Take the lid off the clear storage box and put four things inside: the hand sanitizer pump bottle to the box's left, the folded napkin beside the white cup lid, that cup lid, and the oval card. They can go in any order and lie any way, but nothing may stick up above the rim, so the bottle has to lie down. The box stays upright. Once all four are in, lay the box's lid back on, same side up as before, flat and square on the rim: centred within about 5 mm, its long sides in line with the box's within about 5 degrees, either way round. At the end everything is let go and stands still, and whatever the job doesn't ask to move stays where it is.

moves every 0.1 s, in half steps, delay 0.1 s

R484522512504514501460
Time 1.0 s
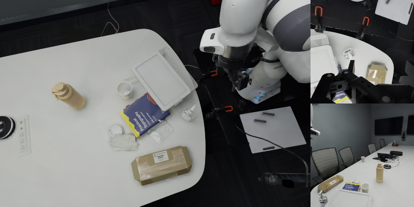C573 R568652315523596485541476412088e665570359

R470544527506528502460
R468548529506530502462
R463562540508536502472
R457568545510542503481
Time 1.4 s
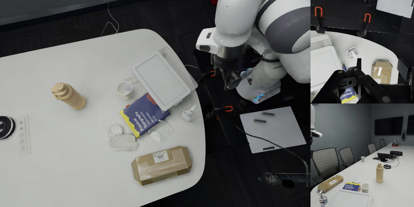C573 R564657317521596484530478407056e664568357

R463556540510536503491
R462560542510538503500
R457564545512542503500
R463554538510536503500
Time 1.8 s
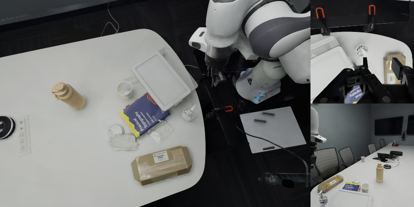C573 R558666322516597484512482402047e660566353

R462560542510538501500
R457566545512542503500
R465556540510536503500
R464562542512538501500
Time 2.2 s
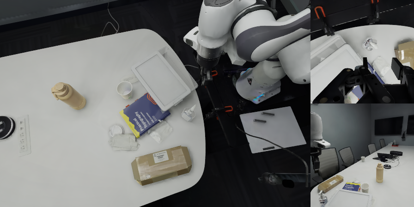C573 R552674328512598485494485401047e654563350

R459564545512540501500
R465554538512534501500
R462560542512538501500
R460566543512542501500
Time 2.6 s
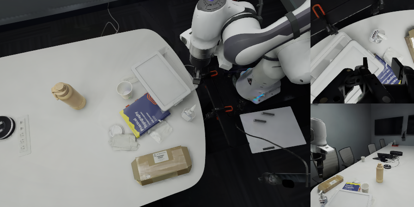C573 R546682332509599486476489404047e646560347

R465556538512534501500
R465562540512536501500
R460566543512540501500
R464556536510534501500
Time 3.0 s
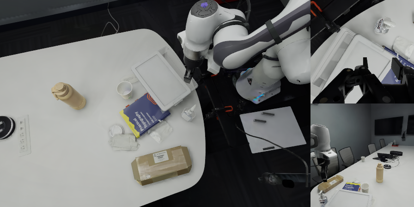C573 R541690338505599489458492409047e636558345

R461562539510538501500
R456564542512540501500
R459552537510534501500
R457556538511536499500
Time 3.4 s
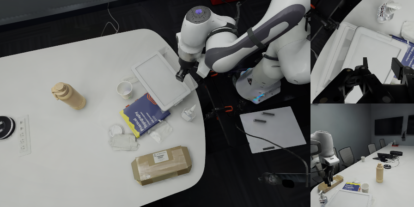C573 R536699343502600493442495418047e624558344

R457554536510536501500
R458554534510534501500
R469540525506524500500
R472536522506520500500
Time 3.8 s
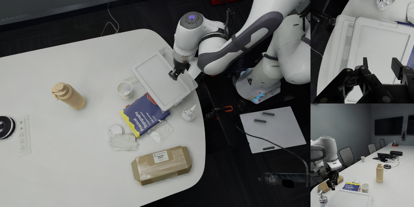C573 R531706347501600496430498428047e614559344

R472530520506518500500
R475526518506518502500
R479524517504516501500
R481520516504514501500
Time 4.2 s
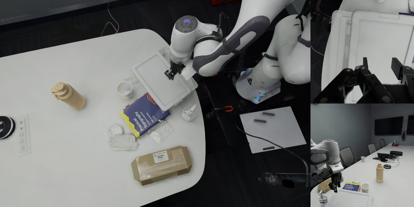C573 R528710349500600498425499434047e607560345

R484518514504514501500
R484516514504512501500
R484516514504512501500
R486514513504510501500
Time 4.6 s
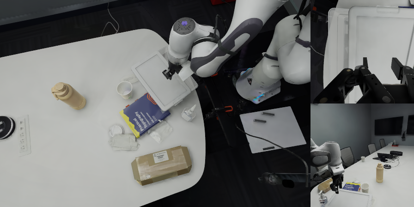C573 R527713351500600499421499439047e603561345

R489510512504508501500
R491506510
R494502509
R496500507
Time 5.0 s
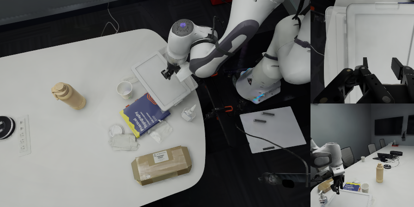C573 R526714351500600500420500441047e601562345

R496500507
R496500507
R497500505
R499500504
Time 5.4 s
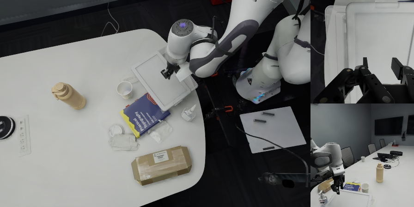C573 R525714352500600500419500441047e601562345

hold
hold
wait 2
R505518522
R511536546
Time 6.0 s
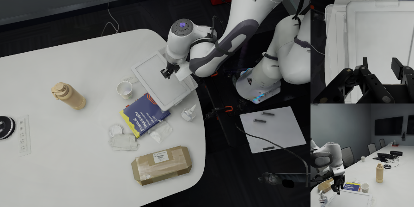C573 R525714352499600501419500442047e600562346

R516550566
R521562578
R522566582
R519564577
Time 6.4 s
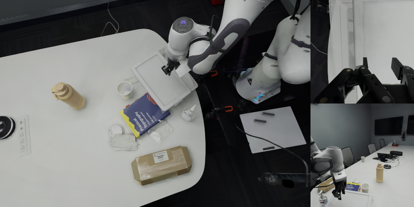C573 R528721363499600501418500443047e594565349

R513574559
R507584545
R503576528
R498568514
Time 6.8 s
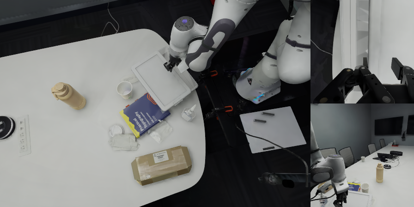C573 R530732371499600501418500442047e585570353

R495556505
R494540500
R494528498
R496516499
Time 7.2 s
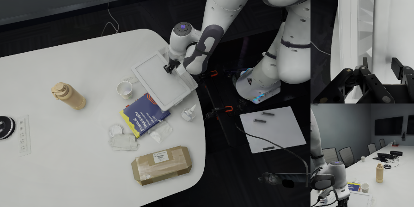C573 R530739371500600501418501442047e578575355

R498510501
R499504502
hold
R502504501
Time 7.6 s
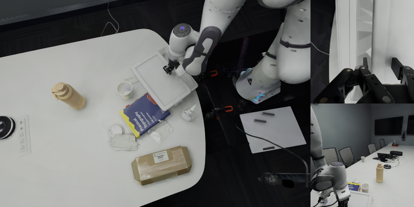C573 R529740371500600501419500442047e577576355

R502504501
R502504501498498499460
R502504501498498499460
R502504501499498498460
R508506502499498498466
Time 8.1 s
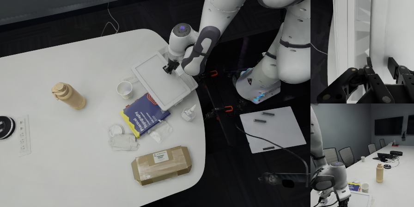C573 R529740372499600501419499441025e577576356

R506506500499500498475
R507506498499500498477
R507506498499500498477
R507506498499500498477
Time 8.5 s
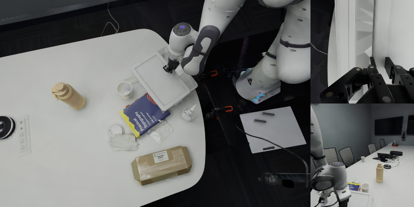C573 R529740372499600500419499441023e577576356

R507506498
R507506498
R507506498
R507506498
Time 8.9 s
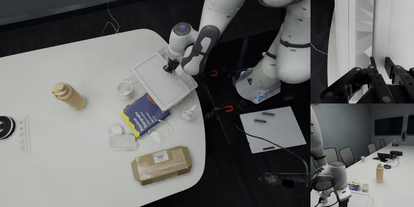C573 R529740372498600500419499441023e578575356

R507470498
R507436498
R509438498
R509442498
R511454499
R514466495
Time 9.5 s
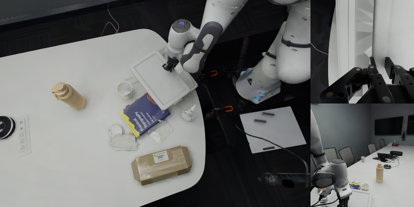C573 R528735372499600500419499441023e581573355

R516472496
R513476497
R511476497
R505480497
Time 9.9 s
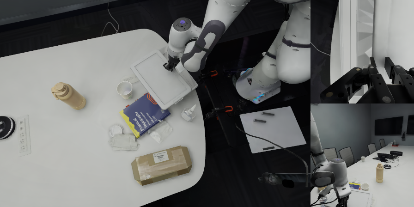C573 R529733372500600499419499442023e583572355

R503486497
R501494498
hold
R498506501
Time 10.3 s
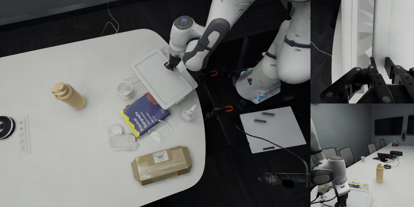C573 R530731371499600500419499441023e585570353

R498506501
R498506501
R498506501
R498506501
R498506501
R498506501
R498506501
R496506501
R493504502
R493502502
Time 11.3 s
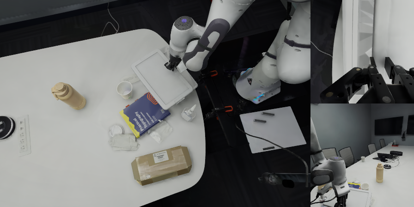C573 R530732371500600499419500441023e585570354

R493500502
hold
hold
hold
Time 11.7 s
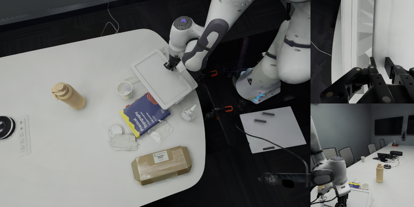C573 R529732371500600500419500441023e584570354

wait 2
R478496519502510501490
R456492540502522501490
R437490558501530498490
R451494545499524498490
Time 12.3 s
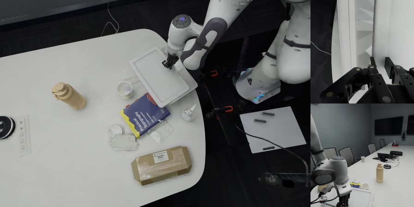C573 R525730376498600501415499448023e584571354

R447494546499526498490
R445496546497530497490
R436494554497534497490
R450496541497526497490
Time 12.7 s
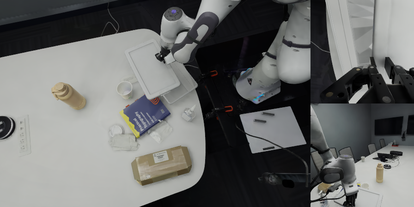C573 R518729383498600502409499458023e581573355

R446496542497528497490
R443498543495534497490
R439498544495536497490
R431496550495540497490
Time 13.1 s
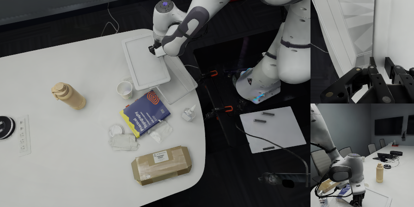C573 R509727392499600502403500474023e578576357

R426498553497544497490
R437502542496538499490
R436504541496540499490
R436506541494546498490
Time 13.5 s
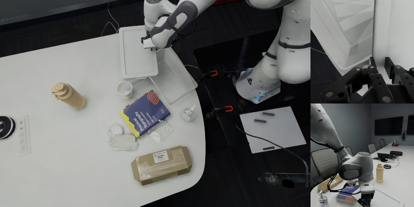C573 R500726401499600503400499494023e573580358

R435510543494552498490
R433514542494556498490
R439528536494556498490
R445540529494556498490
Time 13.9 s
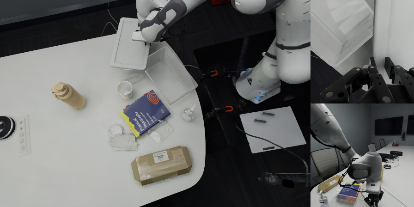C573 R491726408499600502402499520023e568586360

R453558521494556498490
R459570514494558498490
R467586508494558498490
R470598505496558499490
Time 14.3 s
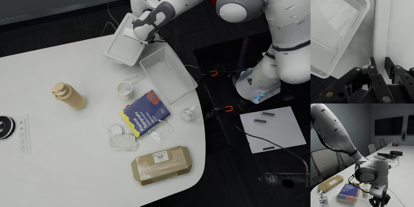C573 R486734412500600502412499547023e561594360

R477574500496540499490
R479578501496538499490
R477580500498542501490
R481566501497536503490
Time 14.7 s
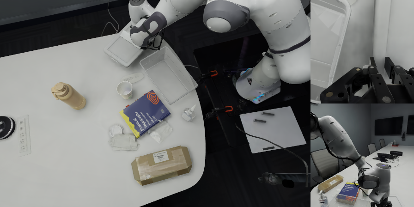C573 R484746413501600501424500565023e556604361

R482570499498532501490
R484570500498526501490
R484566498497524503490
R486556498497520503490
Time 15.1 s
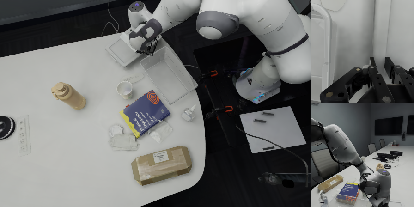C573 R483755414502600501434500575023e552611361

R488550497497514503490
R488542497497508503490
R489536495497506503490
R491530496
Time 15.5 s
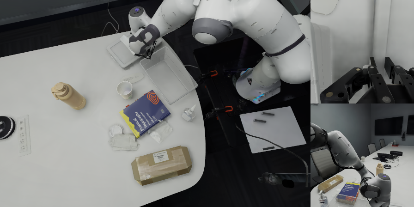C573 R483761414502600501437500578023e550617361

R491526494
R493526494
R493526494497502503490
R493522494497502503490
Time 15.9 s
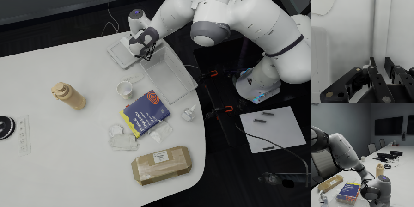C573 R483764414502600502437500578023e550619361

R494520492495504503490
R494516492495504503490
R494512492495504505515
R496510493495504505515
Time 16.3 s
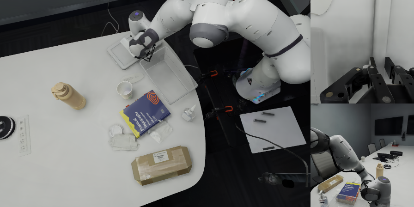C573 R482766414502600502437499578023e549621362

R496508491495504505515
R496508491495502503508
R499508489493502502500
R498508491495502503500
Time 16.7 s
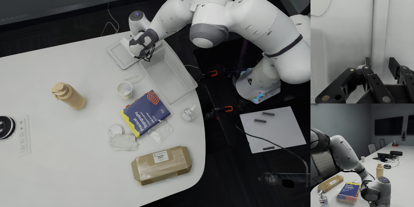C573 R482766415501600502438499579038e549621362

R498508491
R500504494
hold
hold
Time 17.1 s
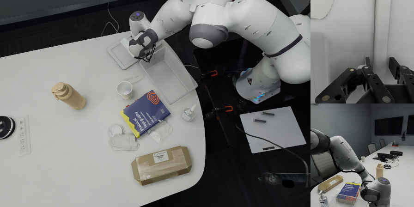C573 R482767413501600500439500579038e549622362

hold
hold
hold
hold
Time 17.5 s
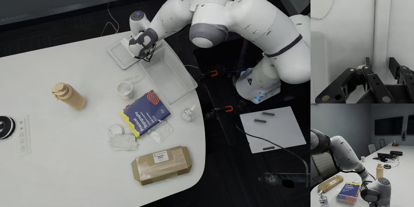C573 R481767414500600500439500579038e549621362

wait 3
R491460496
R481422493
R455396484501502498500
R437382473499504496500
R427386456500508494524
R423398447502508492524
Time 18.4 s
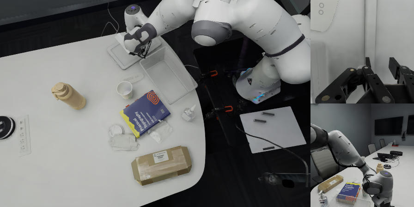C573 R471753411497600499439499579041e550616359

R442430435504508491522
R459456427504508491512
R478476432504506491500
R498496429504508491500
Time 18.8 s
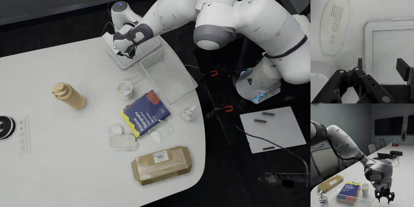C573 R460744399496600498441500581063e550614353

R514506429506508491500
R524512432506508491500
R527510451506508491500
R529508462506508493500
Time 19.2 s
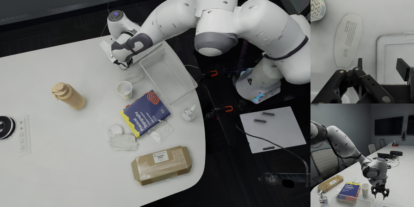C573 R460746387498600497442501582063e549614348

R528506472507508496500
R527504476507508496500
R527502476505506495500
R524500477505506497500
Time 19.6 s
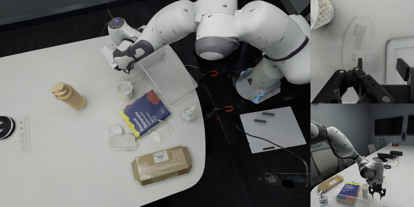C573 R462749383499600498443501582063e549613345

R522498481505506497500
R521496483505508497500
R521496483503508497500
R519494482502506499500
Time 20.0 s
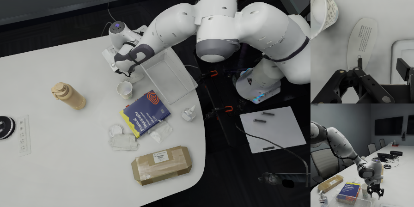C573 R463750380500600499444501583063e549613344

R519494484502506499500
R518492488502506499500
R517490492502506499500
R514488493502506499500
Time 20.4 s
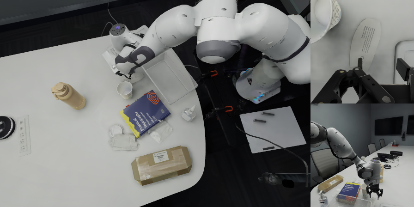C573 R463751379500600499444501583063e549613343

R514486495502506499500
R514486495502506499500
R514486495502506499500
R511488497
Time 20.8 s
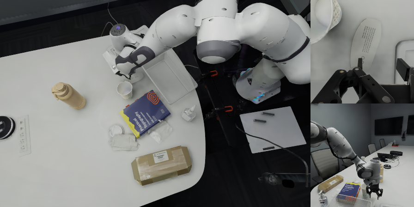C573 R464751379500600499445501583063e549613342

R511490499
R506494502
R503498503
hold
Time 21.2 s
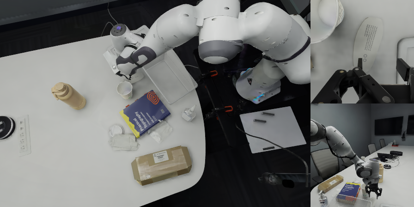C573 R465749378500600500446500584063e550611341

R499502504
R498502501
R496502501
R496502501
R496502501
R496502501
R496502501
R496502501
R495532503500514500500
R493560504500530500500
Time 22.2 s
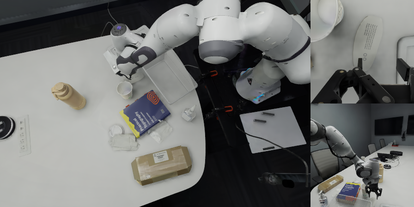C573 R466749378501600500447500585063e549612341

R490588506500532500500
R488608507502528501500
R486594507502518501500
R484580506499512502500
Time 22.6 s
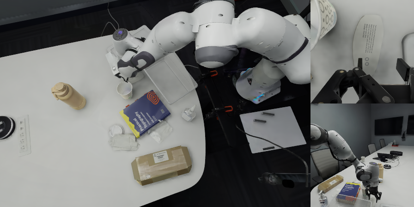C573 R466760379502600501460500591063e547618341

R482564504499508502500
R483546502497504503500
R485536502
R487528501
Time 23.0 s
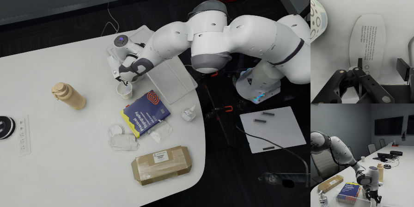C573 R466767379502600502461499592063e546625341

R487524501
R488520499
R490516497495502503500
R491514496495502503460
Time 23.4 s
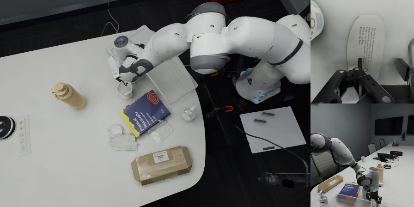C573 R465768380501600502461499592063e546627341

R493514496495504503460
R492512498496502501460
R496510501498502501460
R498506501498500499460
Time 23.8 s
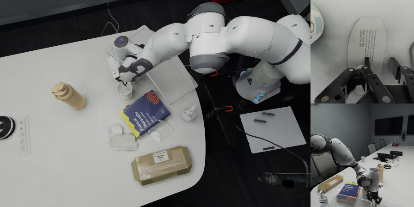C573 R464769379500600500463500593036e545628342

R503508503500500500469
R506510500501500498479
R509510496501498498489
R510508494501498498492
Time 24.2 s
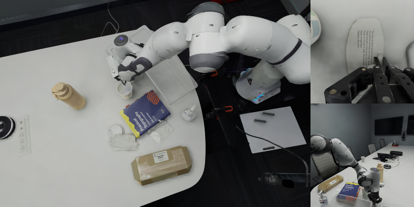C573 R463769380499600500463500593009e545628343

R510508494501498498492
R510508494501498498492
R510508494
R510508494
R510508494
R508508494
R508462494
R508418494
R510372494
R511332497
R516350496
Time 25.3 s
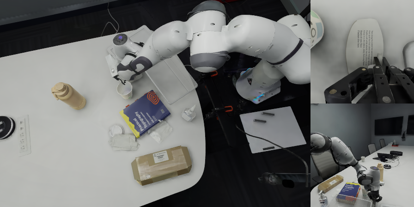C573 R461762379498600501463499593009e546623342

R524388496
R530432497
R532462504502498494492
R528472505503498495492
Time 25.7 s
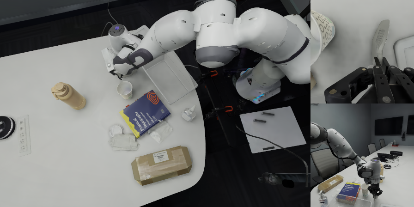C573 R462751378498600499464501593009e548615340

R521470506503498495492
R514468504
R510472501
R506480500
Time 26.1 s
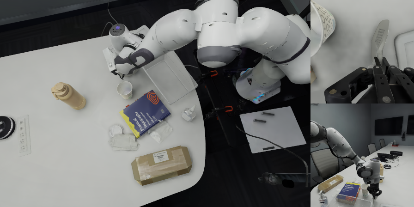C573 R464749379500600500462500593009e549613339

R504492501
hold
R499506502
R496508501
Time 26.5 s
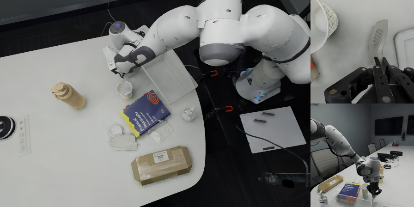C573 R465747379501600500462500593009e550610339

R494506500
R494506500
R494506500
R494506500
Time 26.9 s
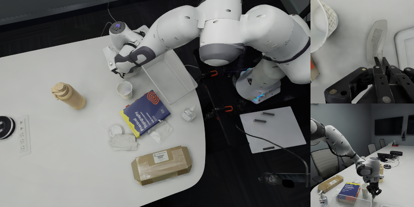C573 R465747379501600500463500593009e550610339

R494506500
R493506502
R493504502
R493504502
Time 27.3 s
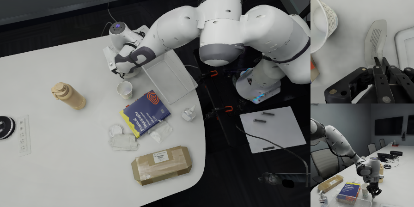C573 R465747379501600500463500593009e550611339

R493502502
R495502503
hold
hold
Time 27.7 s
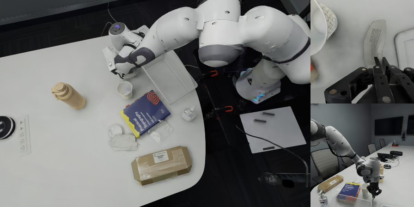C573 R464748379501600500463500593009e550611339

hold
hold
hold
hold
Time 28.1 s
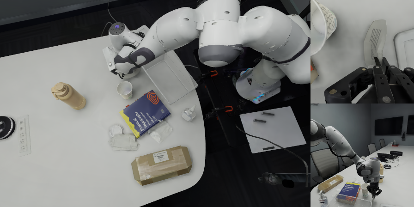C573 R464748379501600500463500593009e550611339

hold
hold
hold
hold
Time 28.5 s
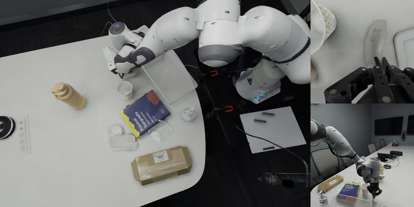C573 R464748379501600500463500593009e549611339

hold
hold
hold
hold
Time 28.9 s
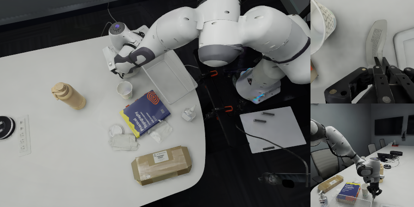C573 R464748379501600500463500593009e549611339

hold
hold
hold
hold
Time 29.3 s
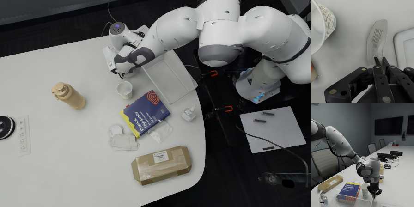C573 R464748379501600500463500593009e549611339

hold
hold
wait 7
R483480508500484500492
R468460521500468500492
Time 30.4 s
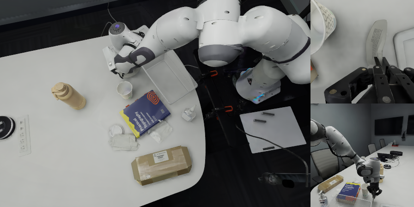C573 R464747379501600501462500592009e549611340

R453444529498454499492
R449434536496450499492
R460430535496448499492
R472428530496446499492
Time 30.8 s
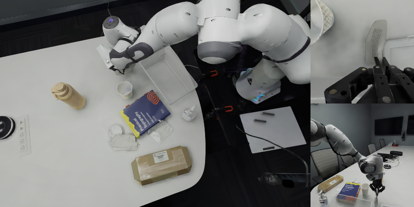C573 R456739384500600502441498581009e550611343

R499426518497446497492
R521422507497446497492
R559416495497446497492
R593412485497446497492
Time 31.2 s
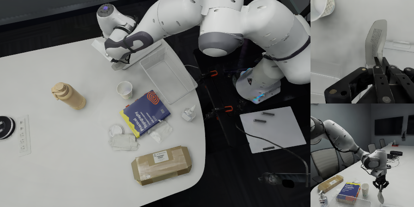C573 R455729389499600502422498562009e552605346

R614420476495452497492
R621426472497458497492
R622436468496462499492
R597456469498474499492
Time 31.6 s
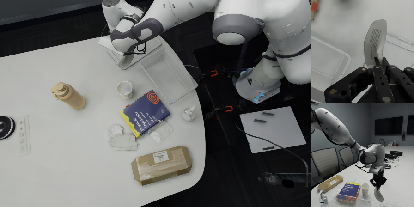C573 R467719388501600501410500544009e560593346

R599466470498474499492
R602472473500472500492
R612474475499468502492
R590478480499476502492
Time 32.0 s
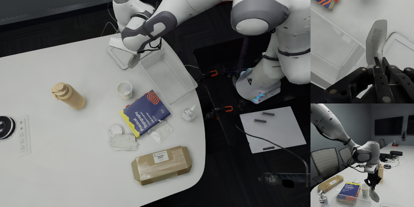C573 R478715385501600501405501531009e567583346

R594484479499474502492
R599490478499470502492
R607498478499466502492
R611510477499466502492
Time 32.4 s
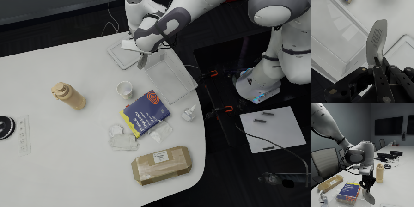C573 R488714384501600501402501520009e573577346

R612518475499464502492
R610524475499464502492
R582516480499474502492
R579520483499474504492
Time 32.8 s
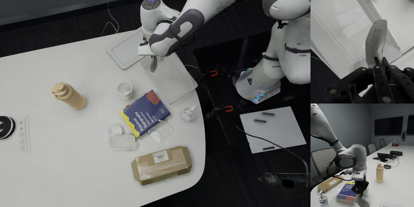C573 R502718381502600501400502503009e579573346

R578524487499474504492
R588534488499470504492
R573524490498478501492
R568532491498478501492
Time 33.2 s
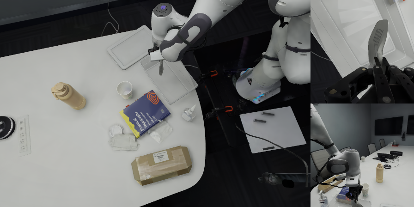C573 R514725379502600501401502487009e581572347

R565540490497478503492
R567550491497478503492
R555570496499486504492
R541586502499492502492
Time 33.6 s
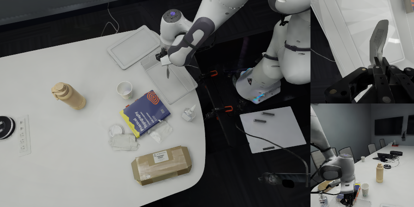C573 R523731377501600500403501476009e579573349

R526598505
R514580508
R494580507
R472582505
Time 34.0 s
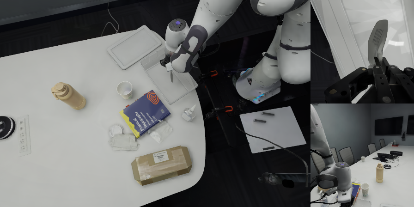C573 R526741377501600500403501474009e573578352

R468570504
R456566501
R452558500
R451550499
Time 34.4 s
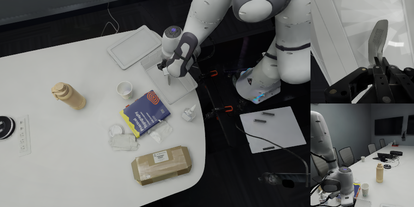C573 R521751375501600500404501473009e565586354

R462536503
R473536501
R479534501
R484534500502506501492
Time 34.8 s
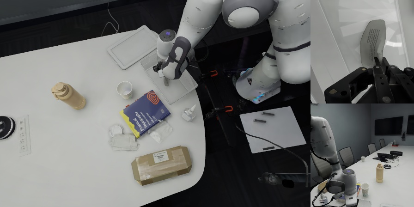C573 R516755375500600500404500472009e562591354

R486532498502506501492
R488528499502506501492
R487526501502506501492
R489526501502506501492
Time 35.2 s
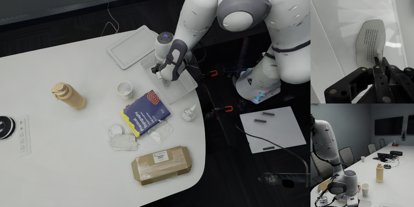C573 R514758374500600499404500472009e559594354

R489526503502506501492
R493522502502506501492
R495516503502506501528
R499512504502508501528
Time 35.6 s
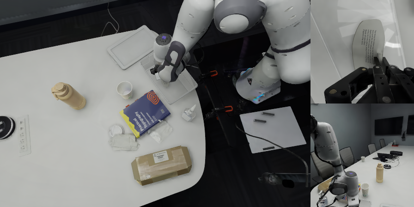C573 R512760374500600499404500472010e558596354

R501510504502508501526
R501508504502508501517
R501508504502506501508
R501506504
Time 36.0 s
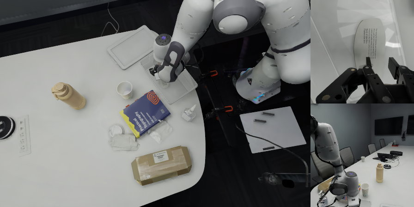C573 R512761374500600499403500474036e558597354

R501506502
R501504502
hold
hold
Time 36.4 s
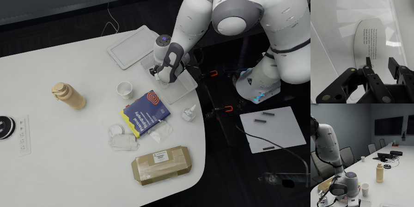C573 R512762374500600499403499475036e557598354

R501498504
R501498504
hold
hold
hold
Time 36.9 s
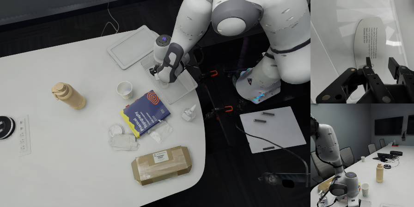C573 R512762375500600500403500475036e557597354

hold
R501450498
R503402497
R514364469
R533342436
R539374436497500497540
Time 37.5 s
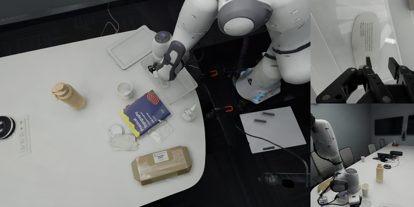C573 R510750374498600502403499475036e562590349

R535404422497500497540
R525432420497500495540
R513448417497500495540
R512462439499498496531
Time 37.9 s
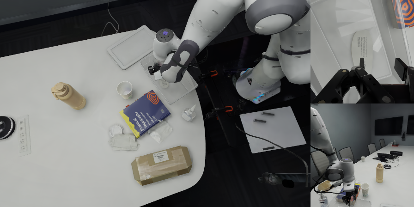C573 R511739362498600501403499476066e570580341

R495474441499498496522
R482482442499498496513
R467486436
R466490448
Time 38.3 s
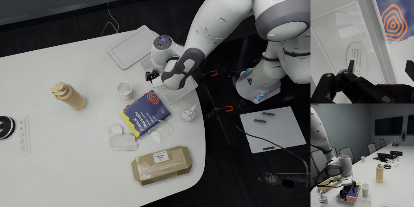C573 R508736352499600500403499476088e572579335

R458496448
R451506450
R442514446
R451516458
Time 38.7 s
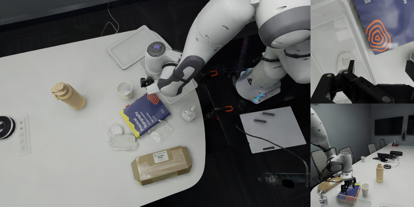C573 R501735342498600499403498476088e571580331

R448520455
R446522455
R437520448
R449518460
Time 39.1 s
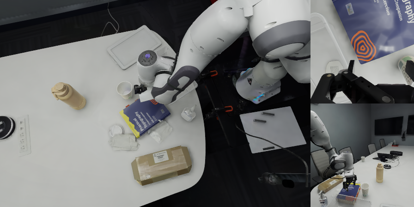C573 R494736335498600499403498476088e568583327

R445520457
R444522454
R437522448
R447520459
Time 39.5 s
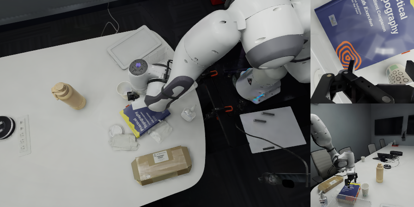C573 R484738325498600499403498476088e565589323

R445522457
R444524454
R435524448
R447522459
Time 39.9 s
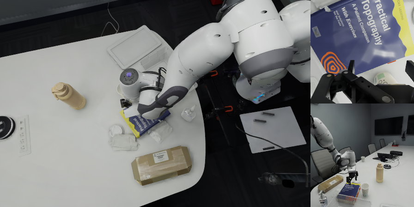C573 R476740316498600499403498476088e562595319

R445524457
R441526456
R435526450
R446524461
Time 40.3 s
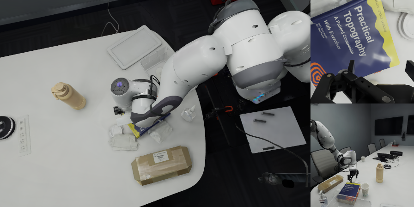C573 R468742307499600498403498475088e559601315

R443526458
R441528458
R436528452
R444526461
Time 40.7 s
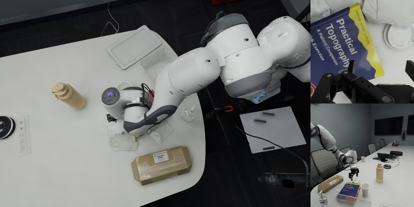C573 R462744299499600498403498475088e557608312

R449526466505502497500
R455526476
R459524481
R464520487
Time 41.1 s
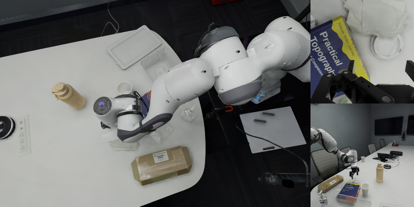C573 R454746291499600498403498476088e554617310

R469518492
R474516497
R477514502
R480514505
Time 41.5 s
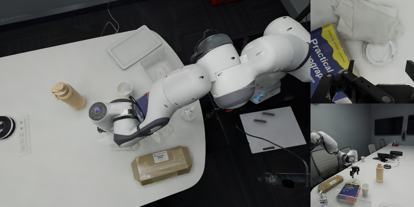C573 R451747287499600498403498476088e553623309

R481514508
R483512508
R486512513
R490510516
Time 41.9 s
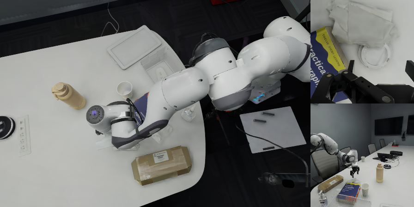C573 R449748285499600498403498476088e552626309

R493508521
R496508524
R498506524
R500506525
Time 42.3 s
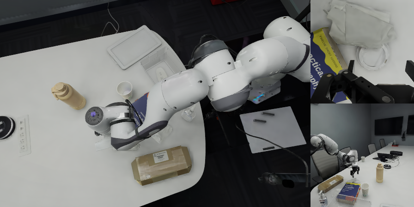C573 R448748284499600499403499475088e552628309

R498506522
R498504514
R498502506
hold
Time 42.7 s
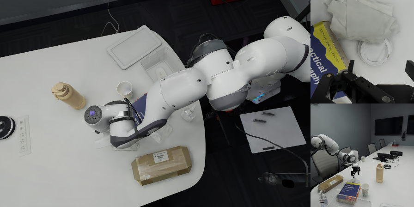C573 R448749288500600501403500476088e552629310

R502500494
R502500492
R503500495
hold
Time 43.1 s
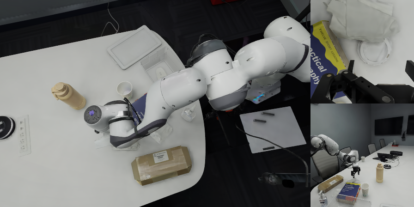C573 R448749287500600501403500476088e551629310

hold
hold
hold
R498530501
R496560501
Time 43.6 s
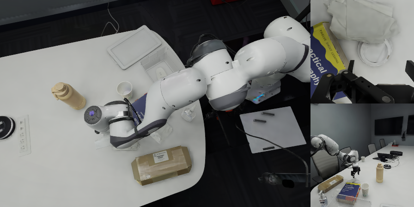C573 R448750287500600501403500476088e551631310

R494576500
R489588501
R486590498
R483574495
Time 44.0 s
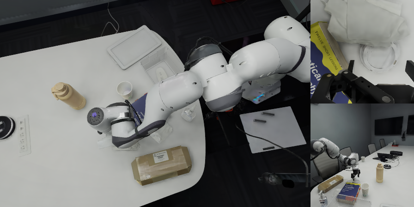C573 R449761288502600501403502476088e550638311

R483556494
R483536494
R484522492
R486514492
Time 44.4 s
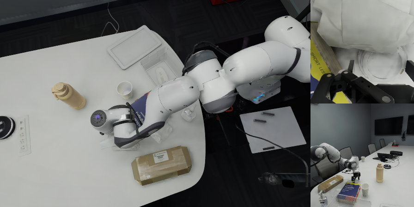C573 R449768288502600501403502476088e550646312

R489510495
R493506496
R495504497
R495502497
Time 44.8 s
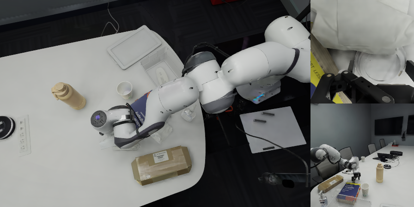C573 R448769288501600501403501476088e550648313

R495502497
R497504497500498500460
R499504498500498500460
R501504498500500500460
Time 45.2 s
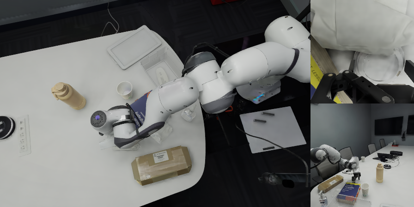C573 R447769287500600500403500476076e550649313

R501502498500500500460
R504506501500500500460
R504504501500500500460
R504504501500500500460
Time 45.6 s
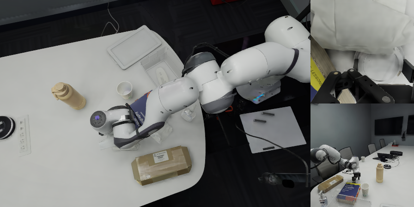C573 R447769287500600500403500476075e550649313

R504504501
R504504501
R504504501
R504504501
R502460501
R502414501
R504416501
R504422499
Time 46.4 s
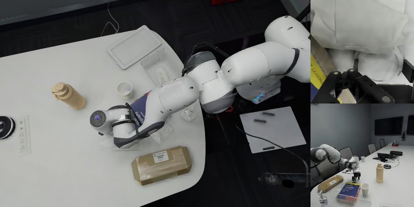C573 R446765287500600500403500477075e550646312

R508442500
R510462501
R510472503
R506474502
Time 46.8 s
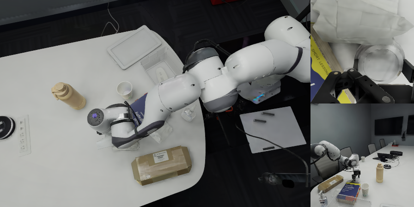C573 R447761287500600500403500477075e550641312

R504476501
R501482502
R501492504
R500500506
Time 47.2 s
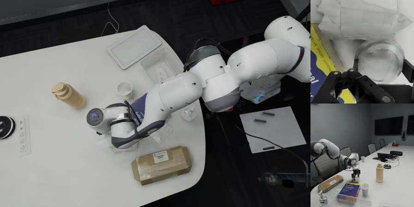C573 R447757286500600500403500476075e550637311

R499504504
R498506501
R496504499
R497502497
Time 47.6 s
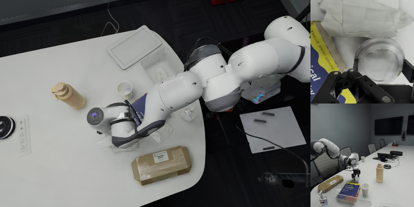C573 R448757287500600501403500476075e550636311

R497502497
R497502497
R497504497
R497504497
R496504499
R496504499
R524480519
R527478522
R561454543
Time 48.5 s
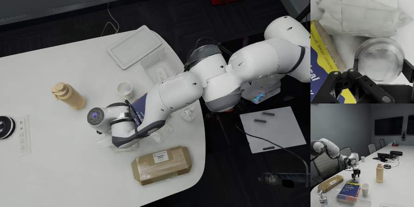C573 R447758289499600501403499476075e551633311

R590428559
R616406572
R606418554500500494490
R618412556498498493490
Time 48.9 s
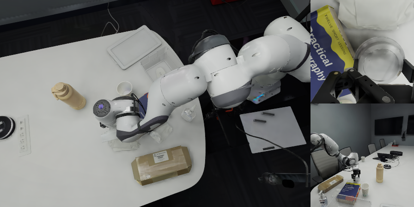C573 R454750298498600501403498476075e553620311

R626410558497498495490
R636408566
R613426548
R617422549
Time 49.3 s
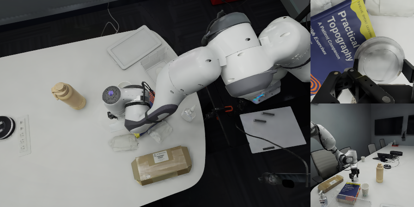C573 R467740307499600502403499477075e559603313

R611428543
R610432545
R608436545
R583448530
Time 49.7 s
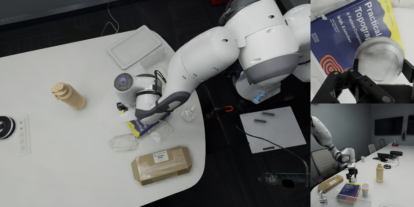C573 R477734314500600501403500477075e565591317

R583454530
R583458532
R591458540
R573464527
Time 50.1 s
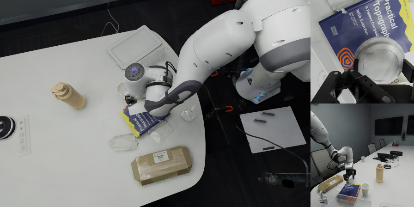C573 R489729322500600501402500478075e572582321

R577466530
R579470531498494499490
R587472539500494500490
R571476529500494500490
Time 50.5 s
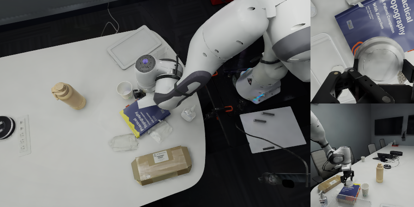C573 R498727328501600501402501478075e576577324

R572480531499494502490
R576486532499492502490
R584490541499492502490
R567488528498492501490
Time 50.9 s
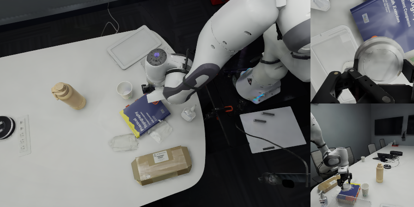C573 R508728335501600502402501478075e580574327

R567494530498494501490
R566500534496494501490
R572506540495494503490
R557502527495494503490
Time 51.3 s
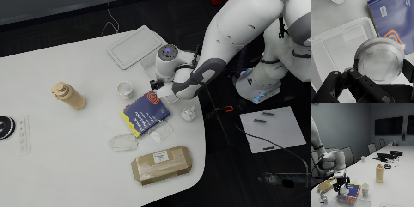C573 R518730342501600502403502477075e582572330

R552516522495496503490
R547526517495496503490
R551542519495496503490
R538534514498494501490
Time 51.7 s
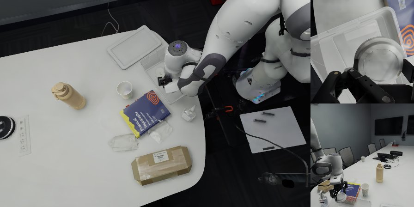C573 R527734347501600501403501478075e580572333

R531550514
R524562512
R524578510
R516564508
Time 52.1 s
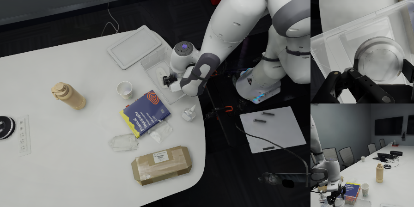C573 R533742351501600502403501477075e575576337

R506570502
R492570492
R481570485495496503490
R482566483495498503490
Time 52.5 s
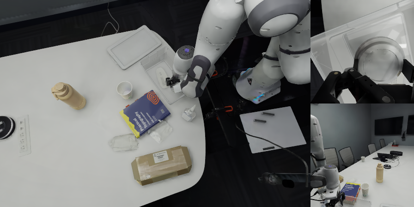C573 R536751353501600502403502476075e567584342

R481554485495498503490
R481546485495498503490
R479536484495496503490
R478530482495496503490
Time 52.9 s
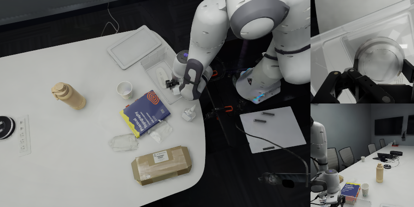C573 R536758353502600502403502477075e561590345

R478526482495496503490
R480522480495496503490
R482520481495496503490
R482520483495496503490
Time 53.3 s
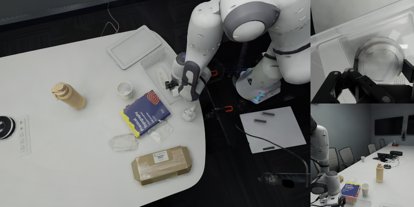C573 R536762353502600503403502477075e559594345

R482518483495498503490
R482514483495498503490
R482510483495496503514
R482506481495496505513
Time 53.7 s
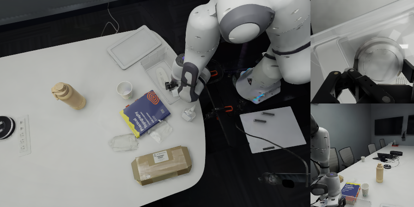C573 R536764354502600503403502477075e557596346

R482504481495496505513
R482502481493496502507
R484500481493496502500
R486500484495498503500
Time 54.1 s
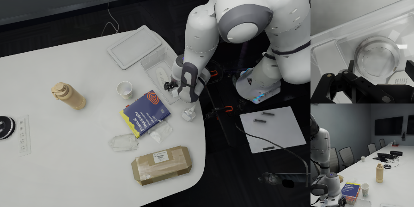C573 R535764353501600502403501476088e557596347

R490500489
R495500495
hold
hold
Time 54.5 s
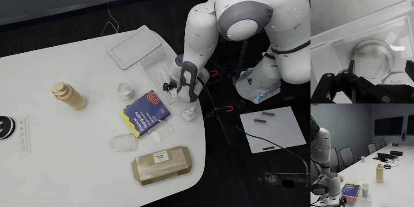C573 R533764351500600500403500475088e557596348

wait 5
R501454498
R501408498
R496370484500490500500
R498344468501478498500
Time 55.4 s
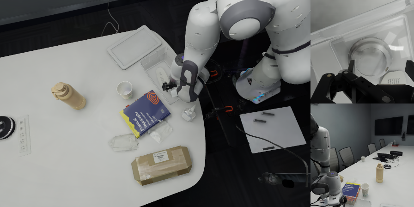C573 R532759352499600501403499474088e561591345

R489340439499466498500
R485348415499456498500
R477382407499456498500
R474414410499460498500
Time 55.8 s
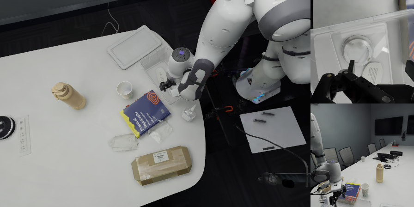C573 R527742345499600501409499458088e573578335

R476446427499468498500
R467468436499470496500
R456478439499468496500
R453482442499470496500
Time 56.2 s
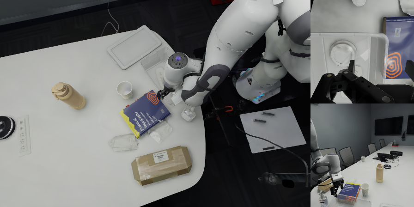C573 R521734331499600500420499440088e580573329

R445488440501468498500
R440496437501466496500
R435504431501466496500
R452506448501474496500
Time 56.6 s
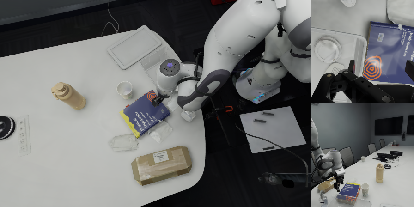C573 R513732322499600500431499428088e579574326

R451510444501474496500
R447512441501472496500
R440512430501468496500
R453510444501476496500
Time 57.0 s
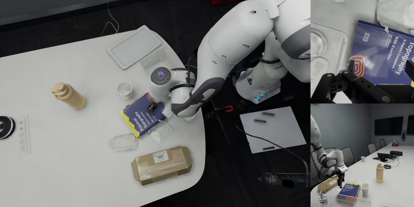C573 R505733314499600500441499420088e576578323

R449512441501476496500
R445516440501472496500
R438516430501468496500
R450514446501476498500
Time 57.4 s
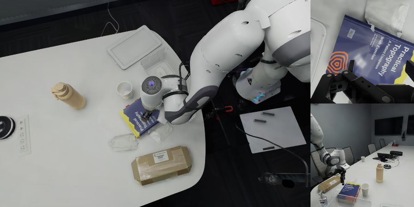C573 R497734306499600500451499413088e572582320

R449518443501474498500
R445522440503472497500
R437524432503466497500
R451520444501474496500
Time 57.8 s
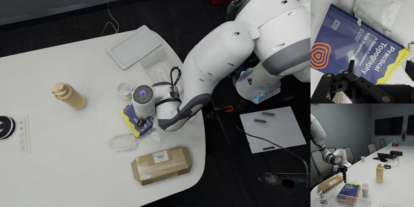C573 R490736298498600500463499407088e568587317

R449524443501474496500
R445528440501470496500
R437530434501466496500
R430534428501464496500
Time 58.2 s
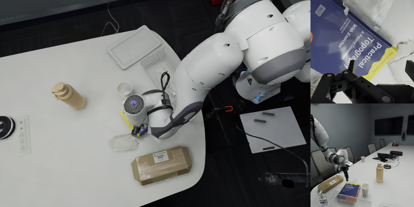C573 R482739290499600500476500403088e564594314

R428540427501462498500
R429542432501464498500
R446536447501472498500
R452532454501476496500
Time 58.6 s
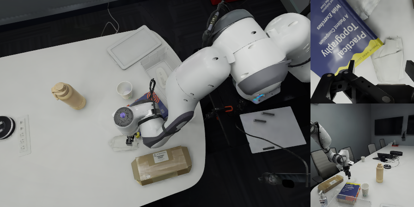C573 R473744281498600500492500400088e559603312

R457526460501478496500
R461520461501480496500
R466516464499482496500
R473514468499486498500
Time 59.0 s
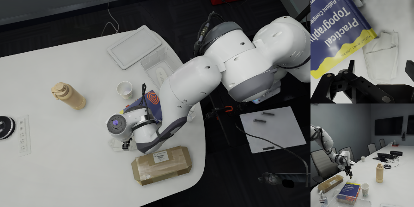C573 R468747277499600500501500400088e556610310

R478514474499488498500
R483512477501488496500
R485510478501488496500
R486508476501490496500
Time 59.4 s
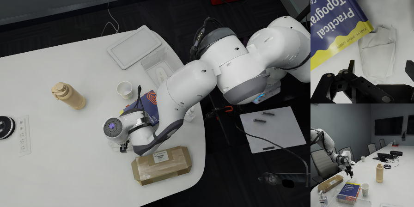C573 R465749275499600500506500400088e555615310

R488508476499490498500
R492506481499492498500
R498504485499494496500
R501502490501494496500
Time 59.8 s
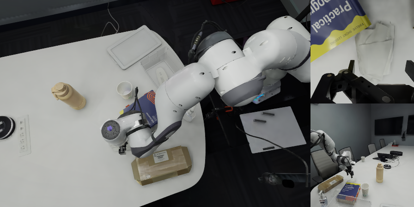C573 R463750273498600500508500400088e554617309

R501498490
R503498490
R504498491
R504498491
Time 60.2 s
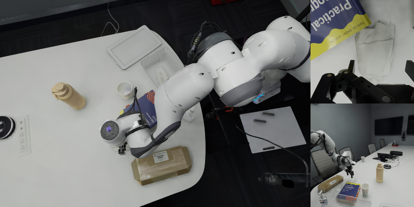C573 R463750273499600500510500400088e554618309

R502500494
hold
hold
hold
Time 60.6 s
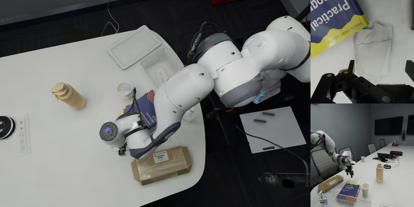C573 R463750272500600500511500401088e554619309

hold
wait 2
R502528501
R502558501
R502576499500498500500
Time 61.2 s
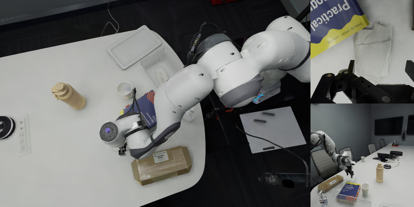C573 R464752272501600501511500401088e554621309

R497588497
R491590496
R487572495
R485556494497500505500
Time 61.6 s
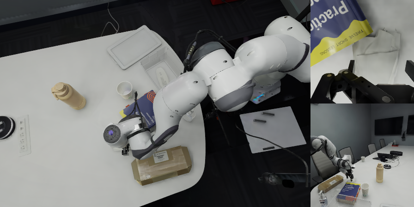C573 R466765272502600502512501401088e552629308

R483536494497500505500
R483522495497500505500
R485512496497500505500
R486508496
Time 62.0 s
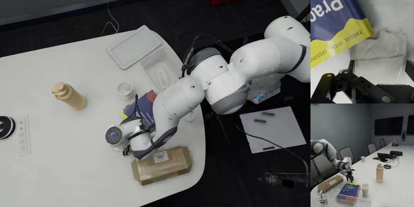C573 R465769272502600501512501401088e552634308

R488506497
R490504497
R492504500
R492504500
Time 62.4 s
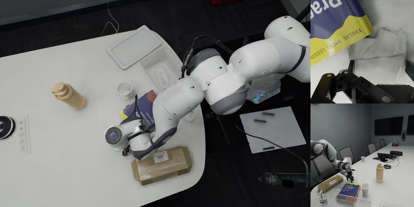C573 R464770272501600501512501401088e552635308

R492504500497502503460
R494502498497502503460
R496502499498502501460
R502504499498500499460
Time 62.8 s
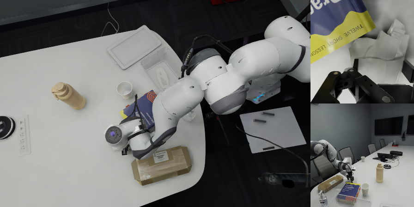C573 R463770272500600501512501401070e552635308

R507506498498500499460
R514510495499500498460
R516514494501500498460
R520516493501500498463
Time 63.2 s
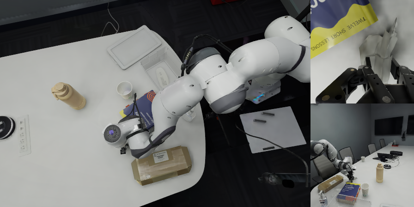C573 R461767272498600500511500401028e551635309

R523522500501500496473
R522522502501500496475
R522522502501500496475
R522522502501500496476
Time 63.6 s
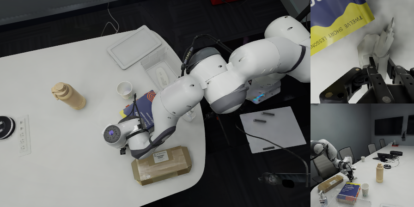C573 R461767271498600499511500401025e552635309

R522522502
R522522502
R522522502
R522522502
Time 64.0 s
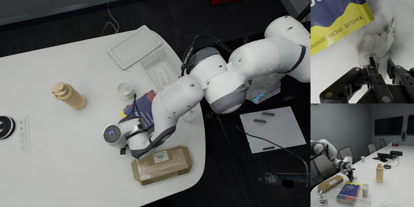C573 R461767271498600500511500401024e552634309

R522488502
R522452502
R522418502
R522386502
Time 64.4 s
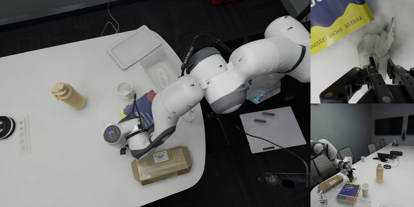C573 R461766271498600499511499401024e552632309

R524398504
R529424508503500495490
R535456509504500493490
R535478509504500493490
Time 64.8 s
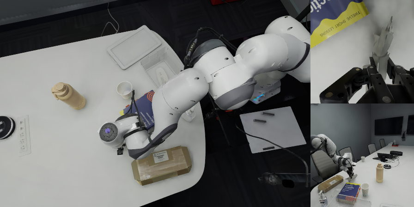C573 R459754271497600498511499401024e553625309

R533488509504500493490
R529486508503500495490
R523484506
R515484506
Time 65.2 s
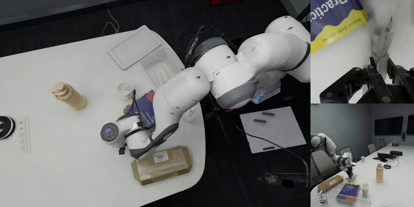C573 R462754271499600499512499401024e553622309

R509488506
R503496505
R499502504
R496506501
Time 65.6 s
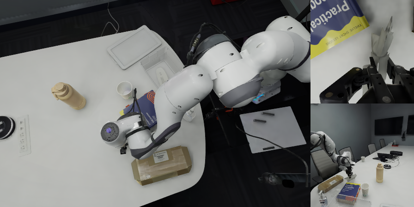C573 R464752272500600500512500401024e554619309

R494506498
R495506497
R495504497
R495504497
R495504497
R495504497
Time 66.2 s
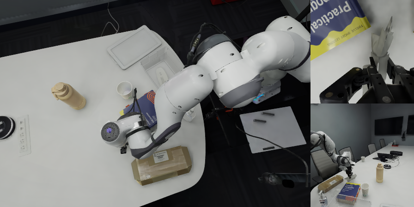C573 R464752272500600500512500401024e554619309

R495504497
R499462510499514502490
R504418524499526502490
R518386548500536500490
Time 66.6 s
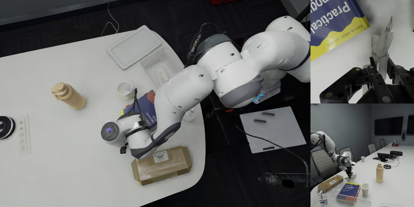C573 R463750273500600500507500400024e555616309

R538364570500538500490
R561384584501538496490
R577410592499536496490
R582436590499534496490
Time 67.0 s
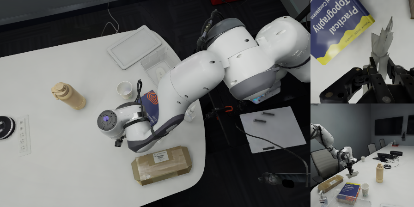C573 R464734283498600500488500401024e559604312

R583456588499532496490
R579468587499530498490
R577472586498530499490
R560476561498522501490
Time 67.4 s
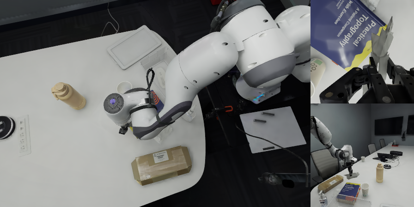C573 R471731294500600501474501404024e563595315

R559476561498520501490
R560478563498520501490
R563478574498524501490
R551480557498518501490
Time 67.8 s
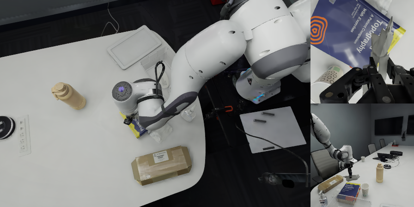C573 R479729306500600502461502408024e567588319

R553478559498518501490
R554478562496520501490
R560478571496522501490
R548480554498516501490
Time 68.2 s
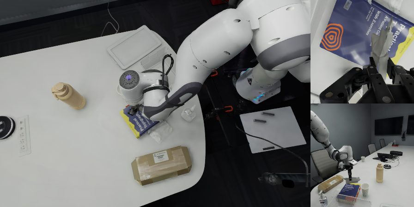C573 R484728314501600502453502412024e569584322

R549480558498516501490
R551478559497518503490
R557480569497522503490
R548480552497516503490
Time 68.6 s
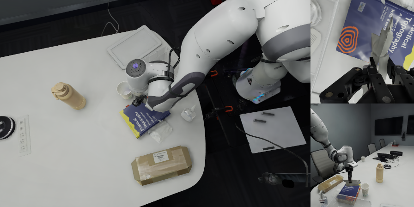C573 R490728326501600502443502418024e572580325

R549480556497518503490
R551478557497518503490
R555478568497522503490
R545480551498516501490
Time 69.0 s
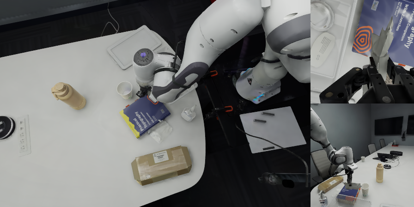C573 R496727336501600502435502424024e575577329

R546480553496518501490
R546482555497520503490
R551484567497524503490
R543486550497518503490
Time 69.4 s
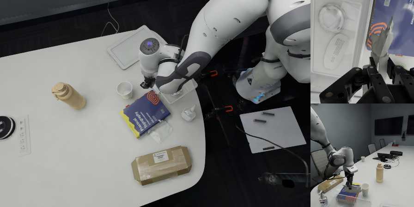C573 R501726347501600502427502432024e577575332

R542490552497518503490
R544494555497520503490
R546498562497524503490
R546514568497516503490
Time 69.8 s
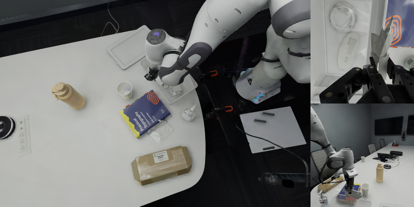C573 R507727356502600501420502441024e578574336

R544526567497508503490
R541538564
R531558554
R522576543499494504490
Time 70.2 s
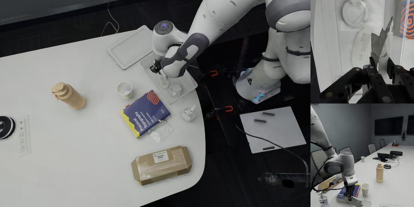C573 R514731368501600500416501446024e576575340

R516590535499494502490
R507572520499494502490
R494570507499494502490
R482564497499494504490
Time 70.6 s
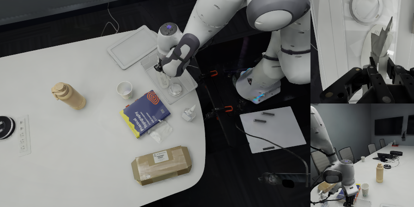C573 R518742373502600501416502446024e569581344

R478562490497492503490
R480558491497492503490
R483552494497494503490
R483542495497494503490
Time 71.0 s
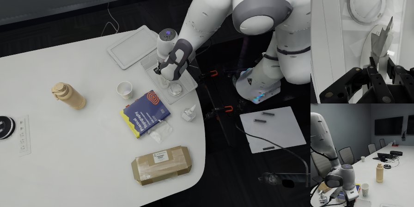C573 R517749373501600501416502446024e564586346

R485530496497494503490
R483522494497494503490
R484520492497494503490
R484522490497494503490
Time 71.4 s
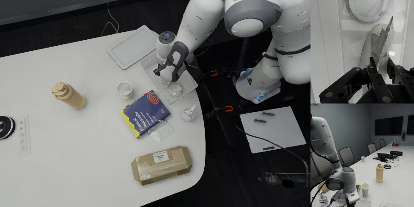C573 R517753373502600501416502445024e561590347

R485524488497494503490
R486524490497494503490
R486520490497496503530
R487514493497496503530
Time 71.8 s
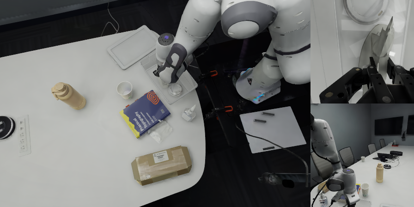C573 R516756373502600501416502445024e560592348

R488508491497496503530
R488504491497494503521
R488504491497494503512
R488502491497494503500
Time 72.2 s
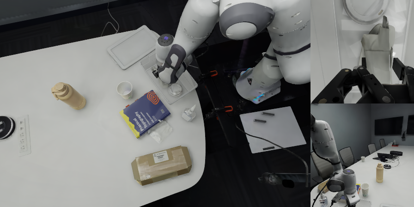C573 R516757373502600501416502445054e559593348

R492504492497496503500
R495502497
hold
hold
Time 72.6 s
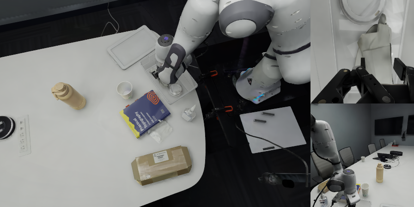C573 R515757372500600500417500444054e559593349

hold
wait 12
R506452502
R512406503
R520388489500490492500
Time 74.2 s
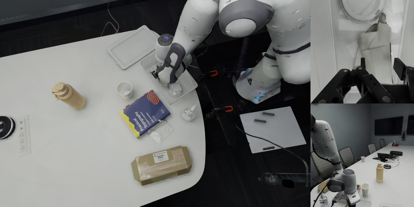C573 R514756372500600500417500444054e560592349

R533384467496480482500
R542406443494470474500
R547430432496464468500
R551452433498460467500
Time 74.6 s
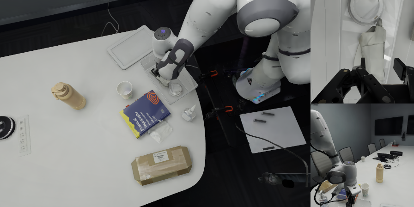C573 R516742367508600499426505433054e567583342

R550462436499458465500
R546466442499458465500
R539466446501458463500
R534464451501458463500
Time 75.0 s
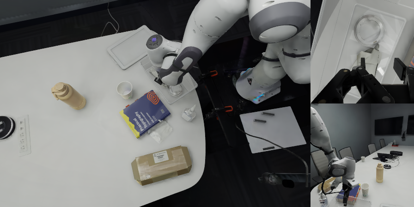C573 R522739355524597501445515418054e570580336

R531464454501456463500
R530464458501456465500
R527468461501454465500
R524472465501454465500
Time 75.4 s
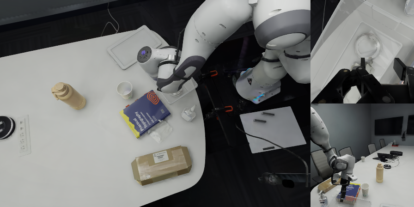C573 R526735346539592506466521408054e571580331

R521476468501452463500
R519480468503452464534
R519484468503452464534
R518484463503452464532
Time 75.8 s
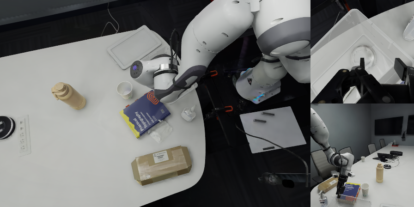C573 R530732338552584515491522403066e570582327

R517484459503452464522
R516492455503450464513
R513502452505450464500
R514514448505450464500
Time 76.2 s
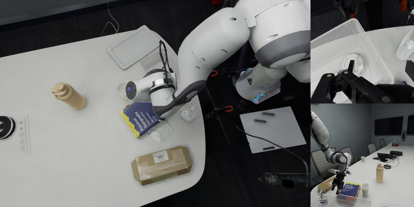C573 R533730328560575526518519403088e567587321

R512524445505452464500
R510528445505452466500
R508530446505450466500
R505530448507452467500
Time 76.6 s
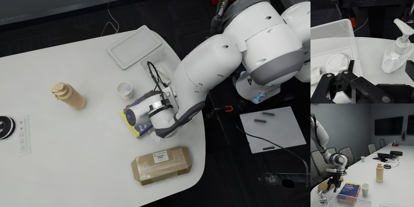C573 R538735316564566539542512410088e564595313

R502528453508456471500
R497524462509464475500
R493520473507470481500
R490514483506476485500
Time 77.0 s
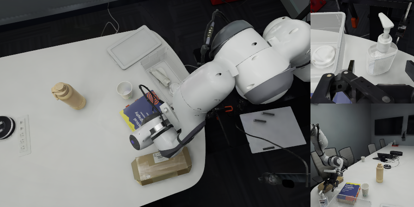C573 R541740306564557551559504420088e562604305

R488508491507480487500
R487504495507482489500
R486502498508484492500
R487500501508486494500
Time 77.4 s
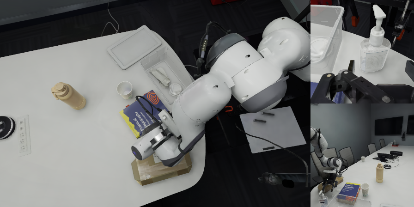C573 R542742301564554555565500424088e561610302

R487498501507486496500
R487498503507486496500
R489498503509486496500
R488496507509488496500
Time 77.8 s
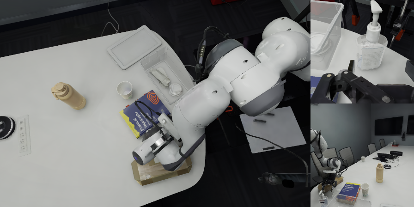C573 R542743299563553557568498427088e561613300

R486494513509492498500
R485492517508494500500
R484490521508494500500
R484488521508494500500
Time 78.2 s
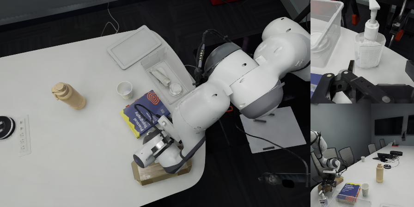C573 R542744298563552558569497428088e561614299

R484488521508494500500
R488492515508496500500
R491496510
R496500507
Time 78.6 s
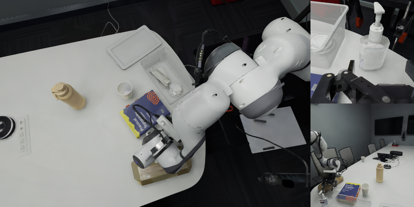C573 R541742300561550561571499430088e561614299

R499502504
hold
hold
hold
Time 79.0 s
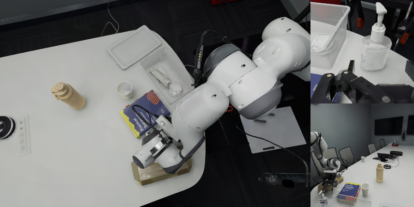C573 R540743300561550562571500430088e561615299

hold
hold
R520512518
R541526533
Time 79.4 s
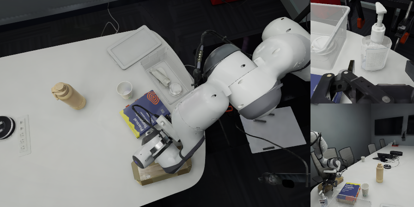C573 R540743301561550562571500429088e560615299

R556538548
R565550558
R568552563
R560542555
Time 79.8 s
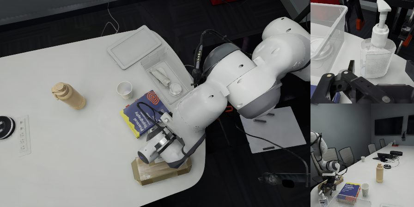C573 R548749308562548562571500429088e560615300

R549530544
R537522534
R527514524495500505500
R520510518495500505500
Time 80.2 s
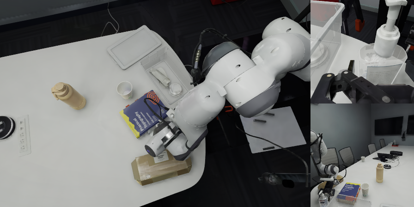C573 R554754313562548562570500429088e560615301

R515504512497500505500
R510500509
R507498506497498503460
R505496505495498503460
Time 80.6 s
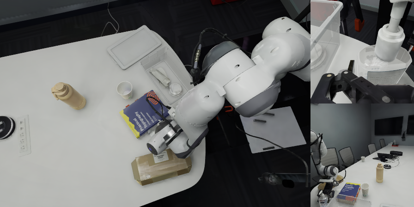C573 R555755315562548562570500429086e560615301

R505496503495498503460
R505496503495498503460
R505496503495498503460
R505496503498500501460
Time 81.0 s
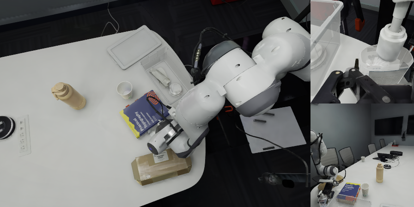C573 R556755315561549562571500429071e560614301

R503496503498500501460
hold
hold
R498496499
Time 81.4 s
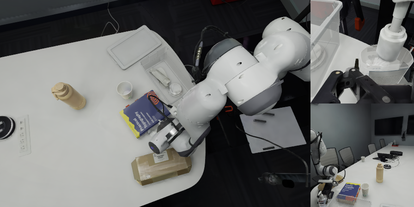C573 R556755315561550561571500429071e560613301

hold
R498454499
R498410499
R500414500
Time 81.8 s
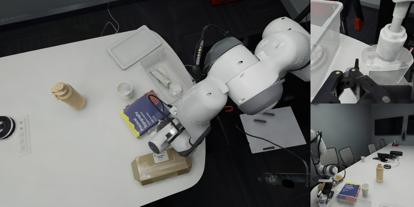C573 R556752315561551561571500429071e561610302

R500430500
R504460501
R508482502
R510494503
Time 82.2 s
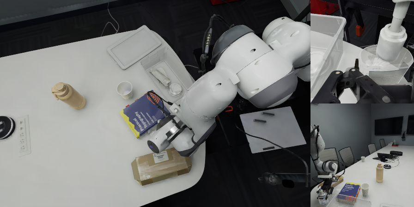C573 R555743315560552560570501429071e563603304

R508498502
hold
hold
R499500498
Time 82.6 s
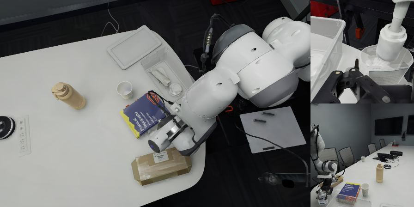C573 R556743316561551561571500429071e564603304

R497502495
R497502495
R497502495
R497502495
R497504495
R499504498
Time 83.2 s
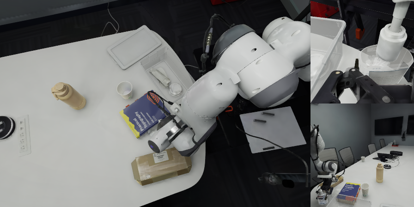C573 R556743315561551561571500429071e564603304

R501504498
hold
hold
hold
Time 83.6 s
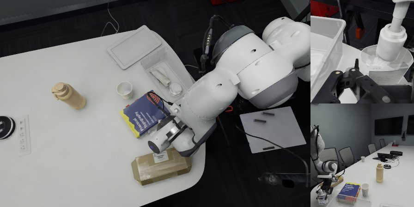C573 R556743315561550561571500430071e563603303

hold
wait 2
R498482506503512511490
R497466512507524520490
R496450515510536532490
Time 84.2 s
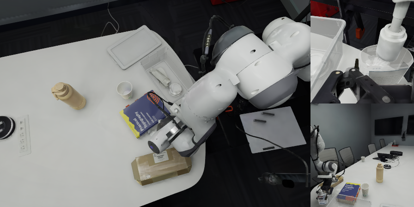C573 R556743315561551561569503428071e564602304

R499438520509542537490
R503432521508544541490
R507430522507546543490
R508434523507546543490
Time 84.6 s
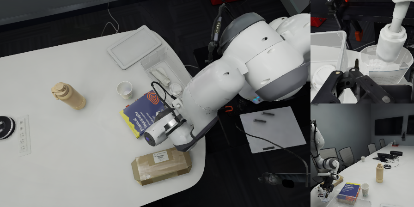C573 R553735318563557553553519417071e567594308

R510438523507546543490
R507446527507546543490
R505452528507546543490
R502460532507546543490
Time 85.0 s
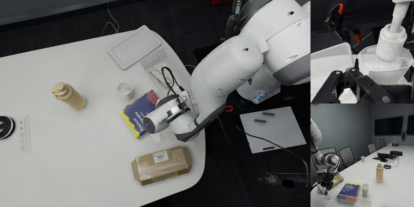C573 R552728321561566544531532410071e574584313

R500468533507546543490
R497476534507546543490
R495480534507546543490
R490488537507546543490
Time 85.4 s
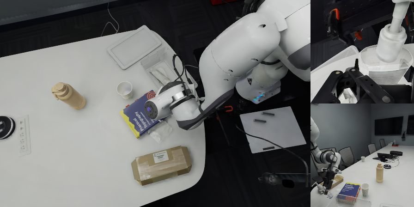C573 R549725327555575537506541409071e579577319

R488492538507546543490
R483498543507546543490
R480504546507546543490
R477508550507544543490
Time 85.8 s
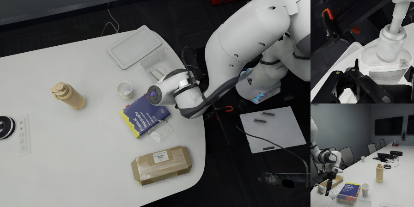C573 R545725332547583530478544413071e582573323

R474510553508544541490
R472510559510542542490
R470512560510542542490
R467514564510542542490
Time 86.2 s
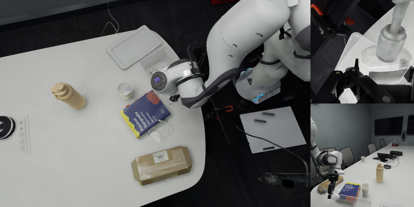C573 R540729340537589526453542422071e583572326

R464516565510542542490
R461518568510542542490
R460522572510542542490
R457528576512542540490
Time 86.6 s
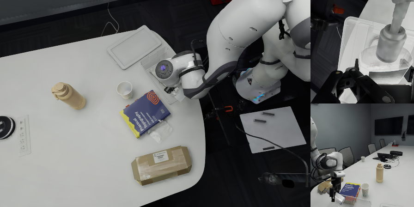C573 R534731350524594525430534437071e582572327

R457534578512540540490
R454536581513540538490
R452538582513540538490
R466530559509530529490
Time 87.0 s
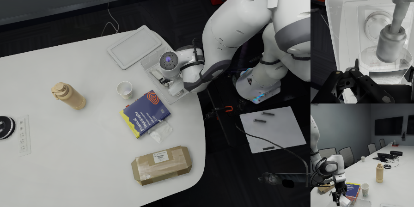C573 R527736361511596527414523454071e577576326

R463530561509530529490
R454530565508534531490
R462522552506528526490
R460528560507530529490
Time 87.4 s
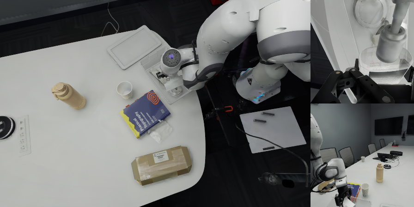C573 R522740368503595530406513468071e571582324

R456534565508532531490
R463554561507526527490
R472568553506518518490
R481574541503510511490
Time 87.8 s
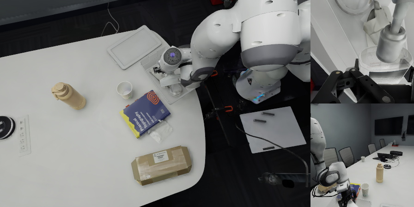C573 R517745376496594534402503479071e565589323

R482570528500506508490
R484554521500506506490
R486544513498504506490
R488534507498504506490
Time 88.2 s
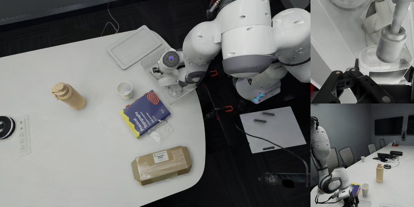C573 R516754380496594535402503481071e558598323

R491530502498504508490
R493526502498504508490
R496522501496504507490
R496522501497504505490
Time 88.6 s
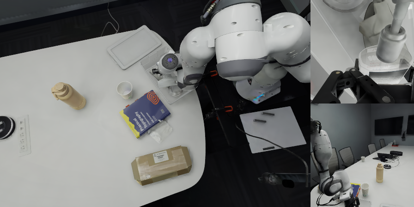C573 R516757380496594535402503481071e556601323

R495520503497504505490
R495514503497504505490
R495512503498504506490
R498510501498504506490
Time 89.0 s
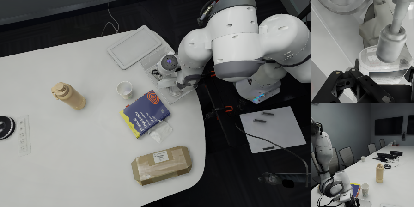C573 R516760380496594535402503481071e555604324

R498508501498504508517
R498504499496504507517
R498502499497504505517
R498502499497504505511
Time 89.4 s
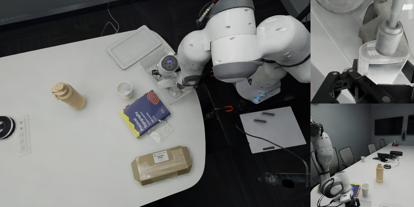C573 R515761380496594535402503481086e554605324

R500502500497504505500
R500502500
hold
hold
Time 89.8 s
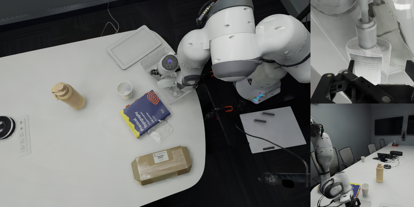C573 R515761380494594534402500483088e554605325

R504498499
R504498499
R504498499
R502498499
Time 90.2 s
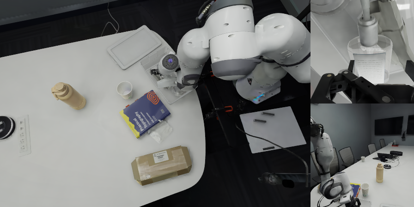C573 R515761380494594534401500483088e554605325

hold
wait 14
R501452488
R503406474
R488388482496514501460
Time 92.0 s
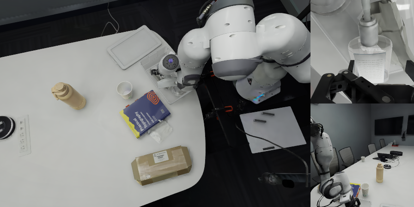C573 R514758379493594534402499482088e556601325

R480386491489528501460
R463402513485542502462
R451416537482550504472
R438436554482552504482
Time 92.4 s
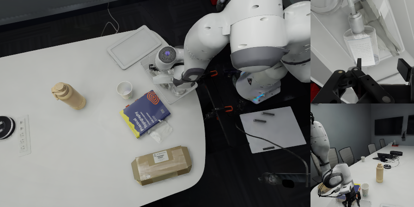C573 R510743378497595530400497497056e563590326

R428452564484552506492
R434472553486542505500
R429486550486542505500
R425496549486544505500
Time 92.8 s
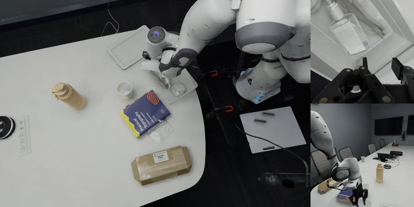C573 R502735387500597523402495519047e565585335

R434502541489538503500
R427508551489538503500
R422516560489540501500
R424520561491538502500
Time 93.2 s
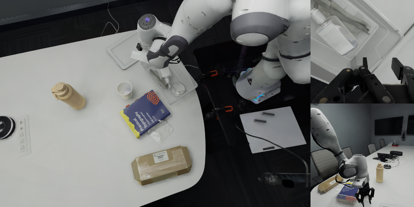C573 R494732392501599516407495536047e564587340

R418526568491540502500
R414532568491542502500
R419534564491540502500
R415540565489540501500
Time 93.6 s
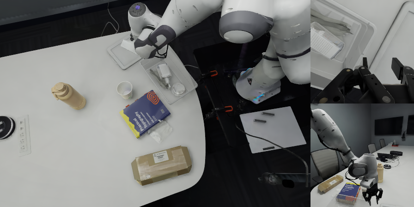C573 R485732400501599511414495550047e560592345

R414544567489540501500
R417546565490538499500
R435544551494530498500
R441546544496526499500
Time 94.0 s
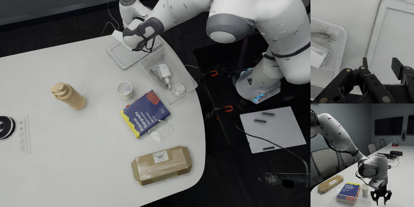C573 R474734408501600505424497566047e555600351

R449546536496524499500
R452544533496522499500
R458542533494522498500
R465540530496520499500
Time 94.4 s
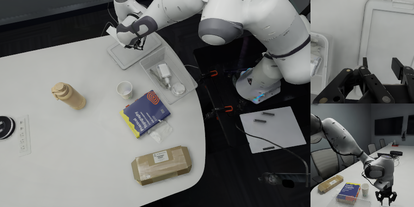C573 R468736412500600503430498572047e552607354

R470538527496518499500
R473536524496516499500
R476534523496514499500
R478534521496514499500
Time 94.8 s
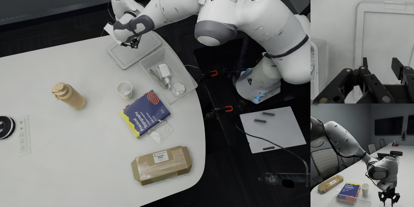C573 R465737414499600501434499575047e551612357

R480534522497514497500
R485532517499512498500
R490530514499510498500
R493530511499508498500
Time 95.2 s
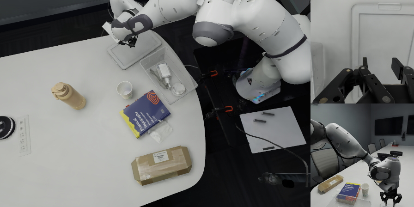C573 R463738416499600501436499577047e550614358

R497528510499508498500
R497526510499508498500
R499526510499508498500
R500524508499506498500
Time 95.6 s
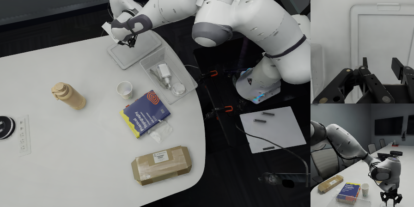C573 R463739416499600500437500578047e550616359

R498518508
R499510504
hold
R498496499
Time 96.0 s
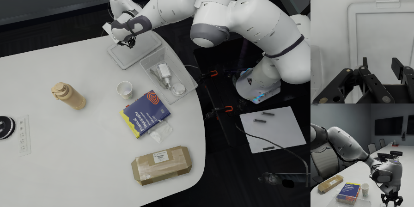C573 R462742417500600499439500579047e550618360

R501494498
R502494499
R506496500
R506498500
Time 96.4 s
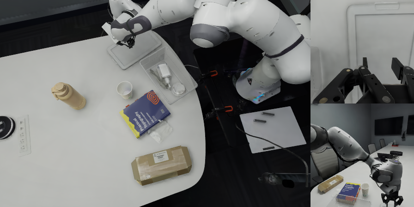C573 R462742417500600499439500579047e550619360

R506498500
R506498500
R506498500
R504498499
R528516495
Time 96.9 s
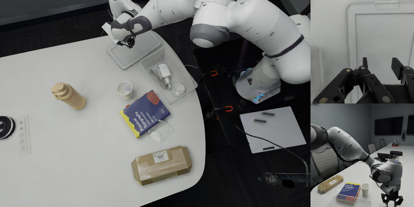C573 R462742417500600500438500579047e550619360

R551534493
R568546491
R576552487501496502500
R578552485501494504500
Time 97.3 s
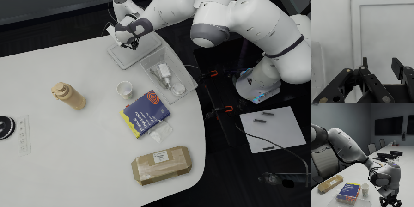C573 R469748417502600500439501579047e550618360

R577548483499494504500
R562556485498496506500
R544564489498498506500
R527558493498498508500
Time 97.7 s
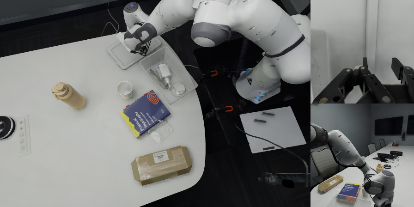C573 R481758415504600500438502578047e550618360

R510552501500498508500
R498550508500498508500
R493540511500498506500
R489532512500498506500
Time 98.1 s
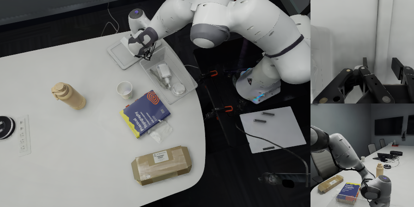C573 R484765413504600500438502578047e549620360

R484524512500498508500
R480520513500500508500
R480516513500500508500
R482514514500500508500
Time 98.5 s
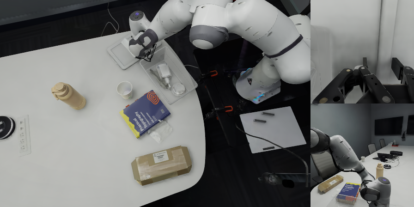C573 R484767413504600500438502578047e549621360

R482512514500500508500
R482512512500498508500
R487510511500498506460
R492508508501498504460
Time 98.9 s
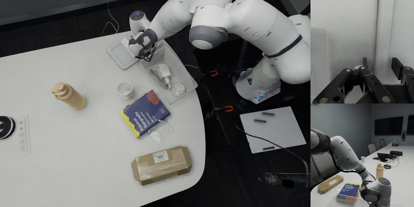C573 R483768414501600500438501578045e549622361

R495504505501500502460
R498502501500500500465
R501504496501500498475
R501504496501500498476
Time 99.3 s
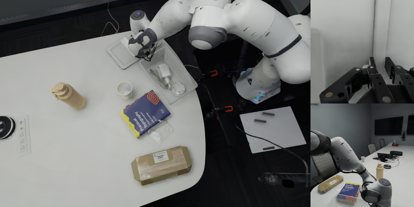C573 R482768415500600500437500578024e549623361

R501502496501500498477
R501502496501500498477
R501502496
R501502496
R503502497
R503502497
R503468497
R505432497
R505434497
R506436500
R512448503
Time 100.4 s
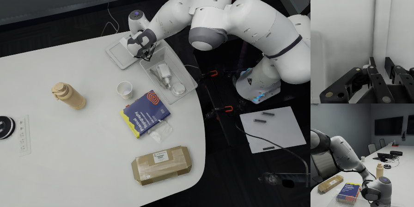C573 R480765414500600501436499577024e549622360

R519458505
R521464506
R519466505
R516468502
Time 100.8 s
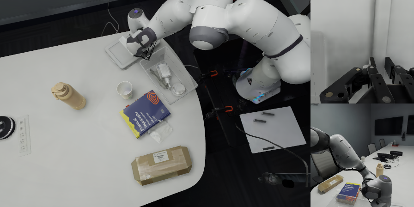C573 R481763415500600501437500577024e549620360

R513474499
R509484498
R507494498
hold
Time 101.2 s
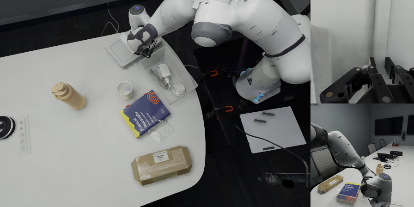C573 R482759414500600500438500578024e550616359

R499506502
R497506505
R495506505
R495506505
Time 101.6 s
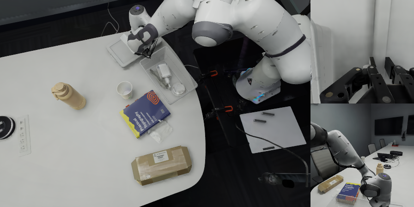C573 R483759414501600500438501578024e550615359

R495506505
R495506505
R495504505
R495504505
R494462498499482502490
R496420493499466502490
R498382485499452502490
R507352475498446501490
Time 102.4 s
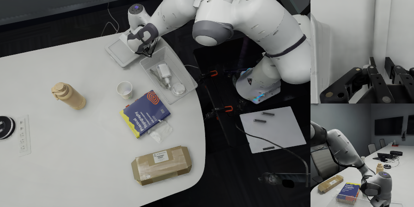C573 R481755415500600502431499572024e551613359

R531352459494444498490
R553362448494442498490
R578392440495442497490
R596418434495440497490
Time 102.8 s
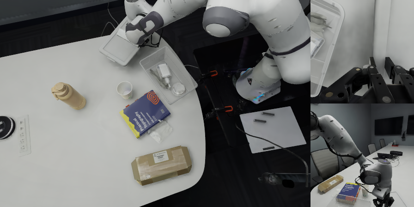C573 R480737413500600503415498552024e557600357

R609446431495442497490
R612464434496444501490
R595474444495456503490
R593482444497458503490
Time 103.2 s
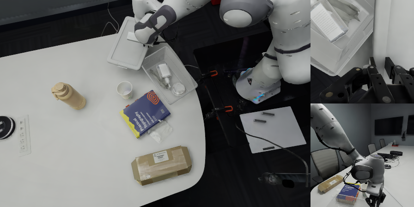C573 R495730406502600501403502525024e565587354

R592486441497458503490
R589488443497458503490
R592488439497456505490
R594486440497454505490
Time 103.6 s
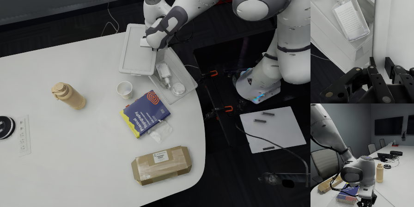C573 R507731400503600501400503507024e570582354

R582484449497458505490
R583482449497458505490
R585482450497456505490
R578482454496460507490
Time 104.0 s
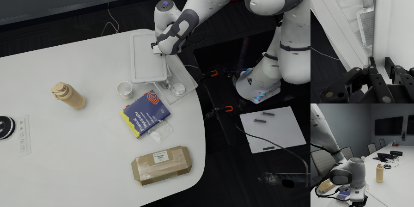C573 R518732393503600501401503488024e575577353

R581480451496456507490
R581478451498452506490
R566478459498460506490
R562478460498460506490
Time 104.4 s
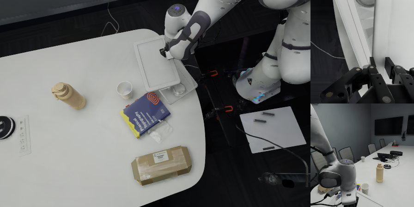C573 R529733387503600501405503468024e580573354

R553480464498462508490
R549480469498462506490
R539480477498470506490
R529488483498478506490
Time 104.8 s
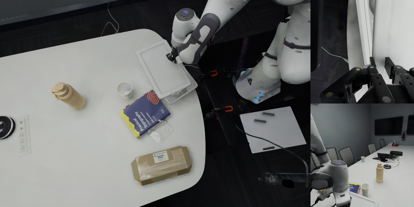C573 R536733383503600501412503453024e583571354

R520494487498484506490
R515500489498488506490
R512502493498490506490
R512504495498490506490
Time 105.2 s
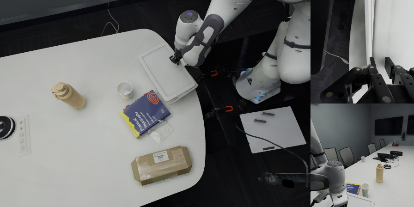C573 R539734381502600500414502449024e584571354

R511508497500490506490
R511512497501492504490
R509508496501494504490
R505504497499496504490
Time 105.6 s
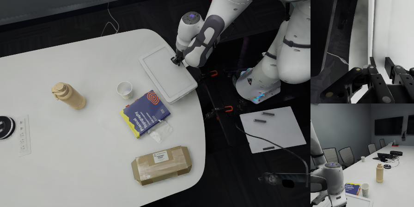C573 R540735381502600500416502446024e583571355

hold
hold
R499496502
R499496502
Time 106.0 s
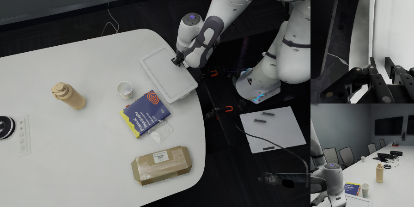C573 R540736381501600500416501446024e583572356

hold
hold
R502496499
R501496498
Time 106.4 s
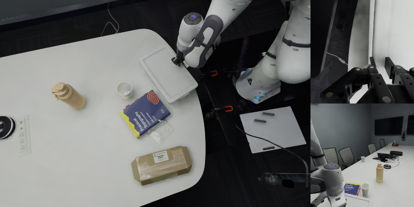C573 R541736381500600500416500445024e583572357

R501496498
R499496498
R501496498
R500496500
R502502501
R502508501
R503514503
R505518503
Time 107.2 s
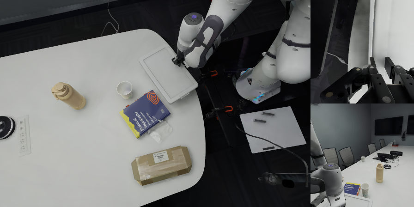C573 R541736381500600500416500445024e583572357

R505518503
R503518503
R501516502
R499514502
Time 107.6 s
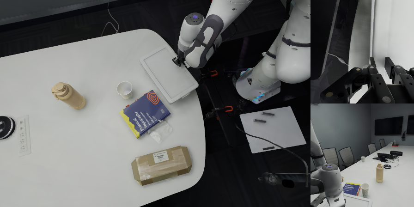C573 R541737381499600500416499445024e583572358

R499514502
R499512504
R497510503
R495506503
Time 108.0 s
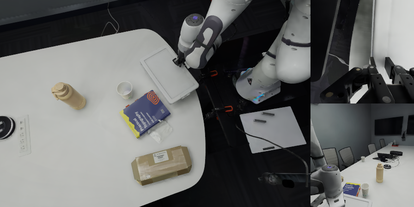C573 R542738381500600500416500445024e582573358

R493504502
R493500502
hold
hold
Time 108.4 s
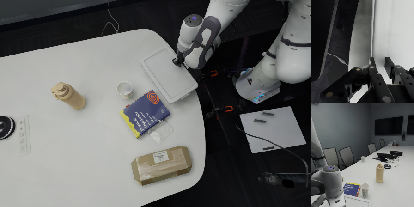C573 R541739381500600500417500445024e581573358

hold
hold
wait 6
R502498499500500500514
R502498499500500500511
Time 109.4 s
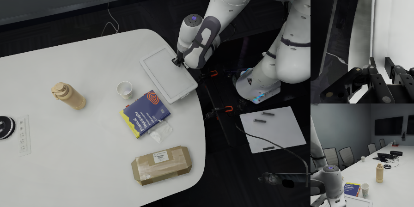C573 R541738381500600500417500445024e581574358

R502498499500500500511
hold
hold
hold
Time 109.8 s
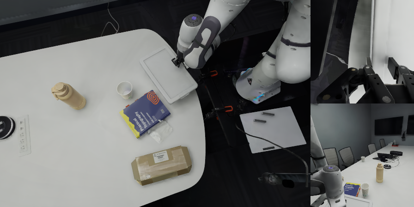C573 R541739381500600500416500445035e583572357

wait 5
R500450500
R500402500
R501358498
R499328489
R504318485
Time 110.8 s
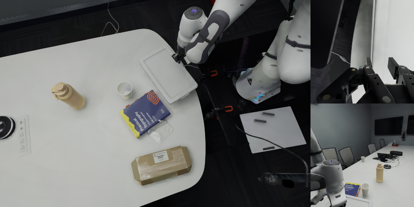C573 R540725383501600501417501444035e595566353

R508318484
R511372488
R510424492
R509470498
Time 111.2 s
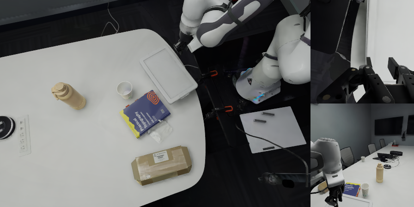C573 R540702381499600498417498444035e619559351

R507498504
R504506509505502497500
R499506510
R496504507
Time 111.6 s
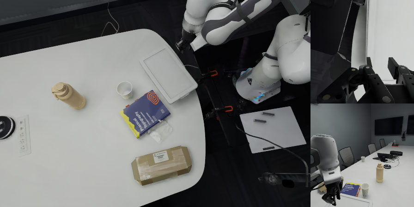C573 R542702381499600499417499444035e624558351

R495502505
R493502504
R493500504
R493500504
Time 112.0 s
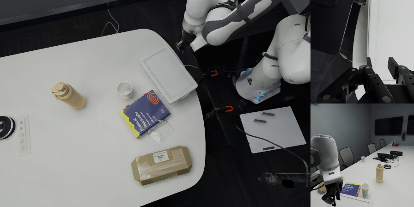C573 R542702381500600500417500445035e623558351

R493500504
R495500503
hold
hold
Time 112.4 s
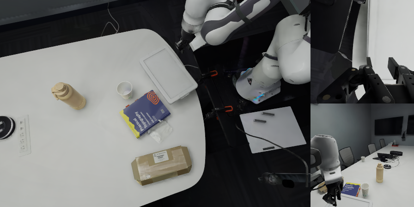C573 R541702381500600500417500445035e623558351

hold
hold
hold
hold
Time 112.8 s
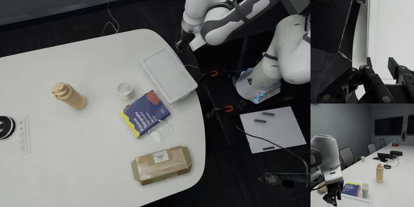C573 R541702381500600500417500445035e622558351

hold
hold
hold
hold
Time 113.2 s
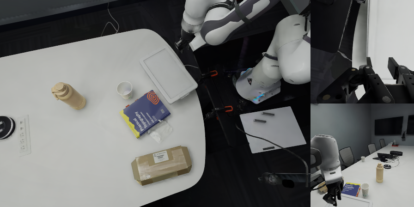C573 R541702381500600500417500445035e622558351

hold
hold
hold
hold
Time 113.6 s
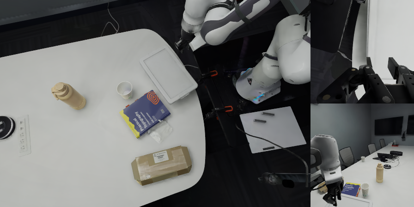C573 R541702381500600500417500445035e622558351

done
